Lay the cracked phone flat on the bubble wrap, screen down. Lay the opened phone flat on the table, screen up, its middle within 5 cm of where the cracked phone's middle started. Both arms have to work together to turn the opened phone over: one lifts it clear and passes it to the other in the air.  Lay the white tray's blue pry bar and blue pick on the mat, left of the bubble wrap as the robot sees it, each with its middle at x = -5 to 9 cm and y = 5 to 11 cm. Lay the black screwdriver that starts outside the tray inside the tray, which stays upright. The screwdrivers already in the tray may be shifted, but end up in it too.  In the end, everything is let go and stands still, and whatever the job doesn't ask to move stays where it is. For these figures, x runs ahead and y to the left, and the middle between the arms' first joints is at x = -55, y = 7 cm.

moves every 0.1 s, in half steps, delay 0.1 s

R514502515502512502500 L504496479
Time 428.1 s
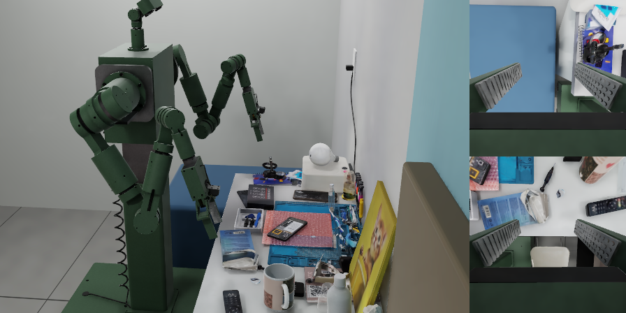C521 R487692600532595495490499401087e438680599 L528693814528596495490498401085e474676825

R527504527504524502500 L508492461
R546508549508542503500e533492543 L513484432500502498500
R561510566511558505500e545486564 L516480408
R572510575511566505500 L518480391500504498500
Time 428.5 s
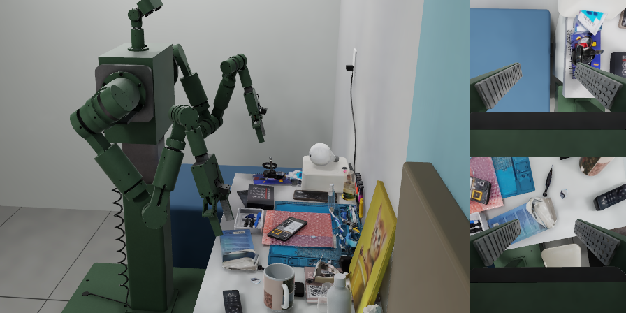C521 R495693608528596492463503407087e444678607 L530691803528596495489498401085e477674819

R575512580513572505500 L522478385500504496500
R575512582515574506500 L528488384
R575512582515576506500 L530500384502502498500
R573512583513574507500 L534516390502502498500
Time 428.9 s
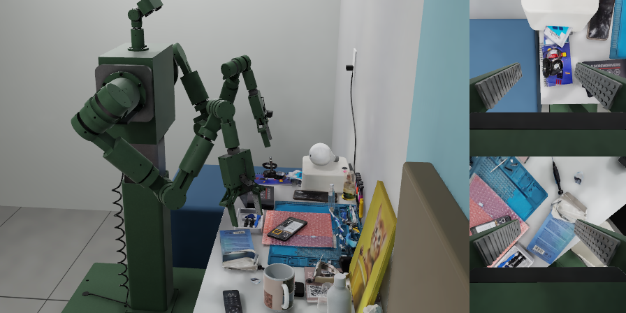C521 R512696625518598488418508443087e455671626 L536688778530595495488498401085e481669805

R575510584513574507500 L539526391500504496500
R578514586515574504500 L541536399
R578518586515574504500 L546546403502502498500
R567530577513570507500 L543548411
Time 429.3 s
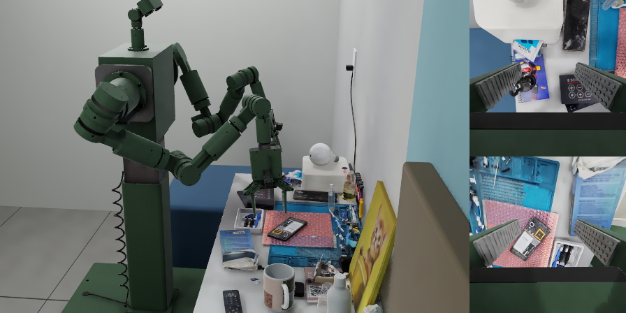C521 R530700644507599491400508501087e464659642 L545694754532595494486499401085e482666795

R558542568511566507500 L541548417502502498500
R542544552509554505500e530460497 L533538432
R528542539506542503500e523474487 L526530447
R520530522504530502500 L520520464
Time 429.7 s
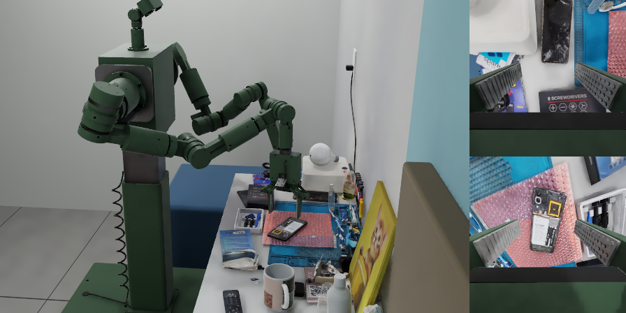C521 R541709658501600498412502547087e472648646 L553704737533594495484500401085e483662789

R512520515504518504500 L512514479
R507508507502508502500 L505506489
hold
hold
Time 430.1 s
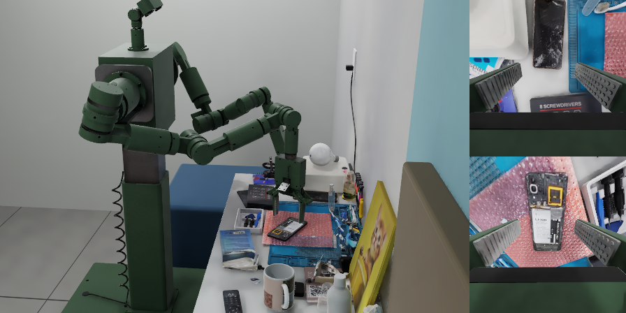C521 R544712661500600500418500557087e474645645 L556706732533594495484500401085e484660786

hold
R498510500 L510516499501504506500
R498520498 L520532500501506512500
R498526498 L524544501503504512500
R500530498 L524554501503504512500
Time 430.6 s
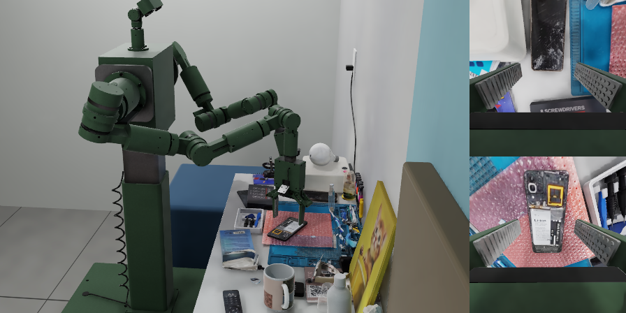C521 R544715661500600500418500557087e473646645 L558712732528596495482500402085e486657786

R500524498 L516544500501504508500
R498516498 L510534501
R498512500e502506484 L506524499
R500510500e504504481 L502516500
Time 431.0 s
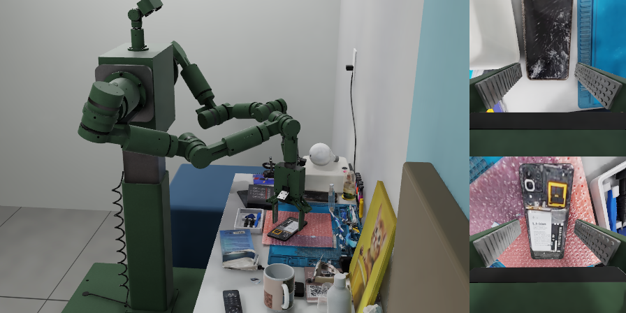C521 R544720661500600501418499557087e472648644 L562720732523597495480500402085e488654786

R502506496 L500508500
L500502502e505500510
Le507500509
hold
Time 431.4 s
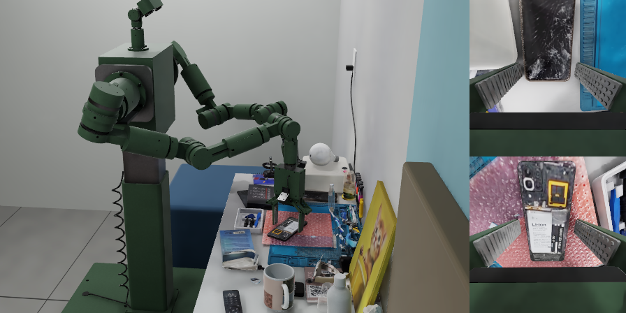C521 R544721660500600500418500557087e473648642 L562722732523597495480500402085e489654786

hold
R500500500500500500474 L500500500500500498478
R500500500500500500474 L500502500500500500478
R500500500500500500481 L500502500500498500485
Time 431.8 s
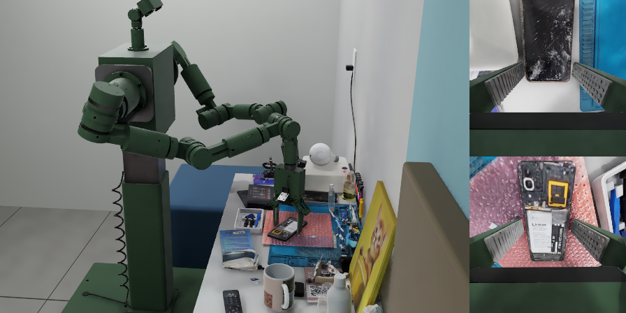C521 R544721660500600500418500557075e473648642 L562722732524597495480500402077e489654787

L500500500500500500500
L500500500
L504504500
R500500500500500500514 L502500500500500500514
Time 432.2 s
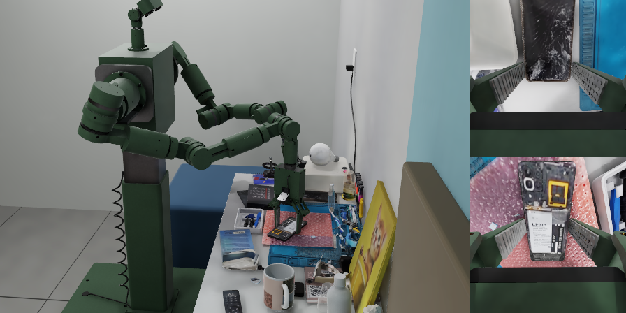C521 R544721660500600500418500557071e473648642 L562722732523597495480500402075e489654787

hold
R500500500500500500496 L500500500500500498496
R500500500500500500491 L500500500500500498494
R500500500500500500491 L498502500500500500494
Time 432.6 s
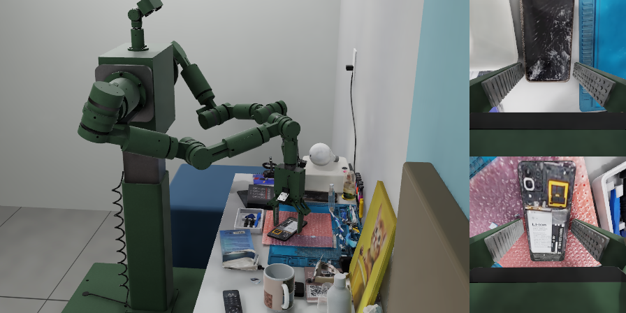C521 R544721660500600500418500557075e473648642 L562722732524597495480500402078e489654787

hold
hold
R500482500500500500490 L496482498500500500488
R500464500500498500490 L492464497500500500488
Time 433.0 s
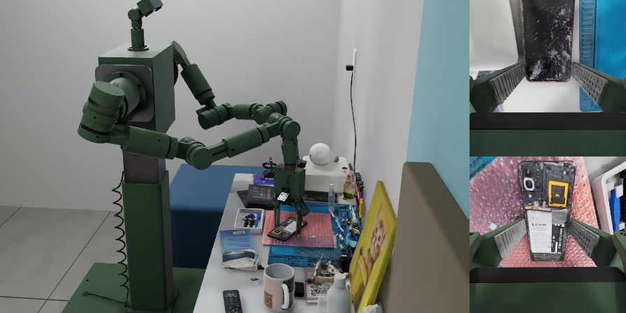C521 R544720660500600500418500557071e473648642 L562721732523597495480500402076e489654786

R503470494500474500490 L487442489500500498489
R505482487500448500490 L480424486
R504492481500434500490 L473412473488496503490
R504498479500426500490 L466404463479494508490
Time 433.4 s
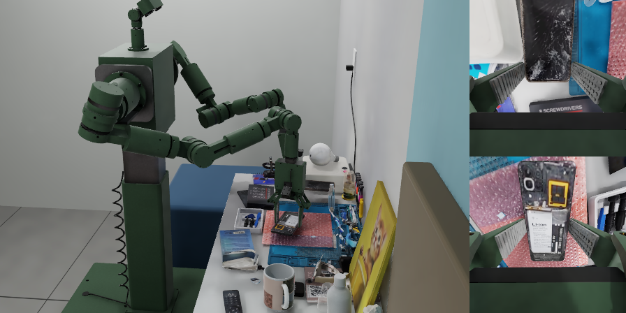C521 R544715659499600500405499532071e474646640 L557708730523597494481498402075e489652785

R504500479500426500490e505504467 L465422452459490514490
R504500481500426500490e505504467 L464444444442484520490e488530523
R504500477500426498490 L464460448438482525490e479544526
R504500479500424500490 L468464449438482525490
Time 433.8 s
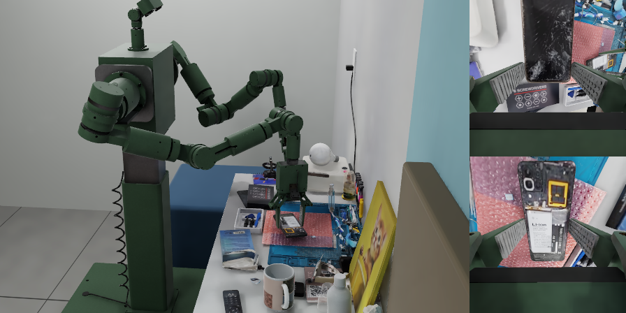C521 R545715655500600500404500473071e476647635 L549692718512592462492462408075e487655785

R502500480500424500490 L468466449438482523490
R502498482500426500490 L467466451438482523490
R504500481500426500490 L467468451436482525490
R504500481500428500490 L467468451438484525490e426554506
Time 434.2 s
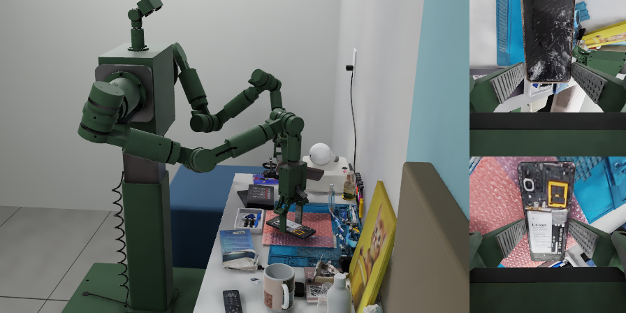C521 R545715651499600500436500423071e476647630 L542684707506565424514424436075e475666785

R504500481500438500490 L467470455442484524490e422550508
R504500483500448500490 L469472459444484522490
R501516490500468500490 L472476463454488519490
R502534496500486498490 L474482469464490516490
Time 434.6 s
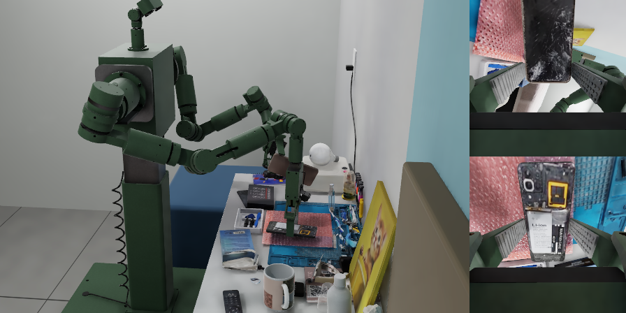C521 R546715647500600500476500403071e477647627 L536676696508527404534409478075e458675784

R500528498 L485484477475492509490e460524518
R498518498 L489492487485496506490e480526536
R500510500 L494500497494498503490
R500502500
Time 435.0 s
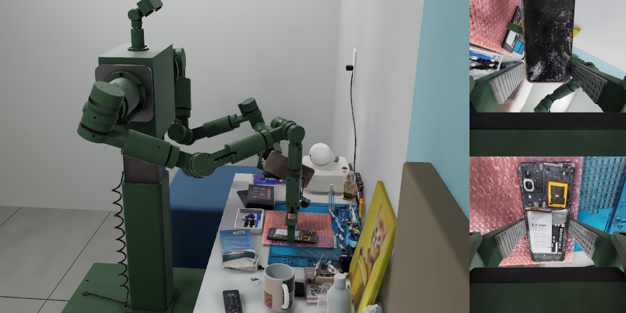C521 R546720647500600500480500402071e476649626 L533673692512510401541409496075e450679785

hold
hold
hold
R500500500500500500516
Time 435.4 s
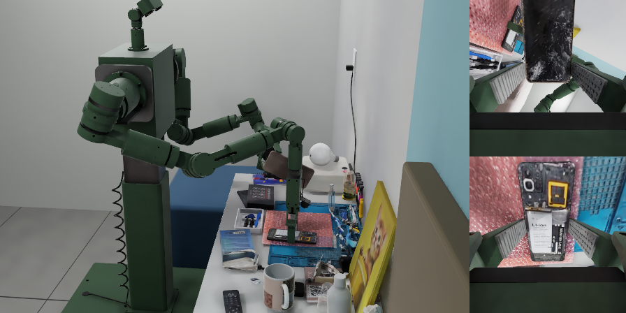C521 R546721647500600500480500402071e476649626 L533673692512510401541409496075e449679786

R500500500500500500516
R500500500500500500514
R500500500500500500505
hold
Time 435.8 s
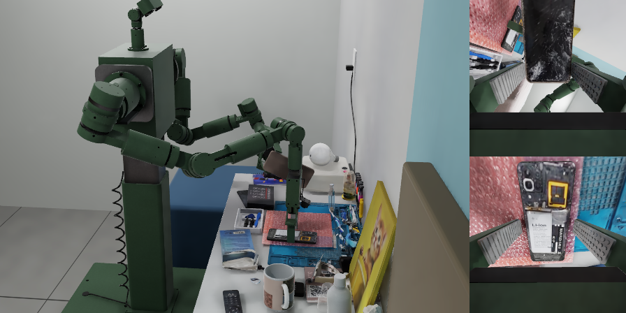C521 R546721647500600500480500402084e476649626 L533673692512510401541409496075e449679786

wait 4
R500480500
R500460500
R501440510514504500500
R498424520528508499500
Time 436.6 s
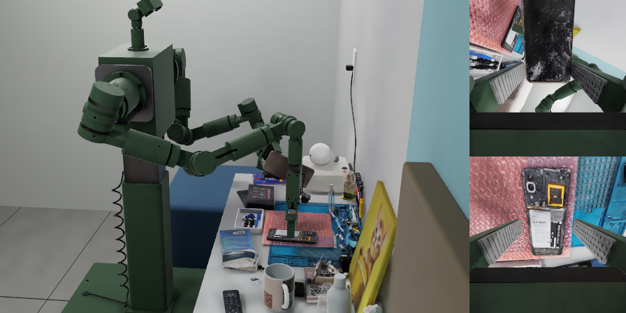C521 R546714647500600502479502402084e476648625 L533673692512510401541409496075e449679786

R499438530544512497500
R500456538556514500500
R498460536558516500500
R496460537558516500500
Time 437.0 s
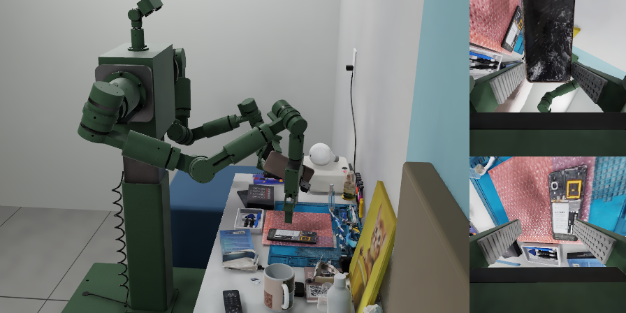C521 R545702655502593537471536411084e475651618 L533673692512510401541409496075e449679786

R496460535558516500500
R498460536558516500500
R496462535556516500500
R496462535558516500500
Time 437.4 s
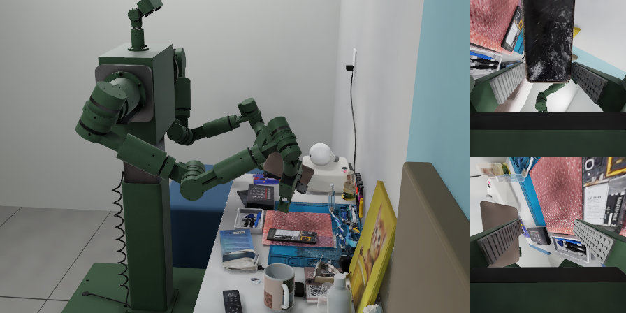C521 R545692664510567574462571441084e468661613 L533673692512510401541409496075e449679786

R496462537558514500500
R496460535558514500500
R497460543556514500500
R499464548550514501500
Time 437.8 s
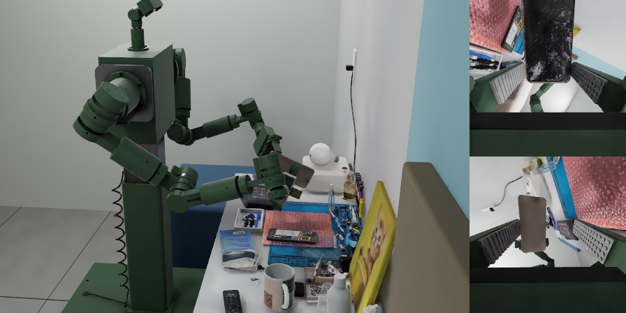C521 R544683672520528594459589482084e459671616 L533673692512510401541409496075e449679786

R504480556532508501500
R511494561514504500500
R509498547
R505502532
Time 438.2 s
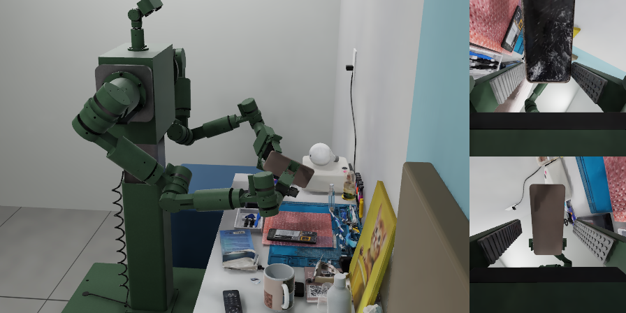C521 R546679683526508596458591504084e454675624 L533673692512510401541409496075e449679786

R503502514
R500500504
hold
hold
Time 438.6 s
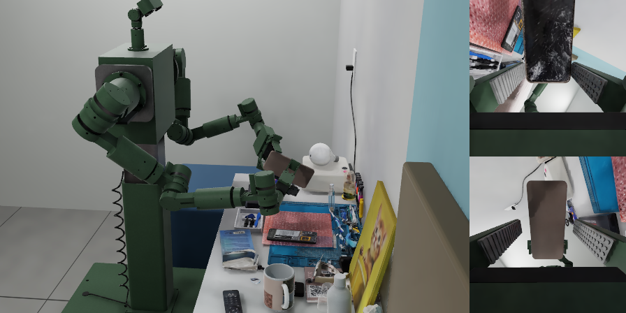C521 R547679686526507596458591504084e453674627 L533673692512510401541409496075e449679786

R498498514
R495496529
R496498535500502500500
R500500534
R501500528
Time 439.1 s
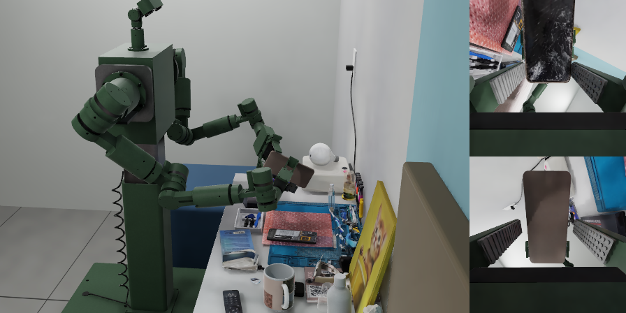C521 R546679692527508596458591504084e452675630 L533673692512510401541409496075e449679786

R502500520
R501500510
hold
hold
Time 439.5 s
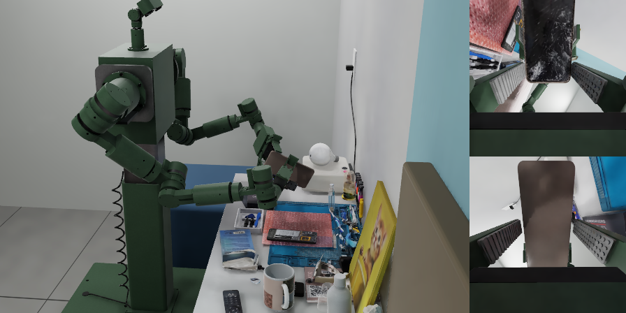C521 R547679695527508596458591504084e451675632 L533673692512510401541409496075e449679786

hold
R500500500498500500480
R500500500498500500480
R500500500500500500486
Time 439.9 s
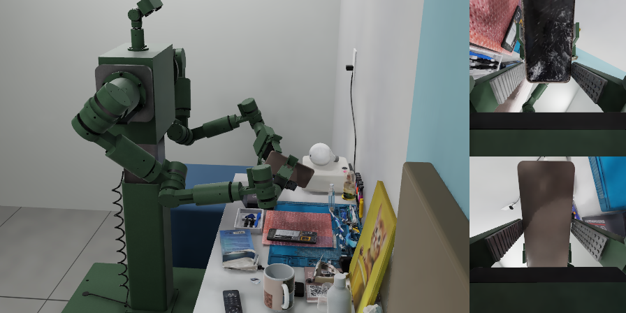C521 R547679695527508596458591504077e451675632 L533673692512510401541409496075e449679786

R500500500500500500490
R500500500500500500490
R500500500500500500490
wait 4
L500500500500500500514
L500500500500500500511
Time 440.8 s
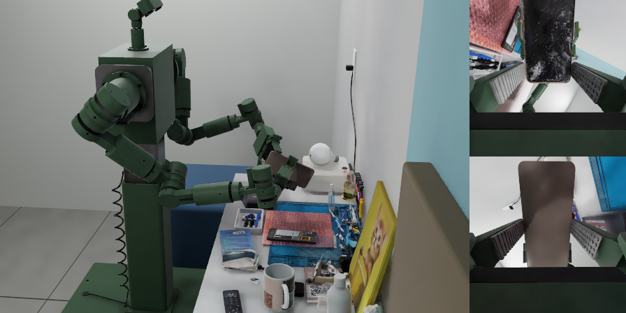C521 R547679696527508596458591504075e451675632 L533673692512510401541409496075e449679786

L500500500500500500510
L500502500500500500505
hold
hold
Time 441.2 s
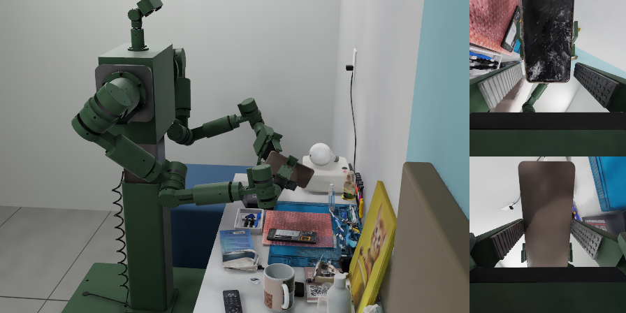C521 R547679696527508596458591504075e452675632 L533672692512510401541409496084e450679786

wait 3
R496498478 L502500516e508512533
R490498459 L504500534e511516545
R495514454478496498490 L512508537500502500500
R499530454457492497490 L522510534498504502500
R506538465445490494490 L524508520498504500500
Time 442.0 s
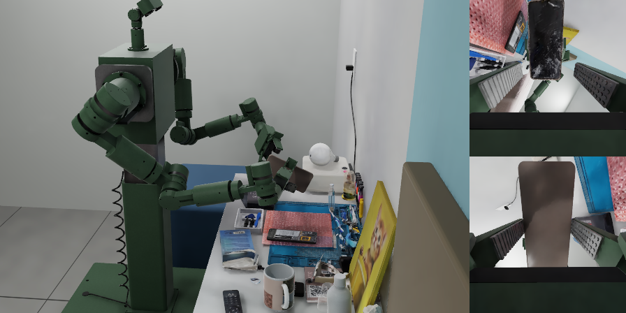C521 R545681688524519595459591492075e454674628 L535673698511509401542409496084e452681793

R512544479439488493490 L521508508500504500500
R512540483439486493490 L510504503
R512540481437486495490 L504500502
R512540481435488495490
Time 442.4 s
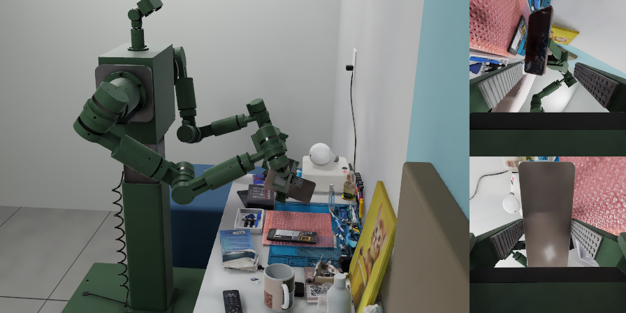C521 R547691682517560578466578448075e463666624 L538675700509509401542409495084e457680795

R512538481437488493490
R512540481437486493490
R512538481437486495490
R510540481437488495490
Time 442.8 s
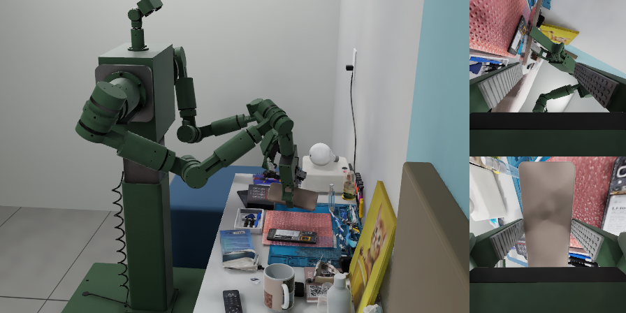C521 R549700677515590542476544414075e471656629 L538675700509509401542409495084e457680795

R512540483439488493490
R509548487451488495490
R507554487461492496490
R501554494480496498490
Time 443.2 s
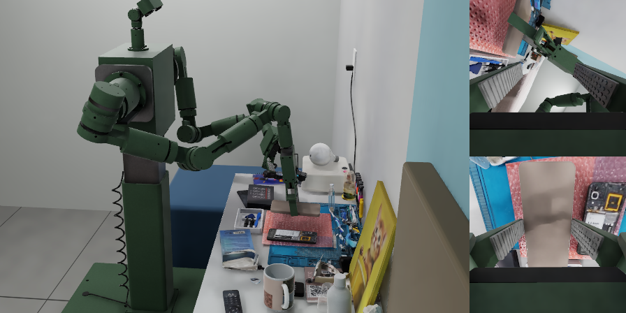C521 R552711674517599503485505401075e473648639 L538675700509509401542409495084e457680795

R500550500
R500536498
R500522498
R500510498
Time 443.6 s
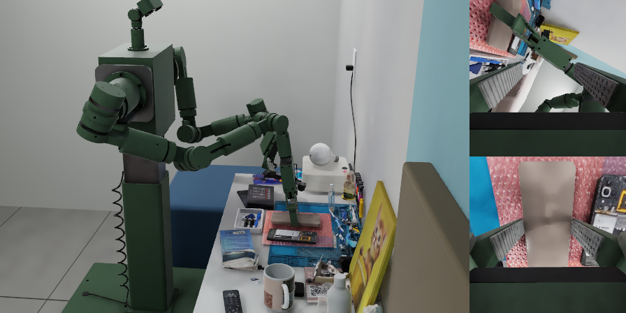C521 R552720673517598498486500401075e472649641 L538675700509509401542409495084e457680795

hold
hold
hold
R500500500500500500514
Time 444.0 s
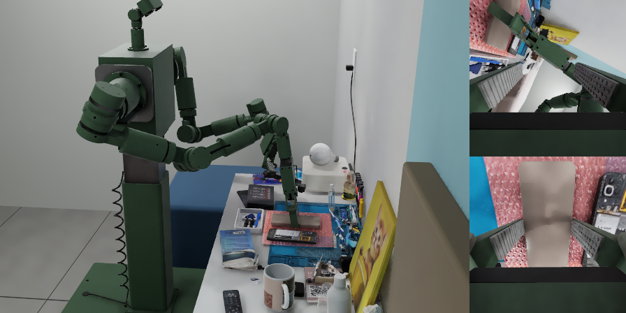C521 R552720673517598498486500401075e472649641 L538675700509509401542409495084e457680795

R500500500500500500511
R500498500500500500510
R500498500500500500505
R500482500
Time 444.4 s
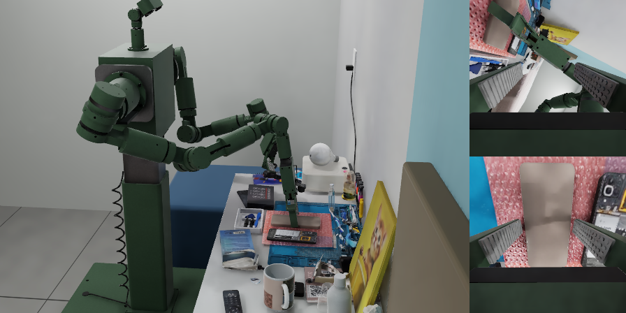C521 R552720673517598498486500401084e472649641 L538675700509509401542409495084e457680795

R500464500
R495464472500502504500
R488470443501504506500
R485488421501506508500
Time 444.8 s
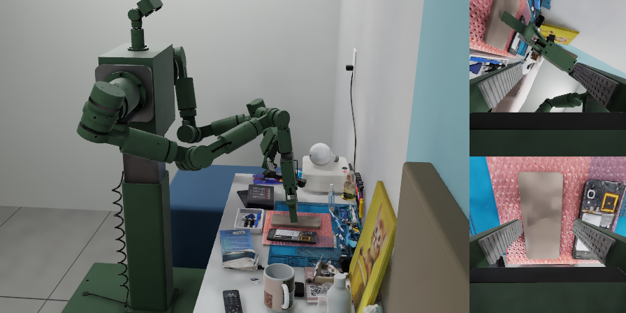C521 R551714669515599497486500401084e473649639 L538675700509509401542409495084e457680795

R482502411501508510500
R485504421501506508500
R489504439503504506500
R491502457501504506500
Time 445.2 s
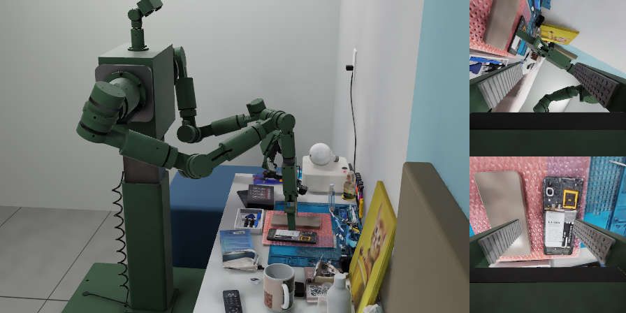C521 R547713652509600498481500402084e474651629 L538675700509509401542409495084e457680795

R495500472
R497500488
hold
hold
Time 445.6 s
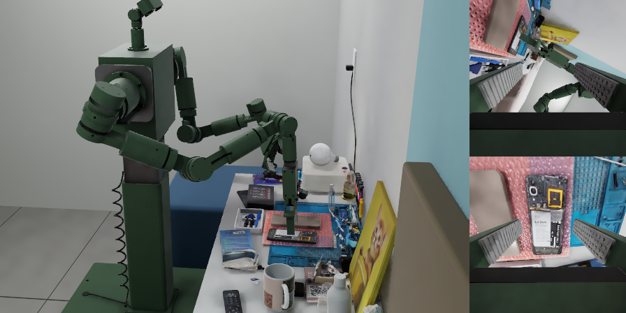C521 R546714647507600498480499402084e474652626 L538675700509509401542409495084e457680795

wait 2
R502512500
R502526500
R500526500
R500520500
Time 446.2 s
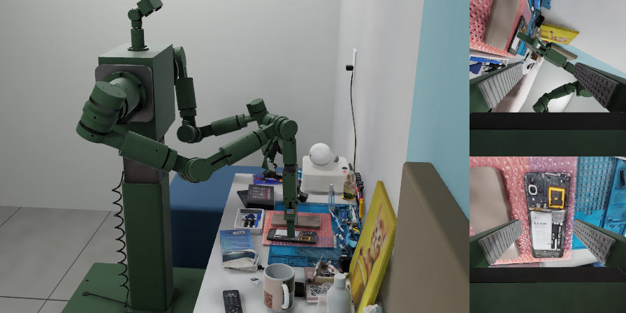C521 R547717647507600498480500402084e473653626 L538675700509509401542409495084e457680795

R498514500
R498512500
R500508500
hold
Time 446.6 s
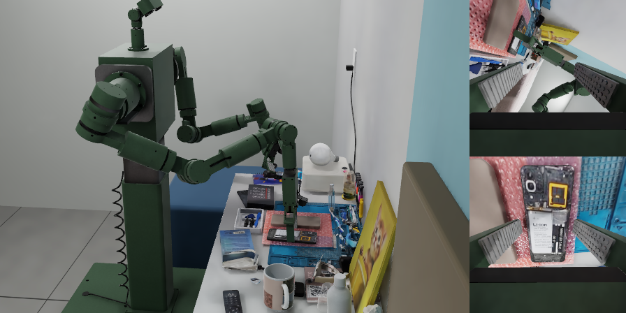C521 R546720647507600498480500402084e472654626 L538675700509509401542409495084e457680795

hold
hold
R500500500500500500477
R500500500500500500477
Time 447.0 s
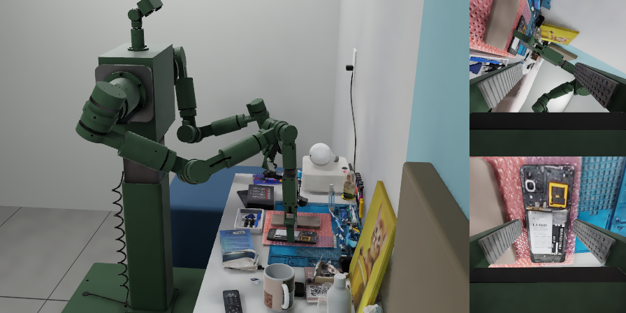C521 R546720647507600498480500402081e472654626 L538675700509509401542409495084e457680795

R500500500500500500483
R500500500500500500491
R500500500500500500491
R500500500500500500491
R500480500
R500460500
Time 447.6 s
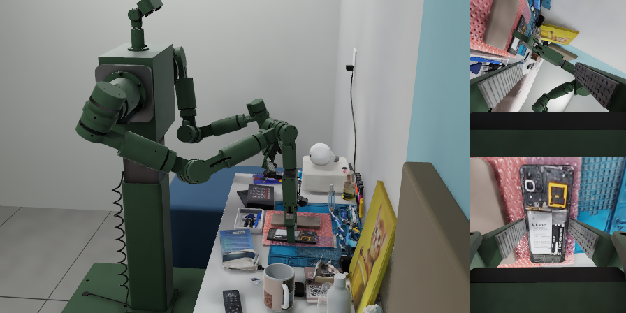C521 R546720647507600498480499402071e473654626 L538675700509509401542409495084e457680795

R502438514516502500490
R501424528530504501490
R502438540544508501490
R501456550557512504490
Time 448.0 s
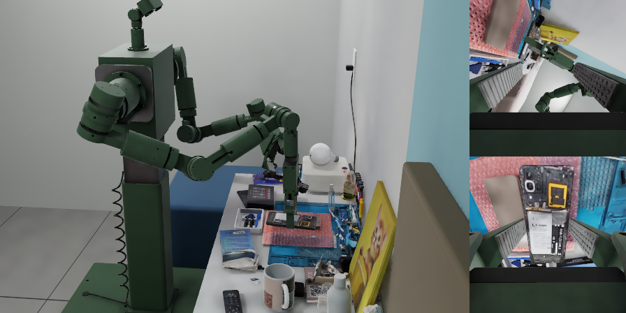C521 R546707651506599515478515404071e475652623 L538675700509509401542409495084e457680795

R499462548559512506490
R499462548559510504490
R499460548559510504490
R499462548559512504490
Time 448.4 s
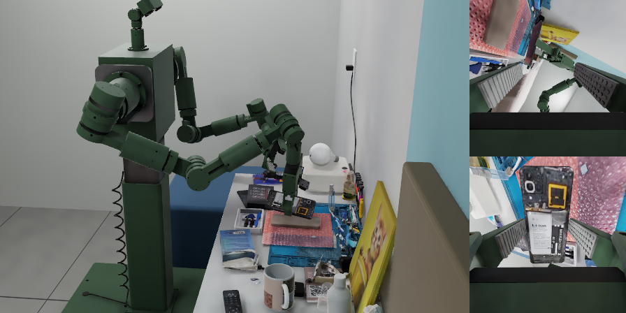C521 R546697663506582557470555423071e473656617 L538675700509509401542409495084e457680795

R499462546559512504490
R497462547559510506490
R499462548559510506490
R499460550561510504490
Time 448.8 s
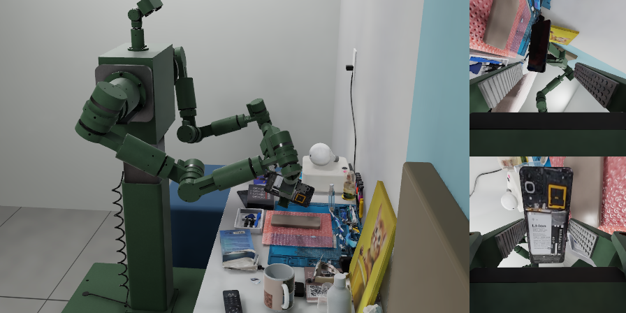C521 R546688674510549587462583458071e467663616 L538675700509509401542409495084e457680795

R499462550557510504490
R500462552553510506490
R502474556537506504490
R504486560522504502490
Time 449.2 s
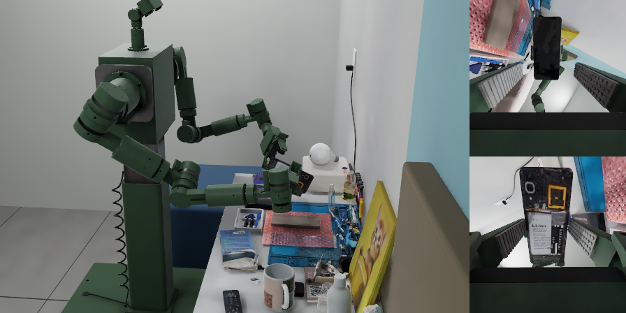C521 R546680686516511598458591497071e461669621 L538675700509509401542409495084e457680795

R503492548510502501490
R501500530
R502500514
hold
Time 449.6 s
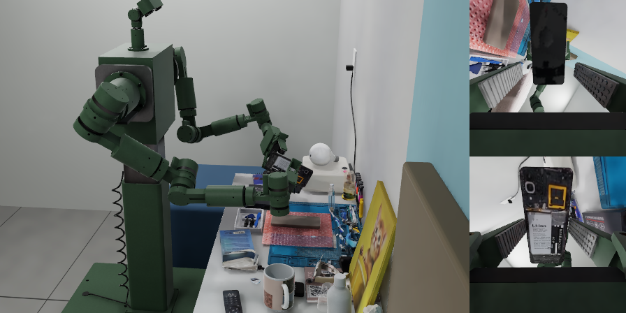C521 R547679694517504598457590504071e460670626 L538675700509509401542409495084e457680795

hold
hold
L496498484
L491496471
L490498467
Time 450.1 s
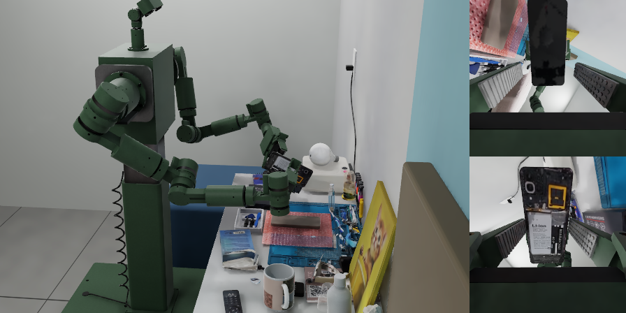C521 R547679694517504598457590504071e460670626 L538674698509509401542409495084e457680794

L492498467
L497500474
L500502480
L501500490
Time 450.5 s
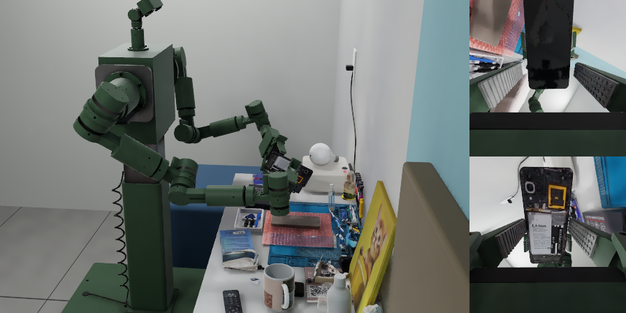C521 R547679694517504598457590504071e460670626 L537674692509509401542409495084e456679791

Le505502512
Le505504512
hold
hold
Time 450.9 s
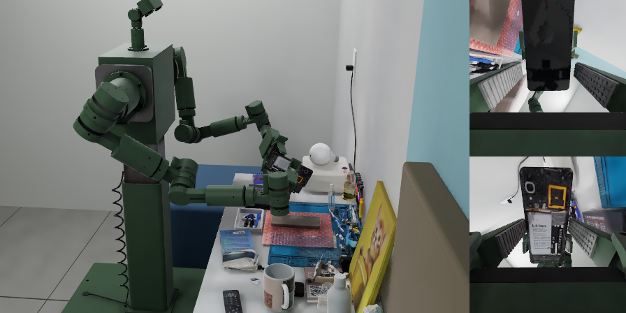C521 R547679694517504598457590504071e460670626 L537674691509509401542409495084e457679792

hold
L498500500502500500477
L498500500502500500477
L500500500500500500483
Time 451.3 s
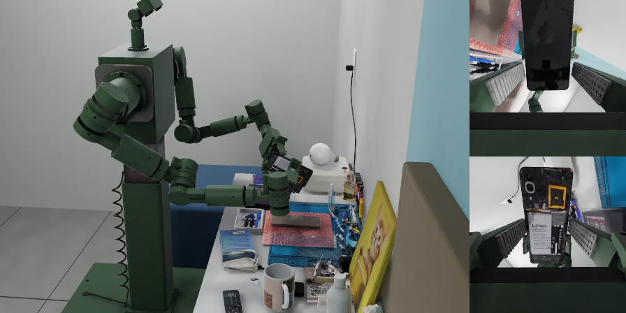C521 R547679694517504598457590504071e460670626 L537674691509510401542409495075e457679792

L500500500500500500490
L500500500500500500490
L500500500500500500490
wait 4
R500500500500500500516
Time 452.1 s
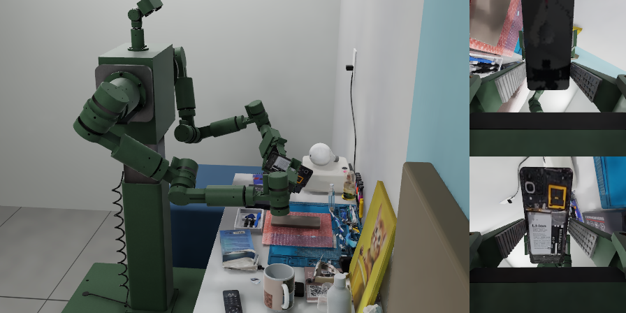C521 R547679694517504598457590504071e460670626 L537674691509510401542409495071e457679792

R500500500500500500516
R500500500500500500514
R500500500500500500505
R498500482 L498498520
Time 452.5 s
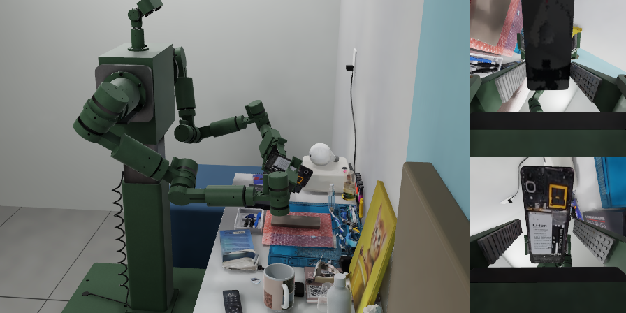C521 R547679694517504598457590504084e460670626 L537674691509510401542409495071e457679793

R494500464 L496496539e499510528
R485504451493506507500 L507512548521504494490e533500541
R476510444485510514500 L520528554541510488490
R471518473474518521500 L529530549550512481490
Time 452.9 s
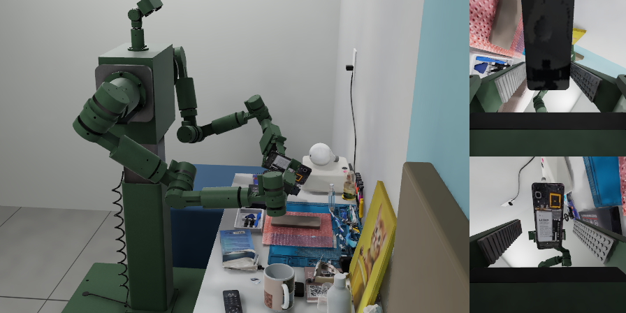C521 R544679686519508598454589502084e456672625 L537677699506521402539409483071e461679798

R468524499465524528500 L533534543556512478490
R463522508465524530500 L533532541558514480490
R465522508463526530500 L533532541560514479490
R467518508463526530500 L535530541558514478490
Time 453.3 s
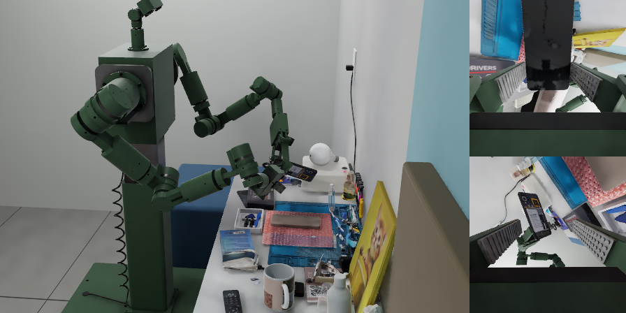C521 R537684684531539587435575490084e446677633 L543685709503560420522422442071e480669804

R465520510463524530500 L532530539558514478490
R468522505461526530500 L533530541558512478490
R467518508463526532500 L531530541558514480490
R467516508463526532500e528476517 L533530541558514480490
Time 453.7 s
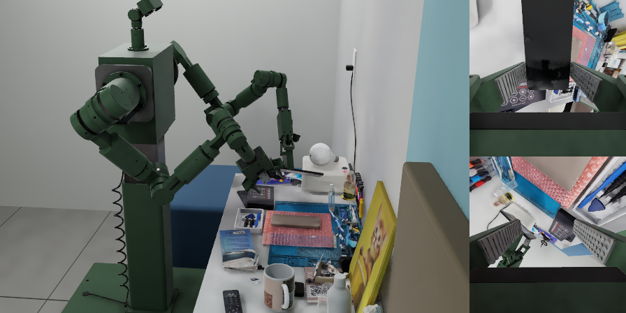C521 R530690685533570563415552487084e444675642 L550693719508589454503454411071e494654801

R467516510461526532500e536470514 L533532543558514480490e520440446
R464520506459526531500 L534554539548512483490e505462451
R464518506461526530500 L536574532539510486490
R466518506463524530500e543450526 L527578525523504493490
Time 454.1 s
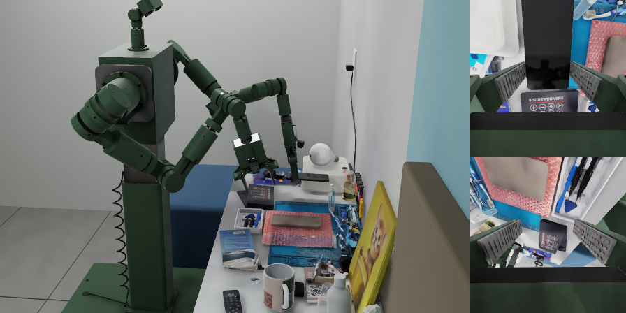C521 R521694686522592532403525495084e451667648 L558704728519598491490493401071e498644792

R469516507465522528500e544450517 L519570510506502497490
R474512503472518523500 L513560509
R478510502478514518500 L509550507
R484508504485510512500 L504532504
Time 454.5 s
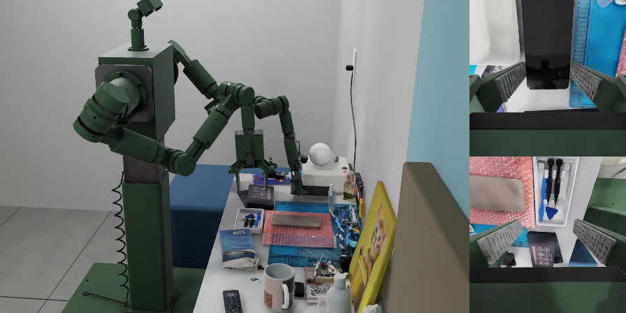C521 R515698687505600506400505507084e459658653 L562718730522598497489499401071e497645790

R490504503491506509500e521482492 L500518504
R496502500494504505500e518490484 L500508500
R504500496 Le493504491
Le495504492
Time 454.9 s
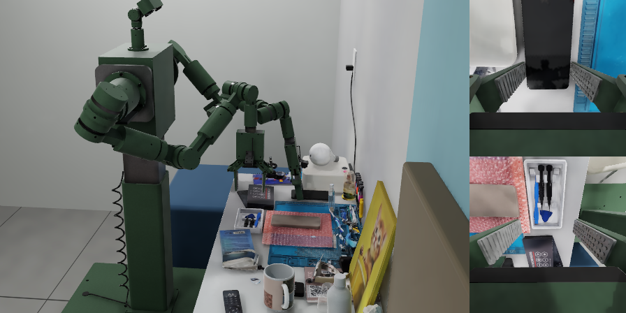C521 R513699688500600500401500512084e462654654 L563721731522598497489500401071e496646790

hold
hold
hold
hold
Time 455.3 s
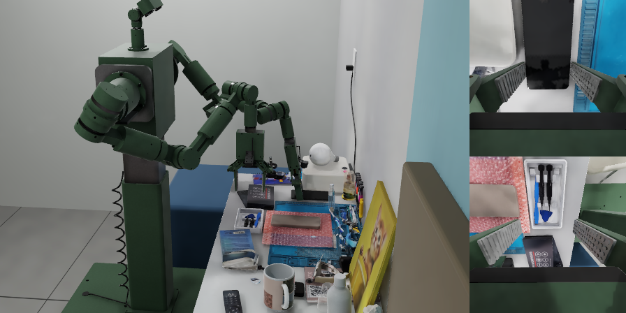C521 R513699688500600500401500512084e462654654 L562722730522598497488500401071e496647790

R498506502500500500460 L500500500500500500516
R498512502500500500460 L500498500500500500516
R500518502500500500464 L500498500500500500513
R500524504500500500484e508508477 L500500500500500500506
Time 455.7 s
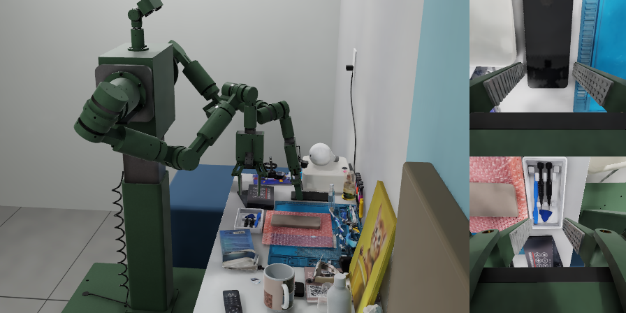C521 R513701688500600500401500512045e462655653 L562722731522598497488500401082e496646790

R501528506e509508473 L498478500
R502528502 L494458501
R500526502 L472446497499510492500
R498524504 L447440494496520482500
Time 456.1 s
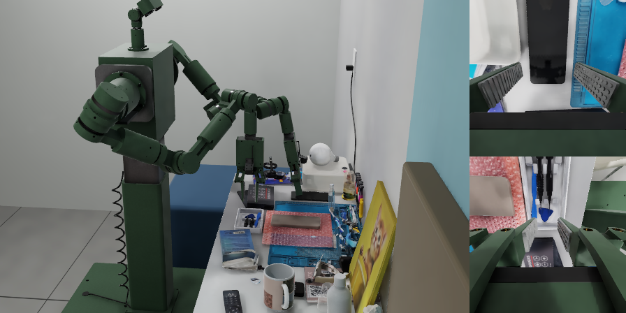C521 R513707689500600500401500512036e462656650 L561715730523597497487500401084e496647791

R498520504 L443454492496522482500
R500516502e510502479 L447466496496520484500e466554518
R500512500e513500474 L463474494497514488500e466544502
R502508496 L473486495497510494500
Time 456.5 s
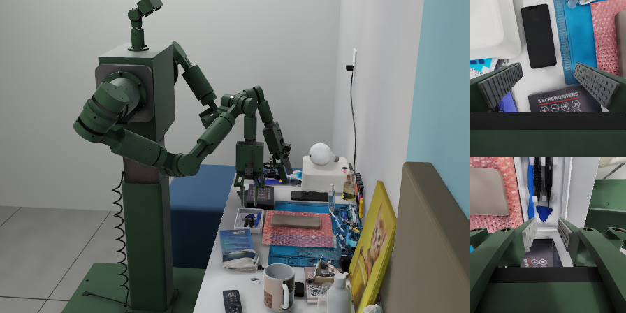C521 R513711690500600500401500512037e462658648 L550705729534593490472500404084e491657797

L488492497500506498500
hold
hold
hold
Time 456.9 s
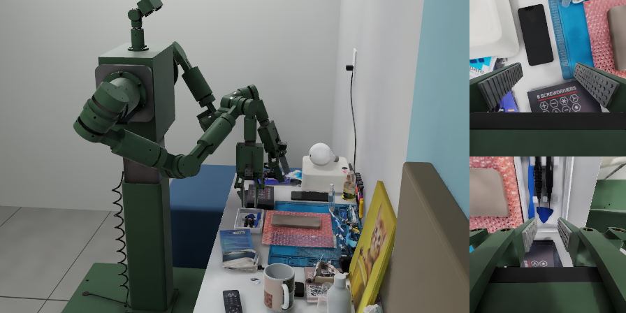C521 R513711690500600500401500512037e462658647 L548704729536593489469500405084e489660798

hold
R502504498500500500464 L489500489494514497460
R503510494500498500464 L477500476489526491460
R503512494500498500476 L460506464483544488460
R503510494 L446506449476562484460e447564564
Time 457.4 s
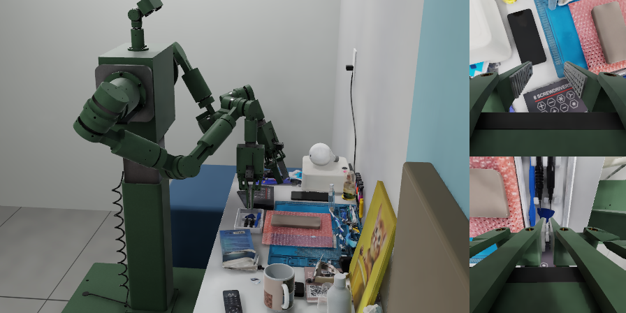C521 R513713689500600500401500511002e462658646 L544703724537590476454496411045e487664804

R503510492e510502479 L442510444476568480465e437562567
R501512494e510500477 L439512436472572481480
R501512494 L451518435472574483500
R502512496 L462522432474572481500e493502547
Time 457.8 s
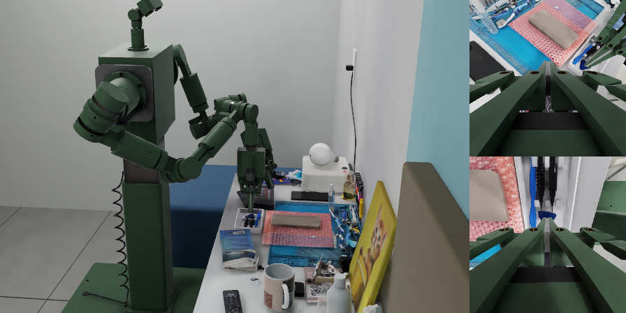C521 R514715688500600500401500511000e463659643 L531704709526575439413491452000e478674819

R500514498 L473522433476566482500e508492517
R500514500 L479522436476560484500
R500512500 L492526449485536490500
R500508500 L498534460496514496500
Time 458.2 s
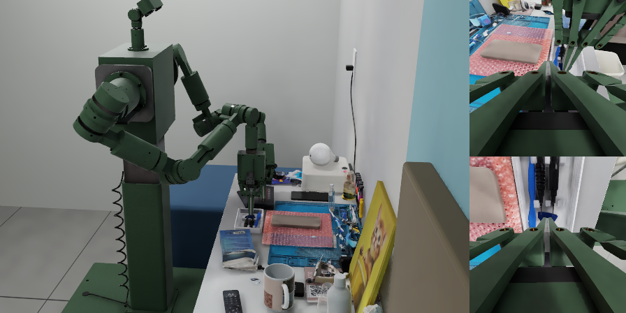C521 R514718688500600500401500511000e463660642 L525709695500560420400499499000e481671824

R500506500e509498487 L495528476498506498500
R500506500e508496485 L499518492
R502502498 L500512498e491508489
L498502498e493506491
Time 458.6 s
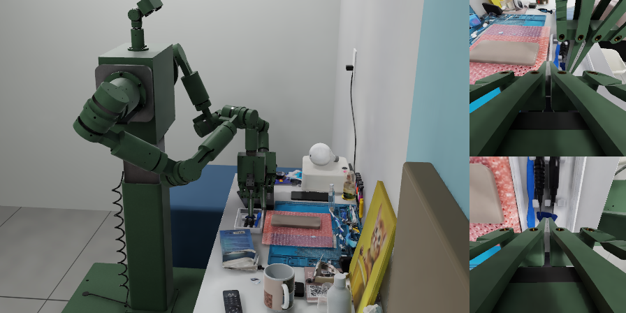C521 R514719688500600500401500511000e464660640 L525714690498559419400501504000e481671820

hold
hold
hold
L500502500
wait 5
L500502500
L500504500
hold
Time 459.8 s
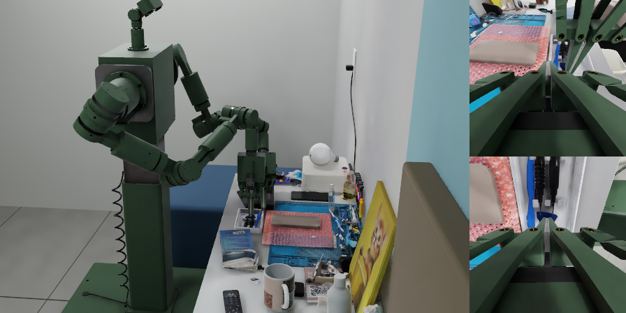C521 R514719688500600500401500511000e464660640 L525715690498559419400501503000e481672820

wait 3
R496500502
R494500505
R493502509
R491500511
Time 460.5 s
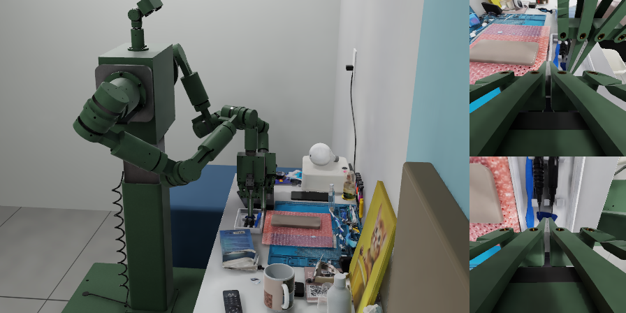C521 R513719688500600500401500511000e463660641 L525715690498559419400501503000e480672819

R491500509
R493500507
R496498504e507496491
R498494502e511494489
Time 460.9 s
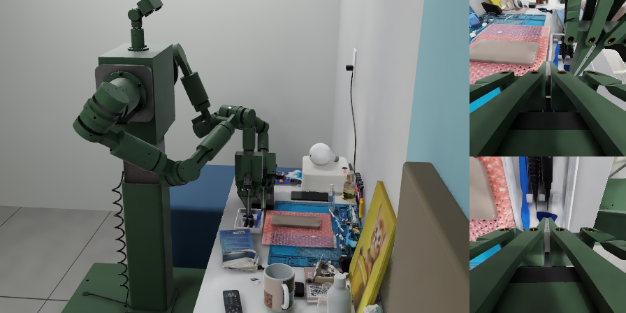C521 R512719690500600500401500511000e463660641 L525715690498559419400501503000e480672819

R501496494
R499500494
hold
hold
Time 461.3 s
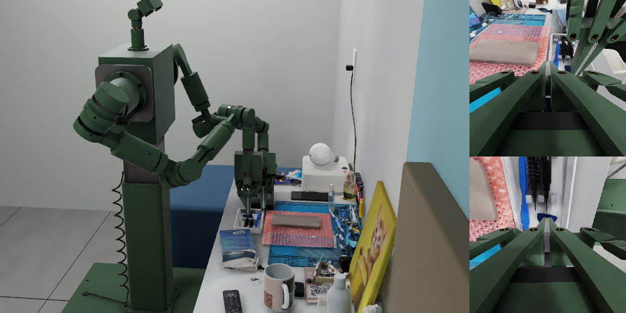C521 R512719690500600500401500511000e464660640 L525715690498559419400501503000e481672820

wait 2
R499500494500500500540 L501484508
R499500490500500500540 L502470516
R499502494500500500537 L507464548504500502500
R500502498500500500517 L508462578508500501500
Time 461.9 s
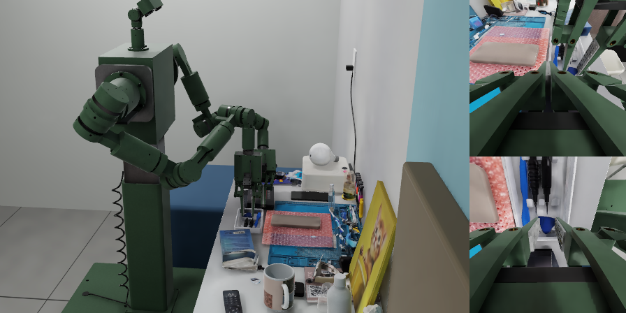C521 R511719688500600500401500511033e464660639 L525711694497559420400500504000e482671822

R500502500 L512472589518500498500
L510480593528500497500
R500502500 L508484578526498497500e524472520
R500504500 L507486562522500498500e519478508
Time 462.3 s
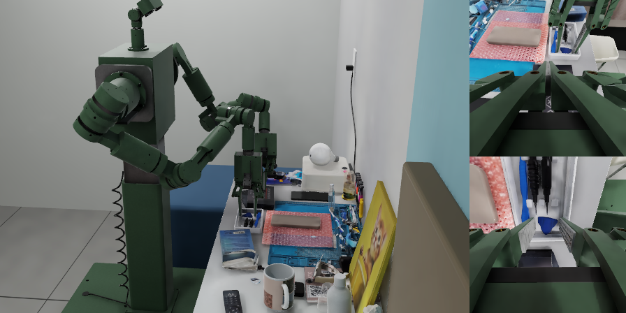C521 R511719688500600500401500511042e464660639 L526706713497572430400500504000e486665832

R500506500 L505492542516500500500
R500506500e505498489 L505492526510498499500
Re507496491 L501496512
hold
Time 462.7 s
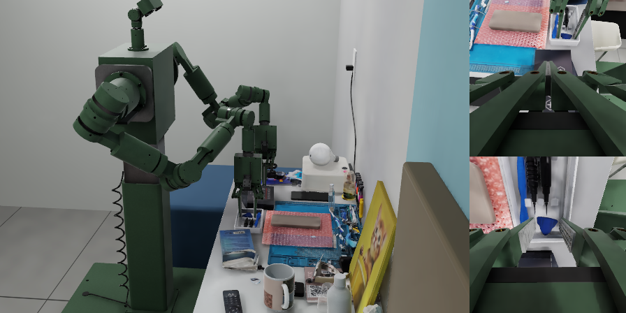C521 R511720688500600500401500511042e464660638 L527704721498579438400500503000e489662833

hold
hold
R500500500500500500496
hold
hold
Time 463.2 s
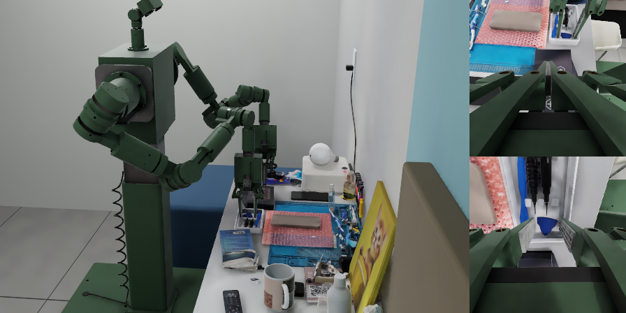C521 R511720688500600500401500511041e464660638 L527704722498579439400501503000e489662834

hold
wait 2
R500500500500500500494
R500500500500500500494
R500500500500500500495
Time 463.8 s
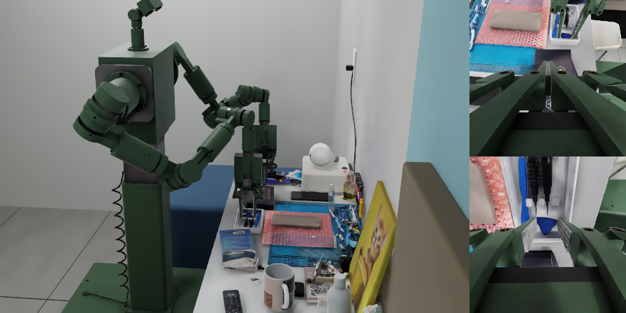C521 R511720688500600500401500511037e464660638 L527704722498579439400500503000e489662834

hold
hold
hold
R500500500500500500507
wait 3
R500494500 L500498504
R500486500 L499496508502500500500
R500476500 L499496512506500499500
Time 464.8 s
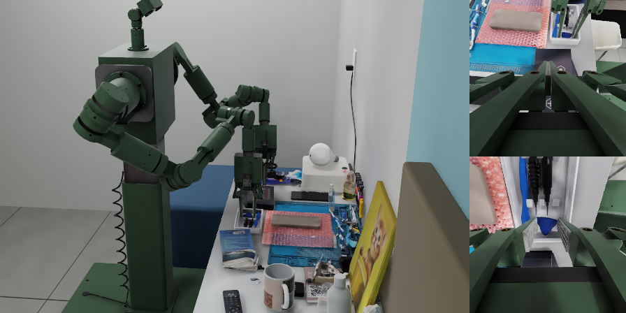C521 R511720688500600500401500511036e464660638 L527704722498579439400501503000e490661834

R502468502 L499494512506502499500
R524458514507502491500 L498492516506502499500
R545450521514504482500 L498492520508500501500
R574466530522520476500 L498490520510500501500
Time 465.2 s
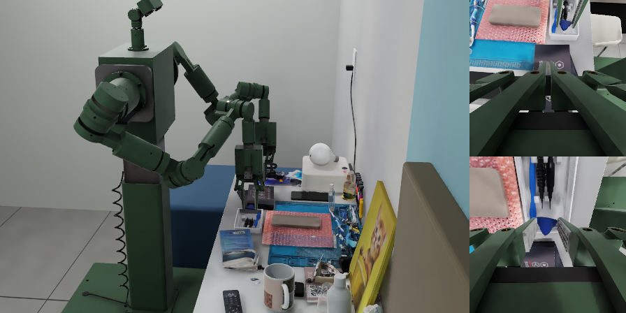C521 R515712690505600504401504512036e466658638 L527703726498582443400500504000e491659834

R599484540529536469500 L498490518510500499500
R601494539531538471500 L500490516506500499500e503498494
R596498536531536472500 L500492516506500499500e501500494
R575516528520526480500 L497494512506500499500
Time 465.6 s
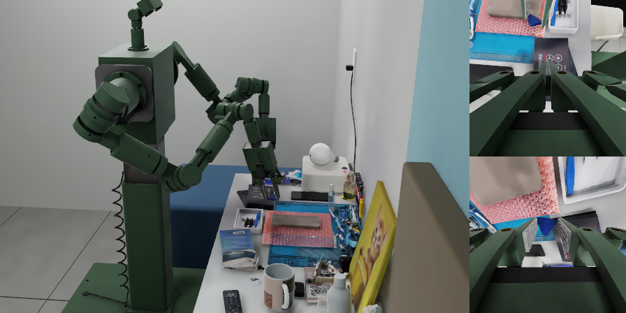C521 R536708699530593521410520540036e464662635 L526701730498586449400500504000e493657834

R557534522511514489500 L499494512506500499500
R538534514506506495500 L499494510
R521534508 L499496508502500500500
R508524503 L499498506
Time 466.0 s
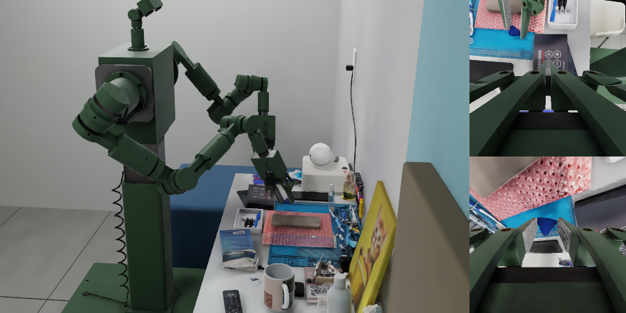C521 R548714703540588525417523550036e461664634 L526700733498588452400500504000e494656833

R502514500 L498498504502500500500
R500506500
hold
hold
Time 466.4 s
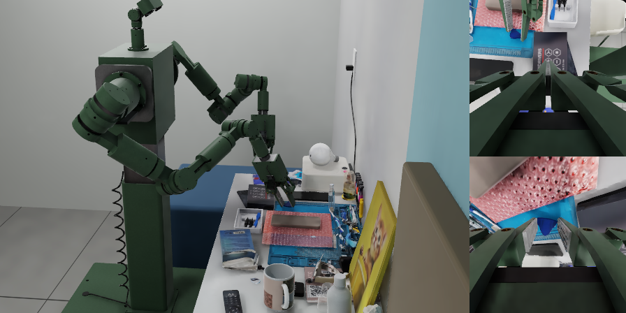C521 R548717704540588525417523550036e461665635 L526700733499588453400500504000e495655833

hold
R502500500500500500514 L500498500500500500526
R500500500500500500509 L500498500500500500526
R500500500500500500506 L500500500500500500522
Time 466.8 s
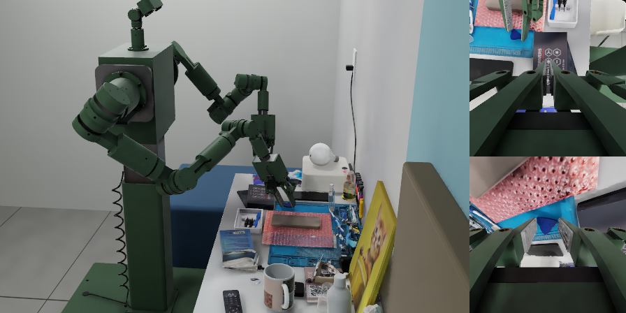C521 R548717703540588525417523550041e461664635 L526700733499588453400500504012e495655833

L500500500500500500506
hold
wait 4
R498480498
R494462497
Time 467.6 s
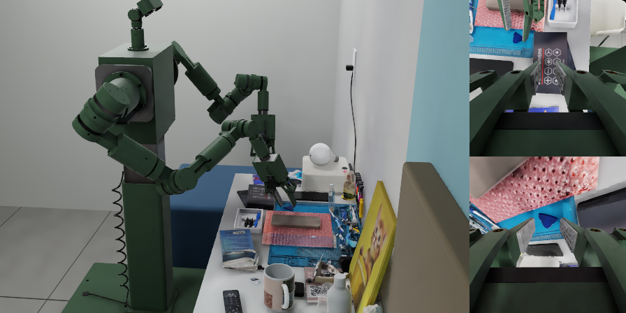C521 R548716703540589525417523550045e461664634 L526700733499588453400500504025e495655833

R467462475496492504500 L498502486504502500500
R441466456495486511500 L497504470506504499500
R423476442494482515500 L494504446508504499500e510500428
R410486431490478517500 L491504431510506499500e508498405
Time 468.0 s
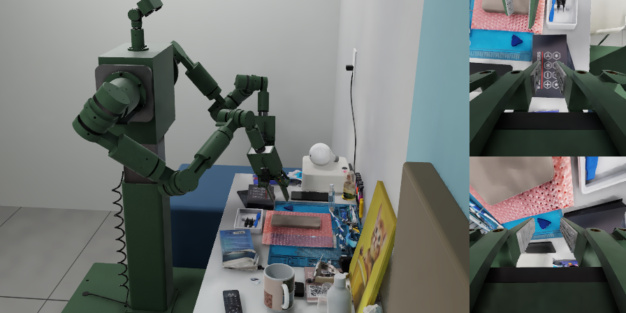C521 R538708696532591524412520543045e462665631 L525700729498590456400500505025e497654827

R410486431492478517500 L487504413512508499500
R408486431492478517500 L486506405514510498500
R413494437492478515500e484516486 L488510405514510498500
R418500447492478515500e483516494 L488512403514508498500e478472370
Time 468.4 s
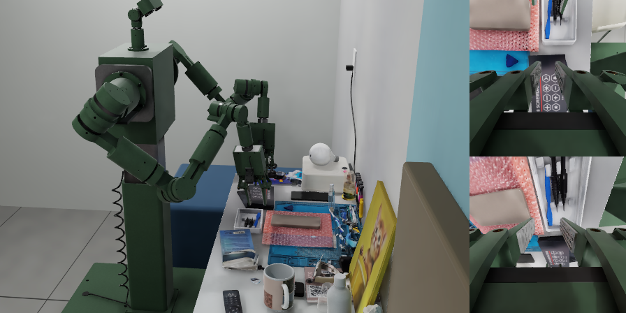C521 R517706681515596522404510525045e460667624 L523702710496594466401500511025e498649804

R430514467494484515500 L489520417510506499500e465486385
R444526482493488511500 L484528423506506499500
R461522490497490506500 L492534449
R475516495498494504500 L494534460
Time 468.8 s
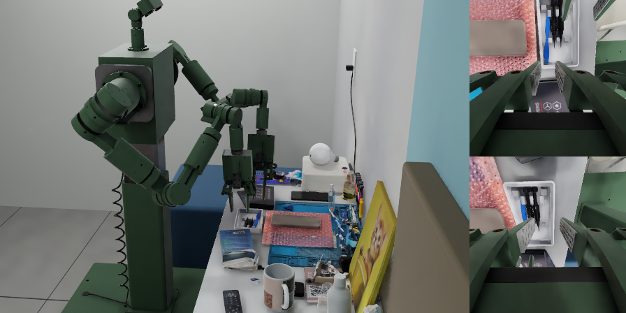C521 R503709674504598518401501513045e456671623 L521708693496596473401500516025e494644783

R488510497 L496528478e477508470
L497518486e477510476
L497510490
hold
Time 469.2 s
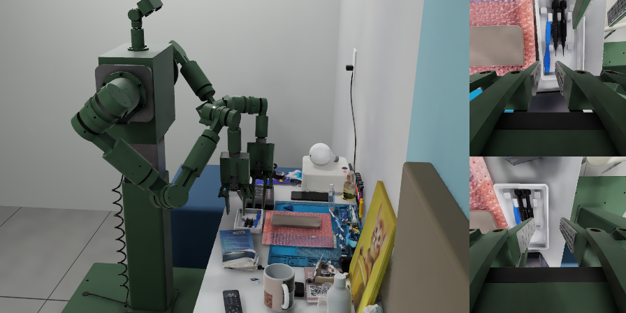C521 R501711674502598517401500511045e455672622 L520713688496596473401501516025e490645777

hold
hold
R500508500500500500469 L500504498502498500476
R500518498500500500469 L501510494504496500476
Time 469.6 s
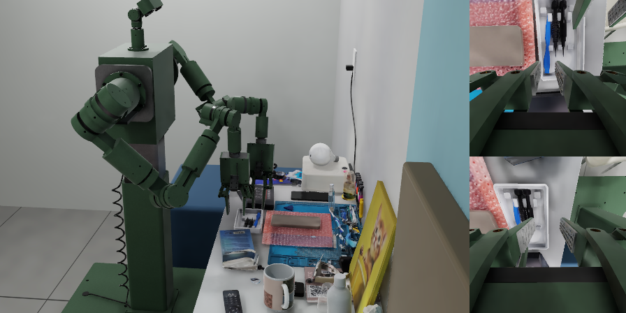C521 R501711674502598517401500511039e455672622 L520713688496596473401500516020e490644777

R498522498500498500481 L501512494504496500486
R498520498 L502512496504498500500
R498516498500500500506 L502512498
R500514500 L502512500
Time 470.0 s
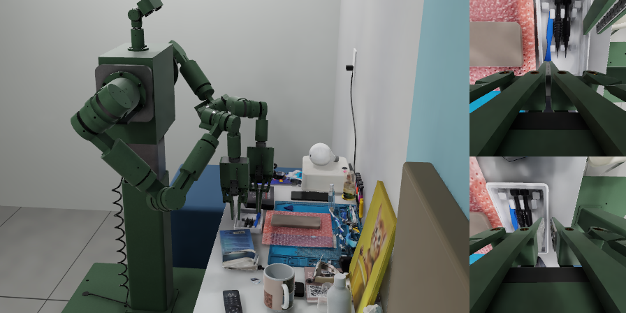C521 R501715674502598518401500510012e453673620 L521716687497597476401500513000e489643774

R500512500 L502510502
R498510498 L502508502e491506493
R500506500 L500506500e491506493
L496502498
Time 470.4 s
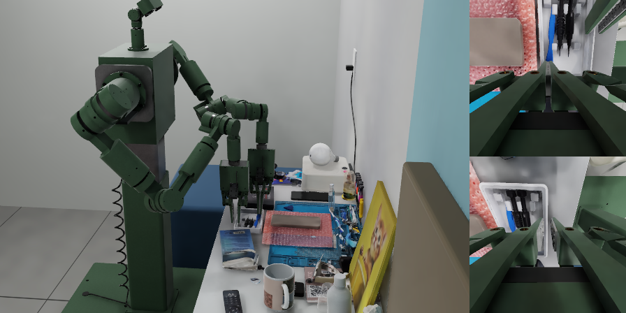C521 R501718674502598518401500510012e451674620 L521718687497597476401501513000e488644773

hold
hold
R500500500500500500488
R500500500500500500488 L500502500
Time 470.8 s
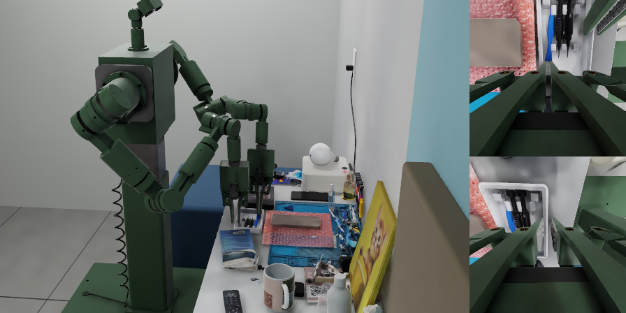C521 R501718674502598518401500510009e451674620 L521718687497597476401501514000e488644773

R500500500500500500495 L500502502
L500500504
hold
L500500504
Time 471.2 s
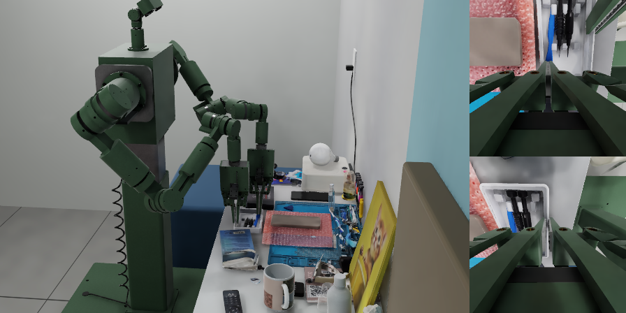C521 R501718674502598518401500510003e451674620 L521718687497597476401500514000e488644774

L498500502500492500500
L496502500500484500500
L492502501500478500500
L488502501500476500500
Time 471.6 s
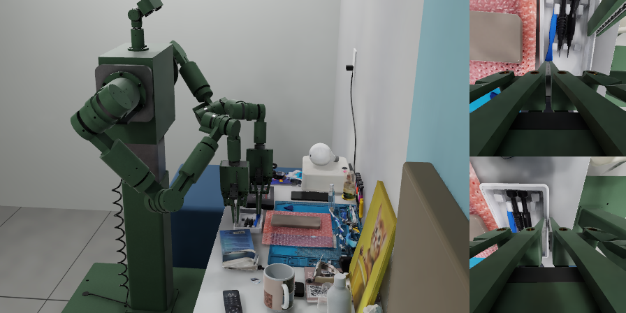C521 R501718674502598518401500510003e451674620 L521718688499597476400500504000e487646774

L490502501500480500500
L494502501500484500500
L496498500500494500500e485510494
L496494500e489506493
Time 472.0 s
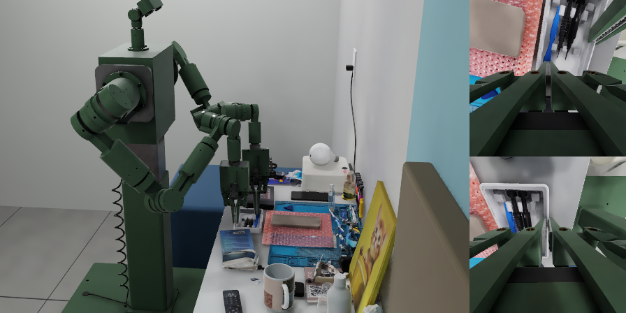C521 R501718674502598518401500510003e451674620 L519718688503597476400501491000e485650775

L496494498490504501500
L500494500482508500500
L500498504484508500500
L500498504484508500500
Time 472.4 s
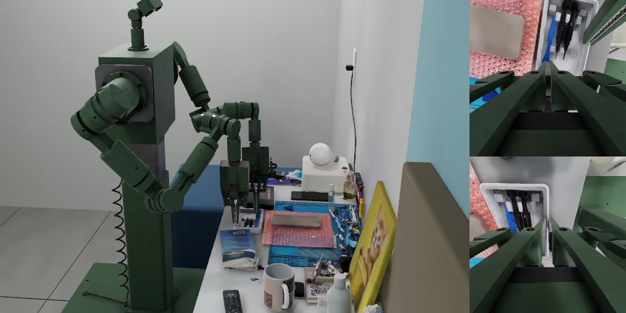C521 R501718674502598518401500510003e451674620 L519716688502595468400500495000e483655779

L500500504492504499500
L500502504
hold
hold
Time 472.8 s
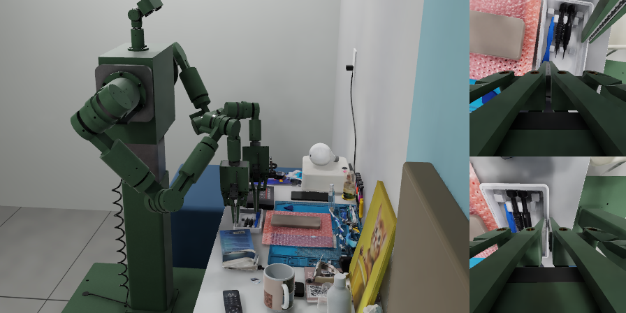C521 R501718674502598518401500510003e451674620 L519716688501593463400500497000e483658783

hold
L502500500502504500500
L502502498506506499500
L504500498506506499500
L504500500506508499500
L504500500506508499500
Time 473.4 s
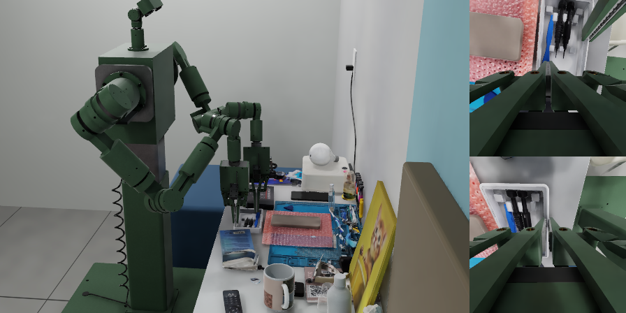C521 R501718674502598518401500510003e451674620 L519716688500594466400501501000e484656781

L502500498506508499500
L502500498506508499500
L504500500506508499500
L504500500508508499500
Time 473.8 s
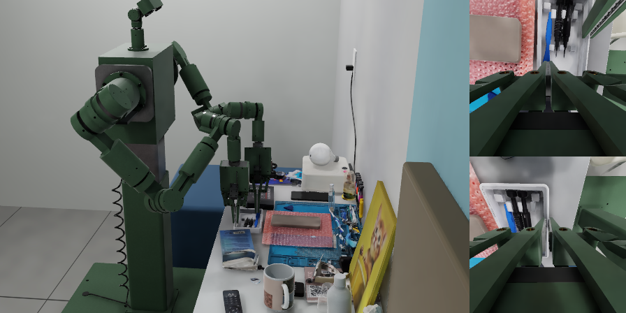C521 R501718674502598518401500510003e451674620 L519717688499596470400501507000e486651778

L504500500508508501500
L504502498506506501500
L502504500506506499500
L502506502
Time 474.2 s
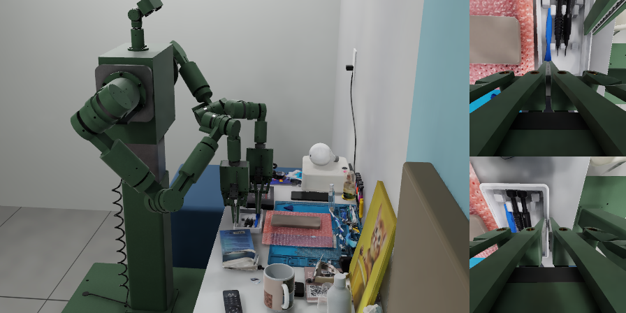C521 R501718674502598518401500510003e451674620 L520717688497597476401500512000e487646774

L502506500
hold
hold
hold
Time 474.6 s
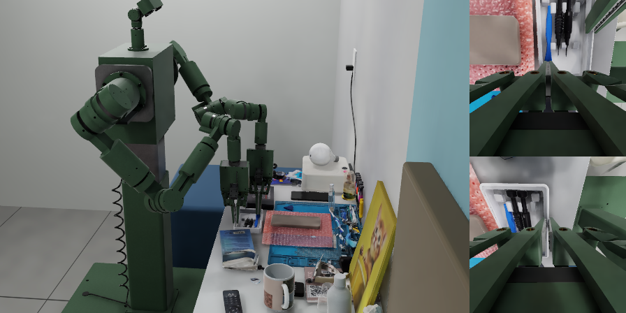C521 R501718674502598517401500510003e451674620 L520718688497597476401500513000e487645773

hold
L498500500500494500500
L496500500500486500500
L494502503500480500500
L492502501500476500500
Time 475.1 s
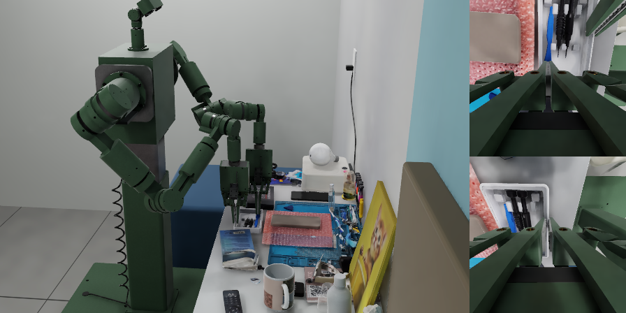C521 R501718674502598517401500510003e451674620 L520718688499597476400500505000e486647773

L492502501500482500500
L494502501500486500500
L496498500500492500500
L498494500
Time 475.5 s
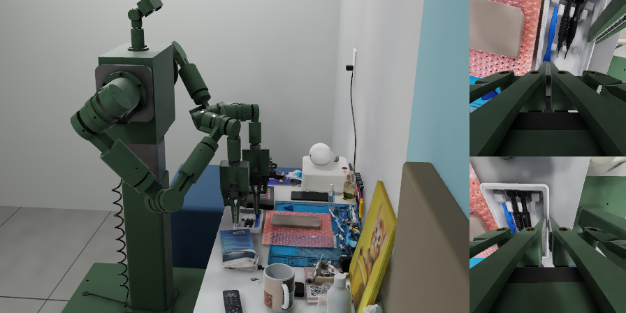C521 R501718674502598517401500510003e451674620 L519718688502597476400501492000e484651775

L500494500490504499500
L498494500480508500500
L496496504482506500500
L498498504486506500500
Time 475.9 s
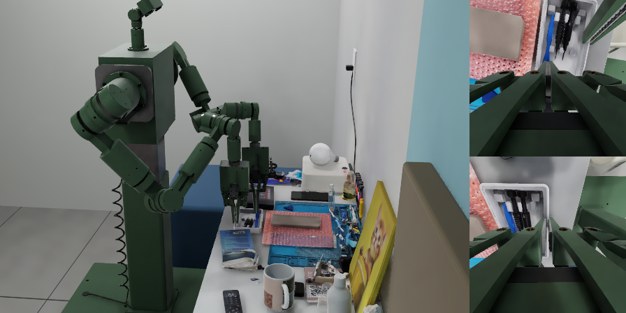C521 R501718674502598517401500510003e451674620 L518716688502594467400500495000e484655779

L498500502492504501500e487520509
Le490508497
hold
hold
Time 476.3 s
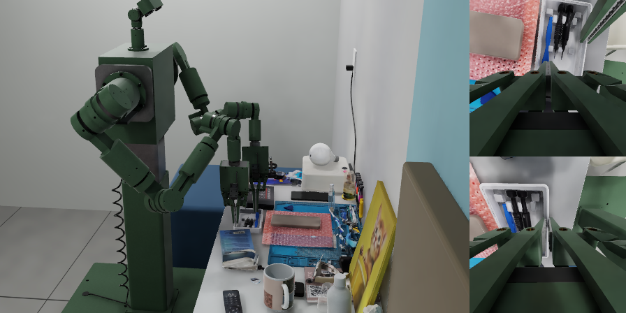C521 R501718674502598517401500510003e451674620 L518716688501593462400500498000e482659782

hold
L502502498506502499500
L504504498512504499500
L504500496512506499500
L503500494512506501500
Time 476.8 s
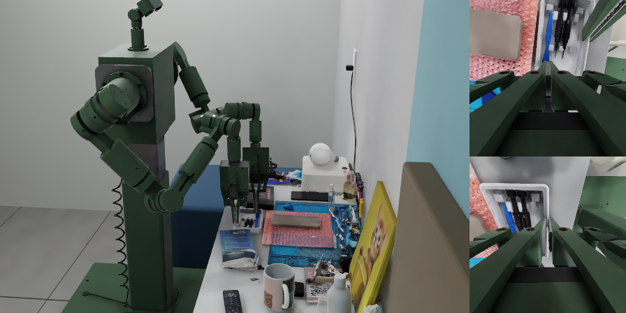C521 R501718674502598517401500510003e451674620 L518717688501595468400500499000e483656779

L506500495512506501500
L506500495510506499500
L504504496506504499500
L502506498
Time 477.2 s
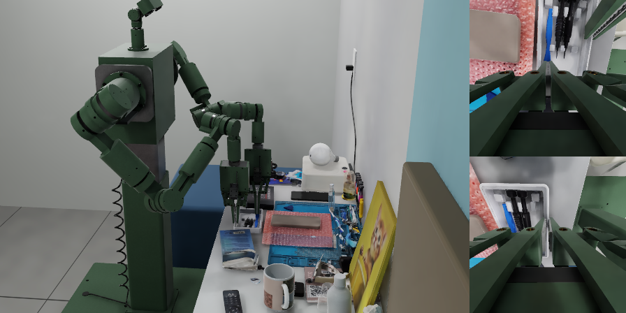C521 R501718674502598517401500510003e451674620 L519718687499597476400500504000e485648773

hold
hold
L498500500500498500500
L496500500
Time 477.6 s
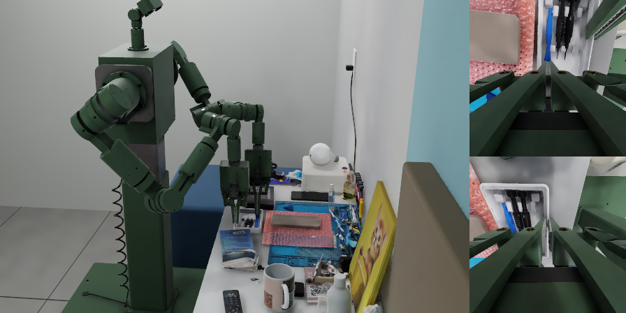C521 R501718674502598517401500510003e451674620 L519718687499597476400500504000e485647772

L496502500500494500500
L496500500500492500500
L494500501500494500500
L494500501500492500500
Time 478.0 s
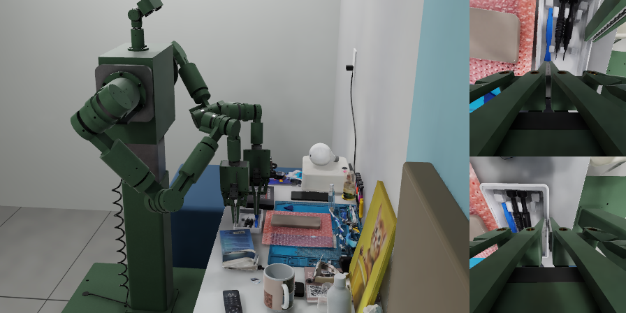C521 R501718674502598517401500510003e451674620 L519718687500597476400500500000e484649773

L494500501500494500500
L496502500500496500500
hold
hold
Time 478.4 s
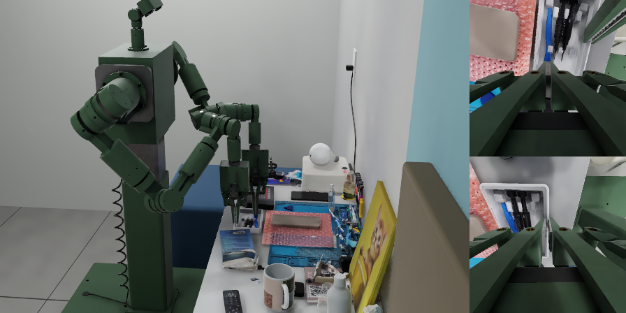C521 R501718674502598517401500510003e451674620 L518718687501597476400500496000e483650773

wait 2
L500500502500494500500
L502500502500490500500
L502500500500490500500
L502500500500490500500
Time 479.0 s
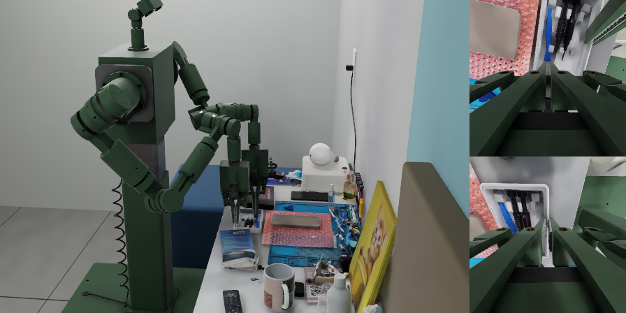C521 R501718674502598517401500510003e451674620 L518718687502597476400500492000e483651773

L500496500
L500494500
L500494502494504499500
L500496502488506499500
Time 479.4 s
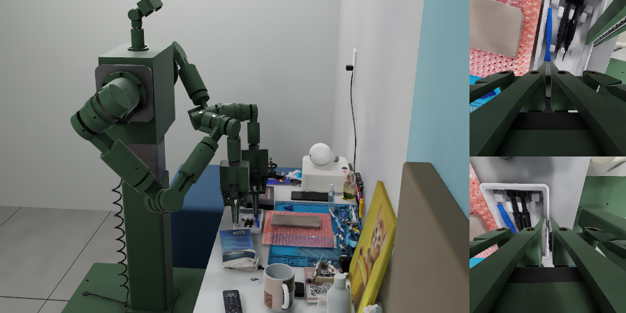C521 R501718674502598517401500510003e451674620 L518717687503597475401500490000e482652774

L501500506486506500500
L501498506486508498500
L501500506490506499500
L500500504492504501500
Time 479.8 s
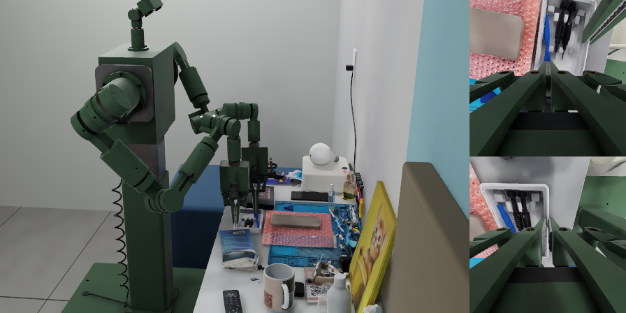C521 R501718674502598517401500510003e451674620 L518717688502594465400501496000e482658781

hold
hold
hold
hold
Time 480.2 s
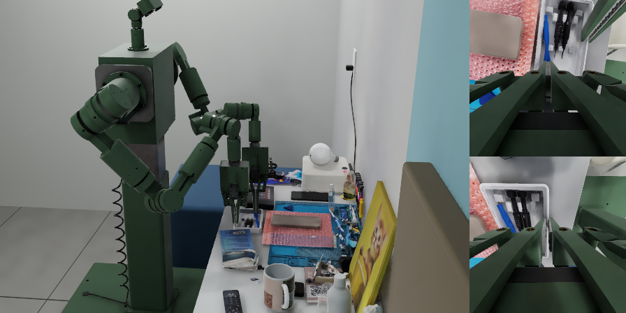C521 R501718674502598517401500510003e451674620 L518717688501593463400500497000e482659783

R500500500500500500540 L500498500500498500520
R500500500500500500540 L500500500500498500520
R492482499500500500534 L500500500500498500518
R484464500500500500514 L500500500500498500505
R491444477498486500500
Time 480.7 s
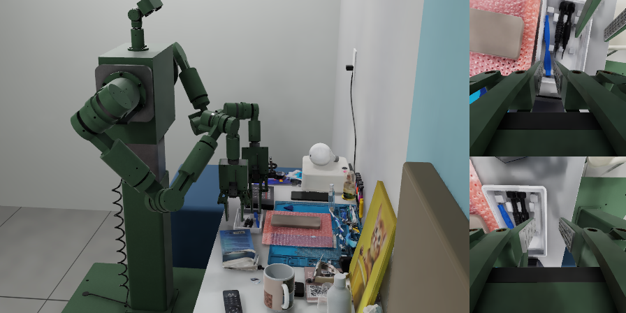C521 R499715673502599517401500510042e453673620 L518717688502593463400500496019e482660783

R501428450496474498500
R519438419494466497500 L500502498
R533452396494458497500 L500504498e489508493
R544474387493458495500 L500504500e487508495
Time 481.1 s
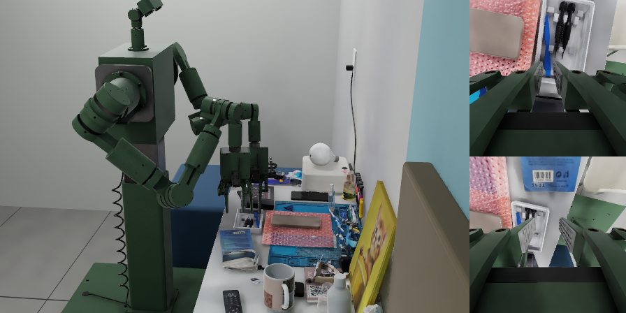C521 R501702660499599514401501487042e460668614 L518717688502593463400500496019e482660783

R550494384493460495500e516474428
R549500380492462497500e510474428 L500504500
R548500384494460499500 L500504500
R548502382494460497500 L500504500
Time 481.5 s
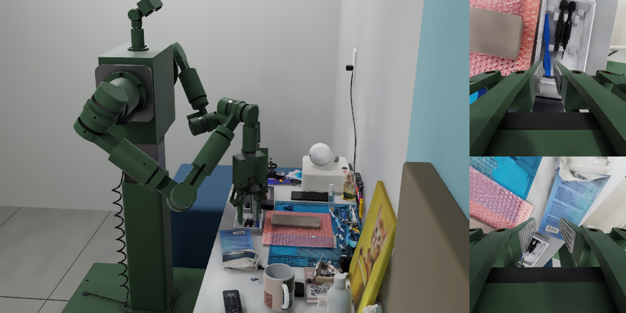C521 R511700635498600508411502455042e464661598 L518718688502593463400500496019e480661782

R548504382494462497500 L500504500
R542514387492462497500 L500504500
R539522393492464497500e490482459 L502504500
R529526410494470499500e489492471
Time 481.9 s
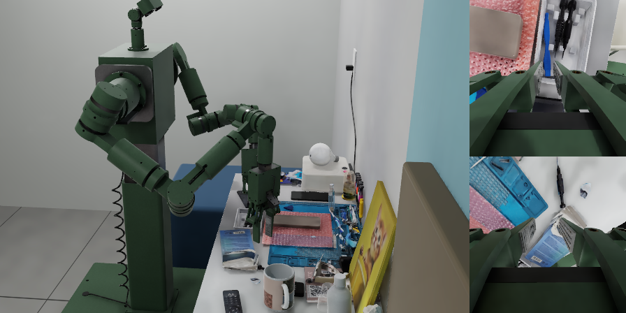C521 R521703610499600503430501429042e463654584 L518718688502593463400500496019e480661782

R519530434496476498500
R511522455498484500500
R507514469498492500500
R504506485
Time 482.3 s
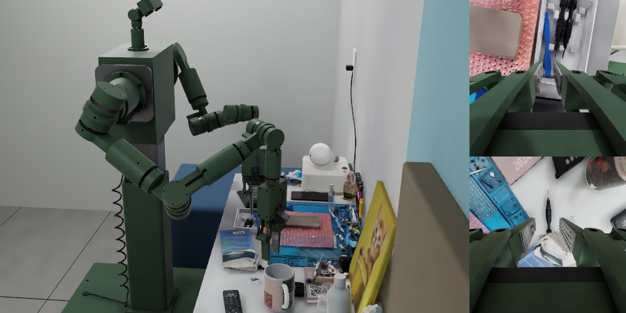C521 R525708597500600500442500418042e461653579 L518718688502593463400500496019e480661782

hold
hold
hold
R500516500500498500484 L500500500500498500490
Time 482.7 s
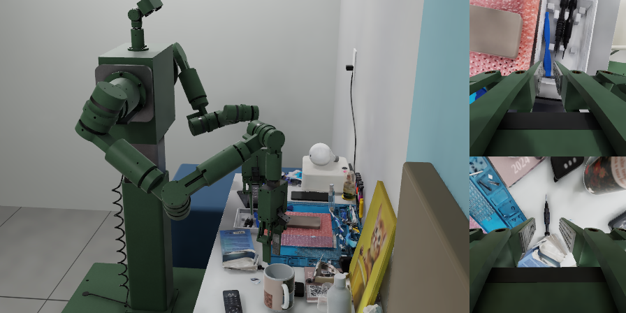C521 R526708595500600500443500418042e461653578 L518719688502593463400500496019e480661782

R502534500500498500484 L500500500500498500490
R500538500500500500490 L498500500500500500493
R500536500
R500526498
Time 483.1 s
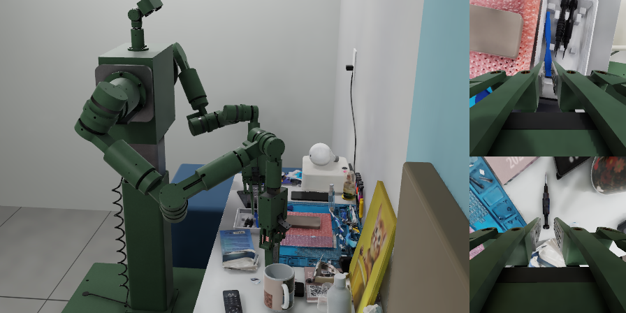C521 R526715596501600500444500417024e459655578 L518718688502593463400500495011e480661782

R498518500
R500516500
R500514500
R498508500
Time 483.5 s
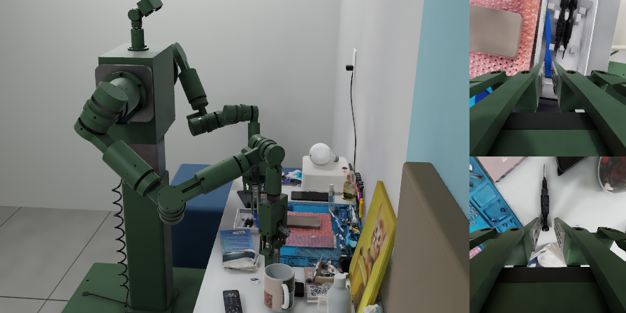C521 R526719595500600500444500417025e458656578 L518718688502593463400500495011e480661782

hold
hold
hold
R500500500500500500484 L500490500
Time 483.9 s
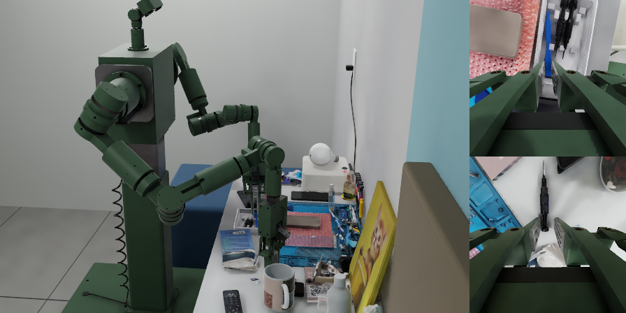C521 R526720595500600500444500417025e458656579 L518718688502593463400500495011e480661782

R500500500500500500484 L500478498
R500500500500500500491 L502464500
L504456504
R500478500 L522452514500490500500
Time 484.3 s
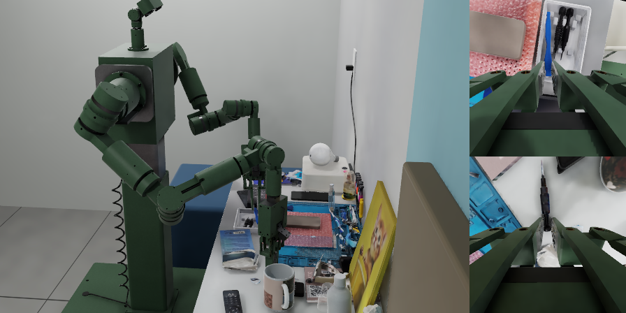C521 R526720595500600500444500417013e458656579 L518713689502593463400500495011e481659781

R500456500 L537448524498480500500
R500430520502514500505 L551470529498462498500
R496410539504528498500 L564494533500444498500
R494432577504542496500 L564504533500440500500
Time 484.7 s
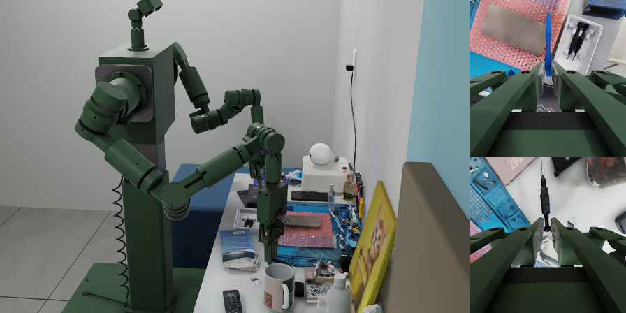C521 R525708598500600500437500422013e461654581 L528705694511593464404501471011e483658782

R488460610504552498500e525526582 L562504532500442500500e502498502
R485484624506552497500e516538597 L560502532500442502500e508492499
R486500628506554495500 L562502534500442500500
R484502628506552497500 L562502532500442500500
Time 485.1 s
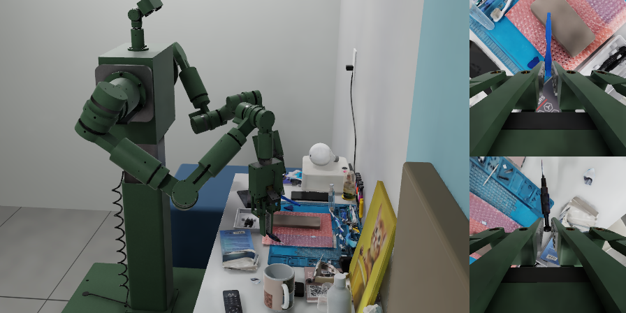C521 R523700621503600503411504454013e466658596 L542706702526593473428500431011e482658781

R482500629506552497500 L562502532500442500500
R483502627506552497500 L555508528500448498500
R484506628506548497500 L549518525500454500500e522472496
R489514622504534498500 L528534515500474502500e521482508
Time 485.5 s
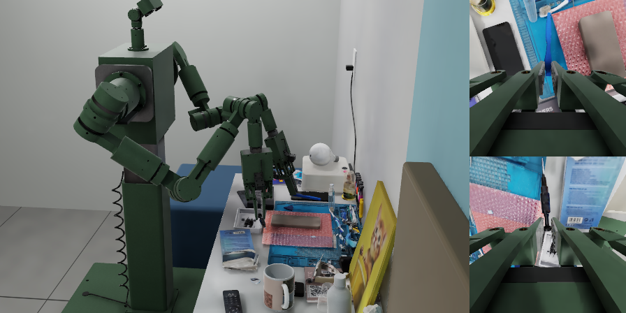C521 R519701649507600504400508494013e465663616 L555708709535593486463500407011e482655777

R496520615502524498500e484504590 L515540508502492498500
R500524593500512500500e486498572 L504536504
R502526572 L498528500
R503518548 L498518500
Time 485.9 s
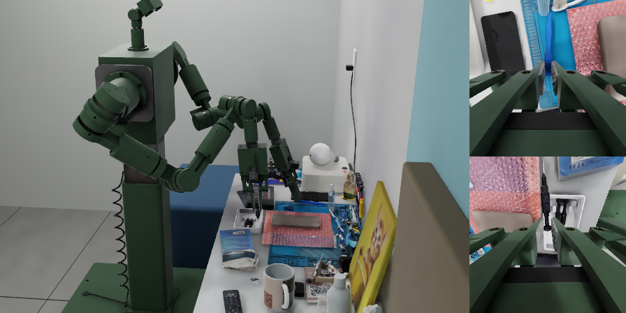C521 R519705671509600504401509509013e463663633 L558715710536593489471500404011e484654778

R501512530 L500512502e511498511
R502506516 L500506500e513496511
hold
hold
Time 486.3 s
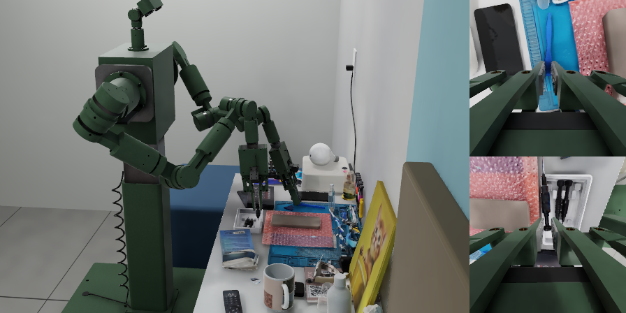C521 R519708677509600504401508509013e462663637 L557718710536593490471501404011e485654780

hold
R501502508500504500500 L500500500500500500509
R502502518 L500500500500500500509
R501504524500504500500 L500500500500500500507
R503506528500508500500
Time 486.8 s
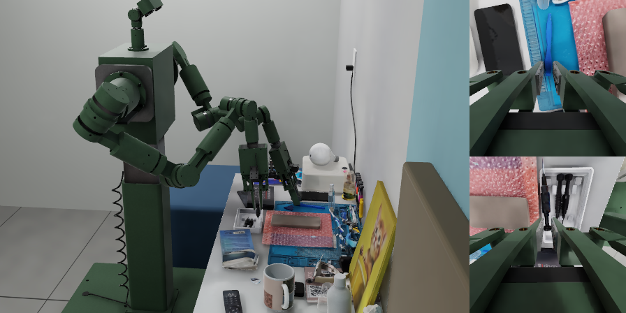C521 R520708679509600504401508511013e462662638 L557718710536593490471501404017e485654780

R503508530500508500500 L498482500
R501510528500506500500 L496466500
R500516518 L483448514492500503500
R501520510e503502490 L469436529487500507500
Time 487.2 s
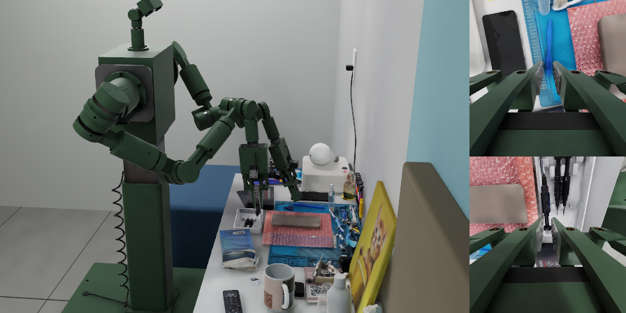C521 R520710685509600504402508516013e462661642 L556712711536593489471499404017e486654781

R500520504e502504484 L460440539485500508500
R502518496 L455444545481500508500
R500514498 L462452538483500506500e496528541
R498512500 L471464531488500505500e499518528
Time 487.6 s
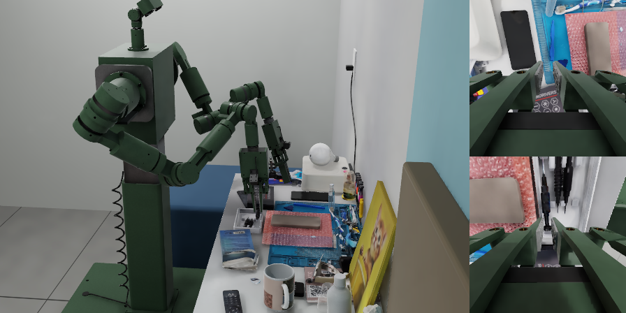C521 R520714686509600504402508517013e462661640 L547699719530592477472486405017e485660788

R500508500 L480476520492500505500
R500506500 L487484511494500503500
L493492507
Re505500489
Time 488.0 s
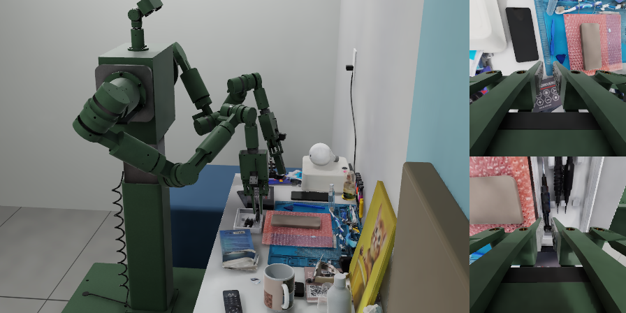C521 R520716687509600504402508517013e461662640 L543694724528592472473480406017e484663792

Re505500489
hold
hold
hold
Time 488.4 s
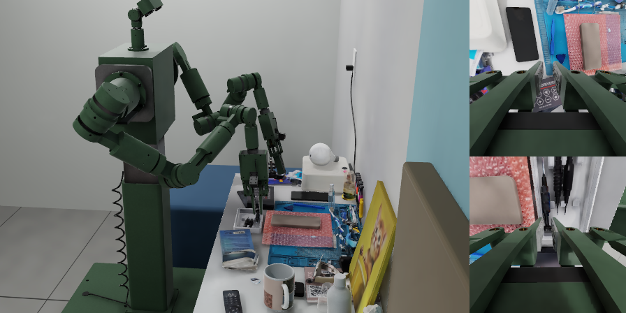C521 R520716686509600503402508516013e462662639 L543694724528592472472480406017e484663792

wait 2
R500500500500500500514
R500500500500500500508
R500500500500500500505
hold
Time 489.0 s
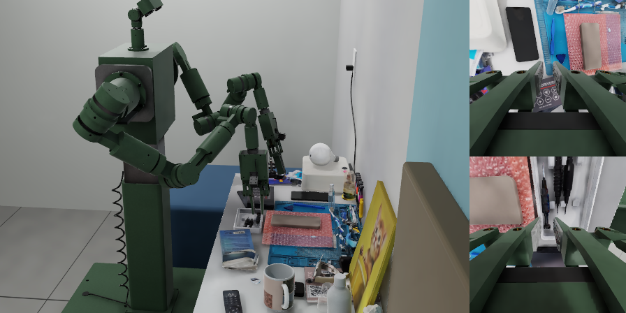C521 R520716686509600503402508516022e462662639 L543694724528592472472480406017e484663792

R500478500
R500456500
R491432489
R481414476
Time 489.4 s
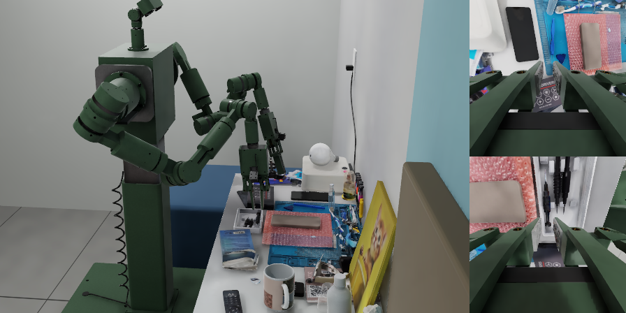C521 R520709685509600503402508516021e464660640 L543694724528592472472480406017e484663792

R477424474
R475436471
R482456478
R489472487
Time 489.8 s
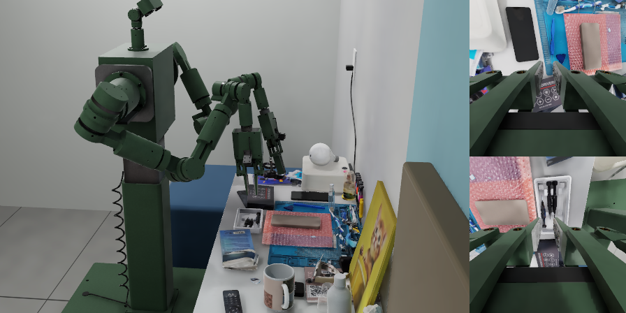C521 R514694679509600503402508516021e466657639 L543694724528592472472480406017e484663792

R493486495
hold
Re503500492
Re503500492
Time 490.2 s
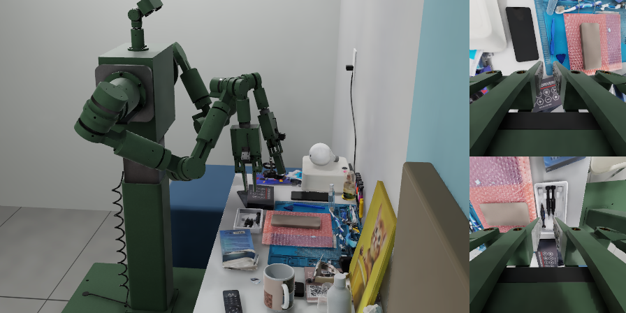C521 R513691678509600503402508516021e467657639 L543694724528592472472480406017e484663792

hold
hold
hold
hold
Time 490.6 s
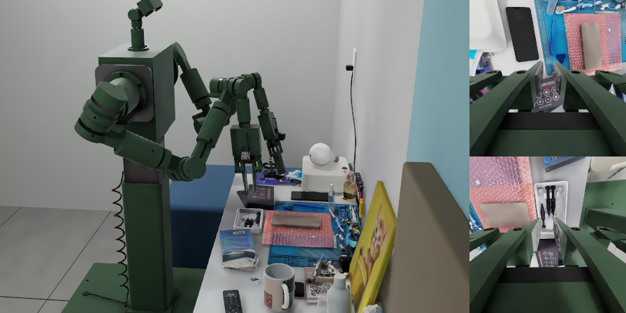C521 R513691678509600503402508517021e467656639 L543694724528592472472480406017e484663792

hold
hold
hold
hold
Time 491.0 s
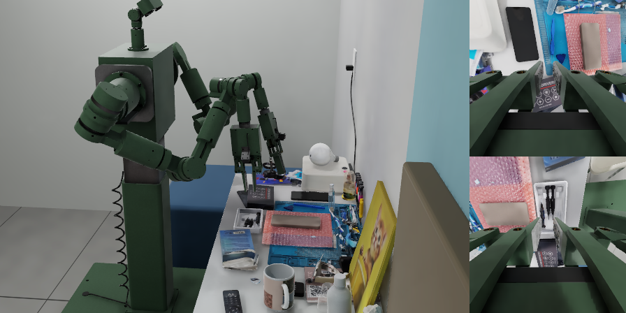C521 R513691678509600503402508516021e467656639 L543694724528592472472480406017e484663792

hold
hold
hold
hold
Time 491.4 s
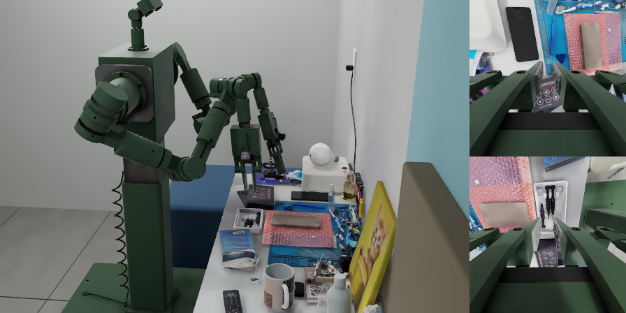C521 R513691678509600503402508516021e467656639 L543694724528592472472480406017e484663792

hold
hold
hold
hold
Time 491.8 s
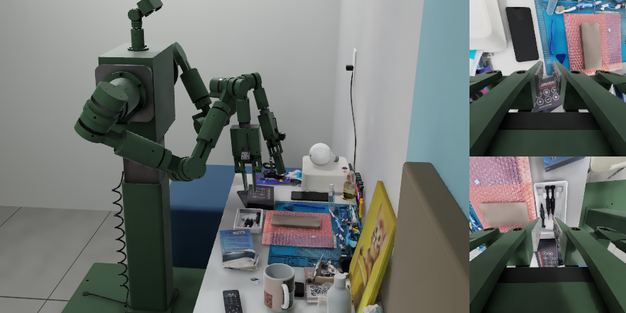C521 R513691678509600503402508516021e467656639 L543694724528592472472480406017e484663792

done
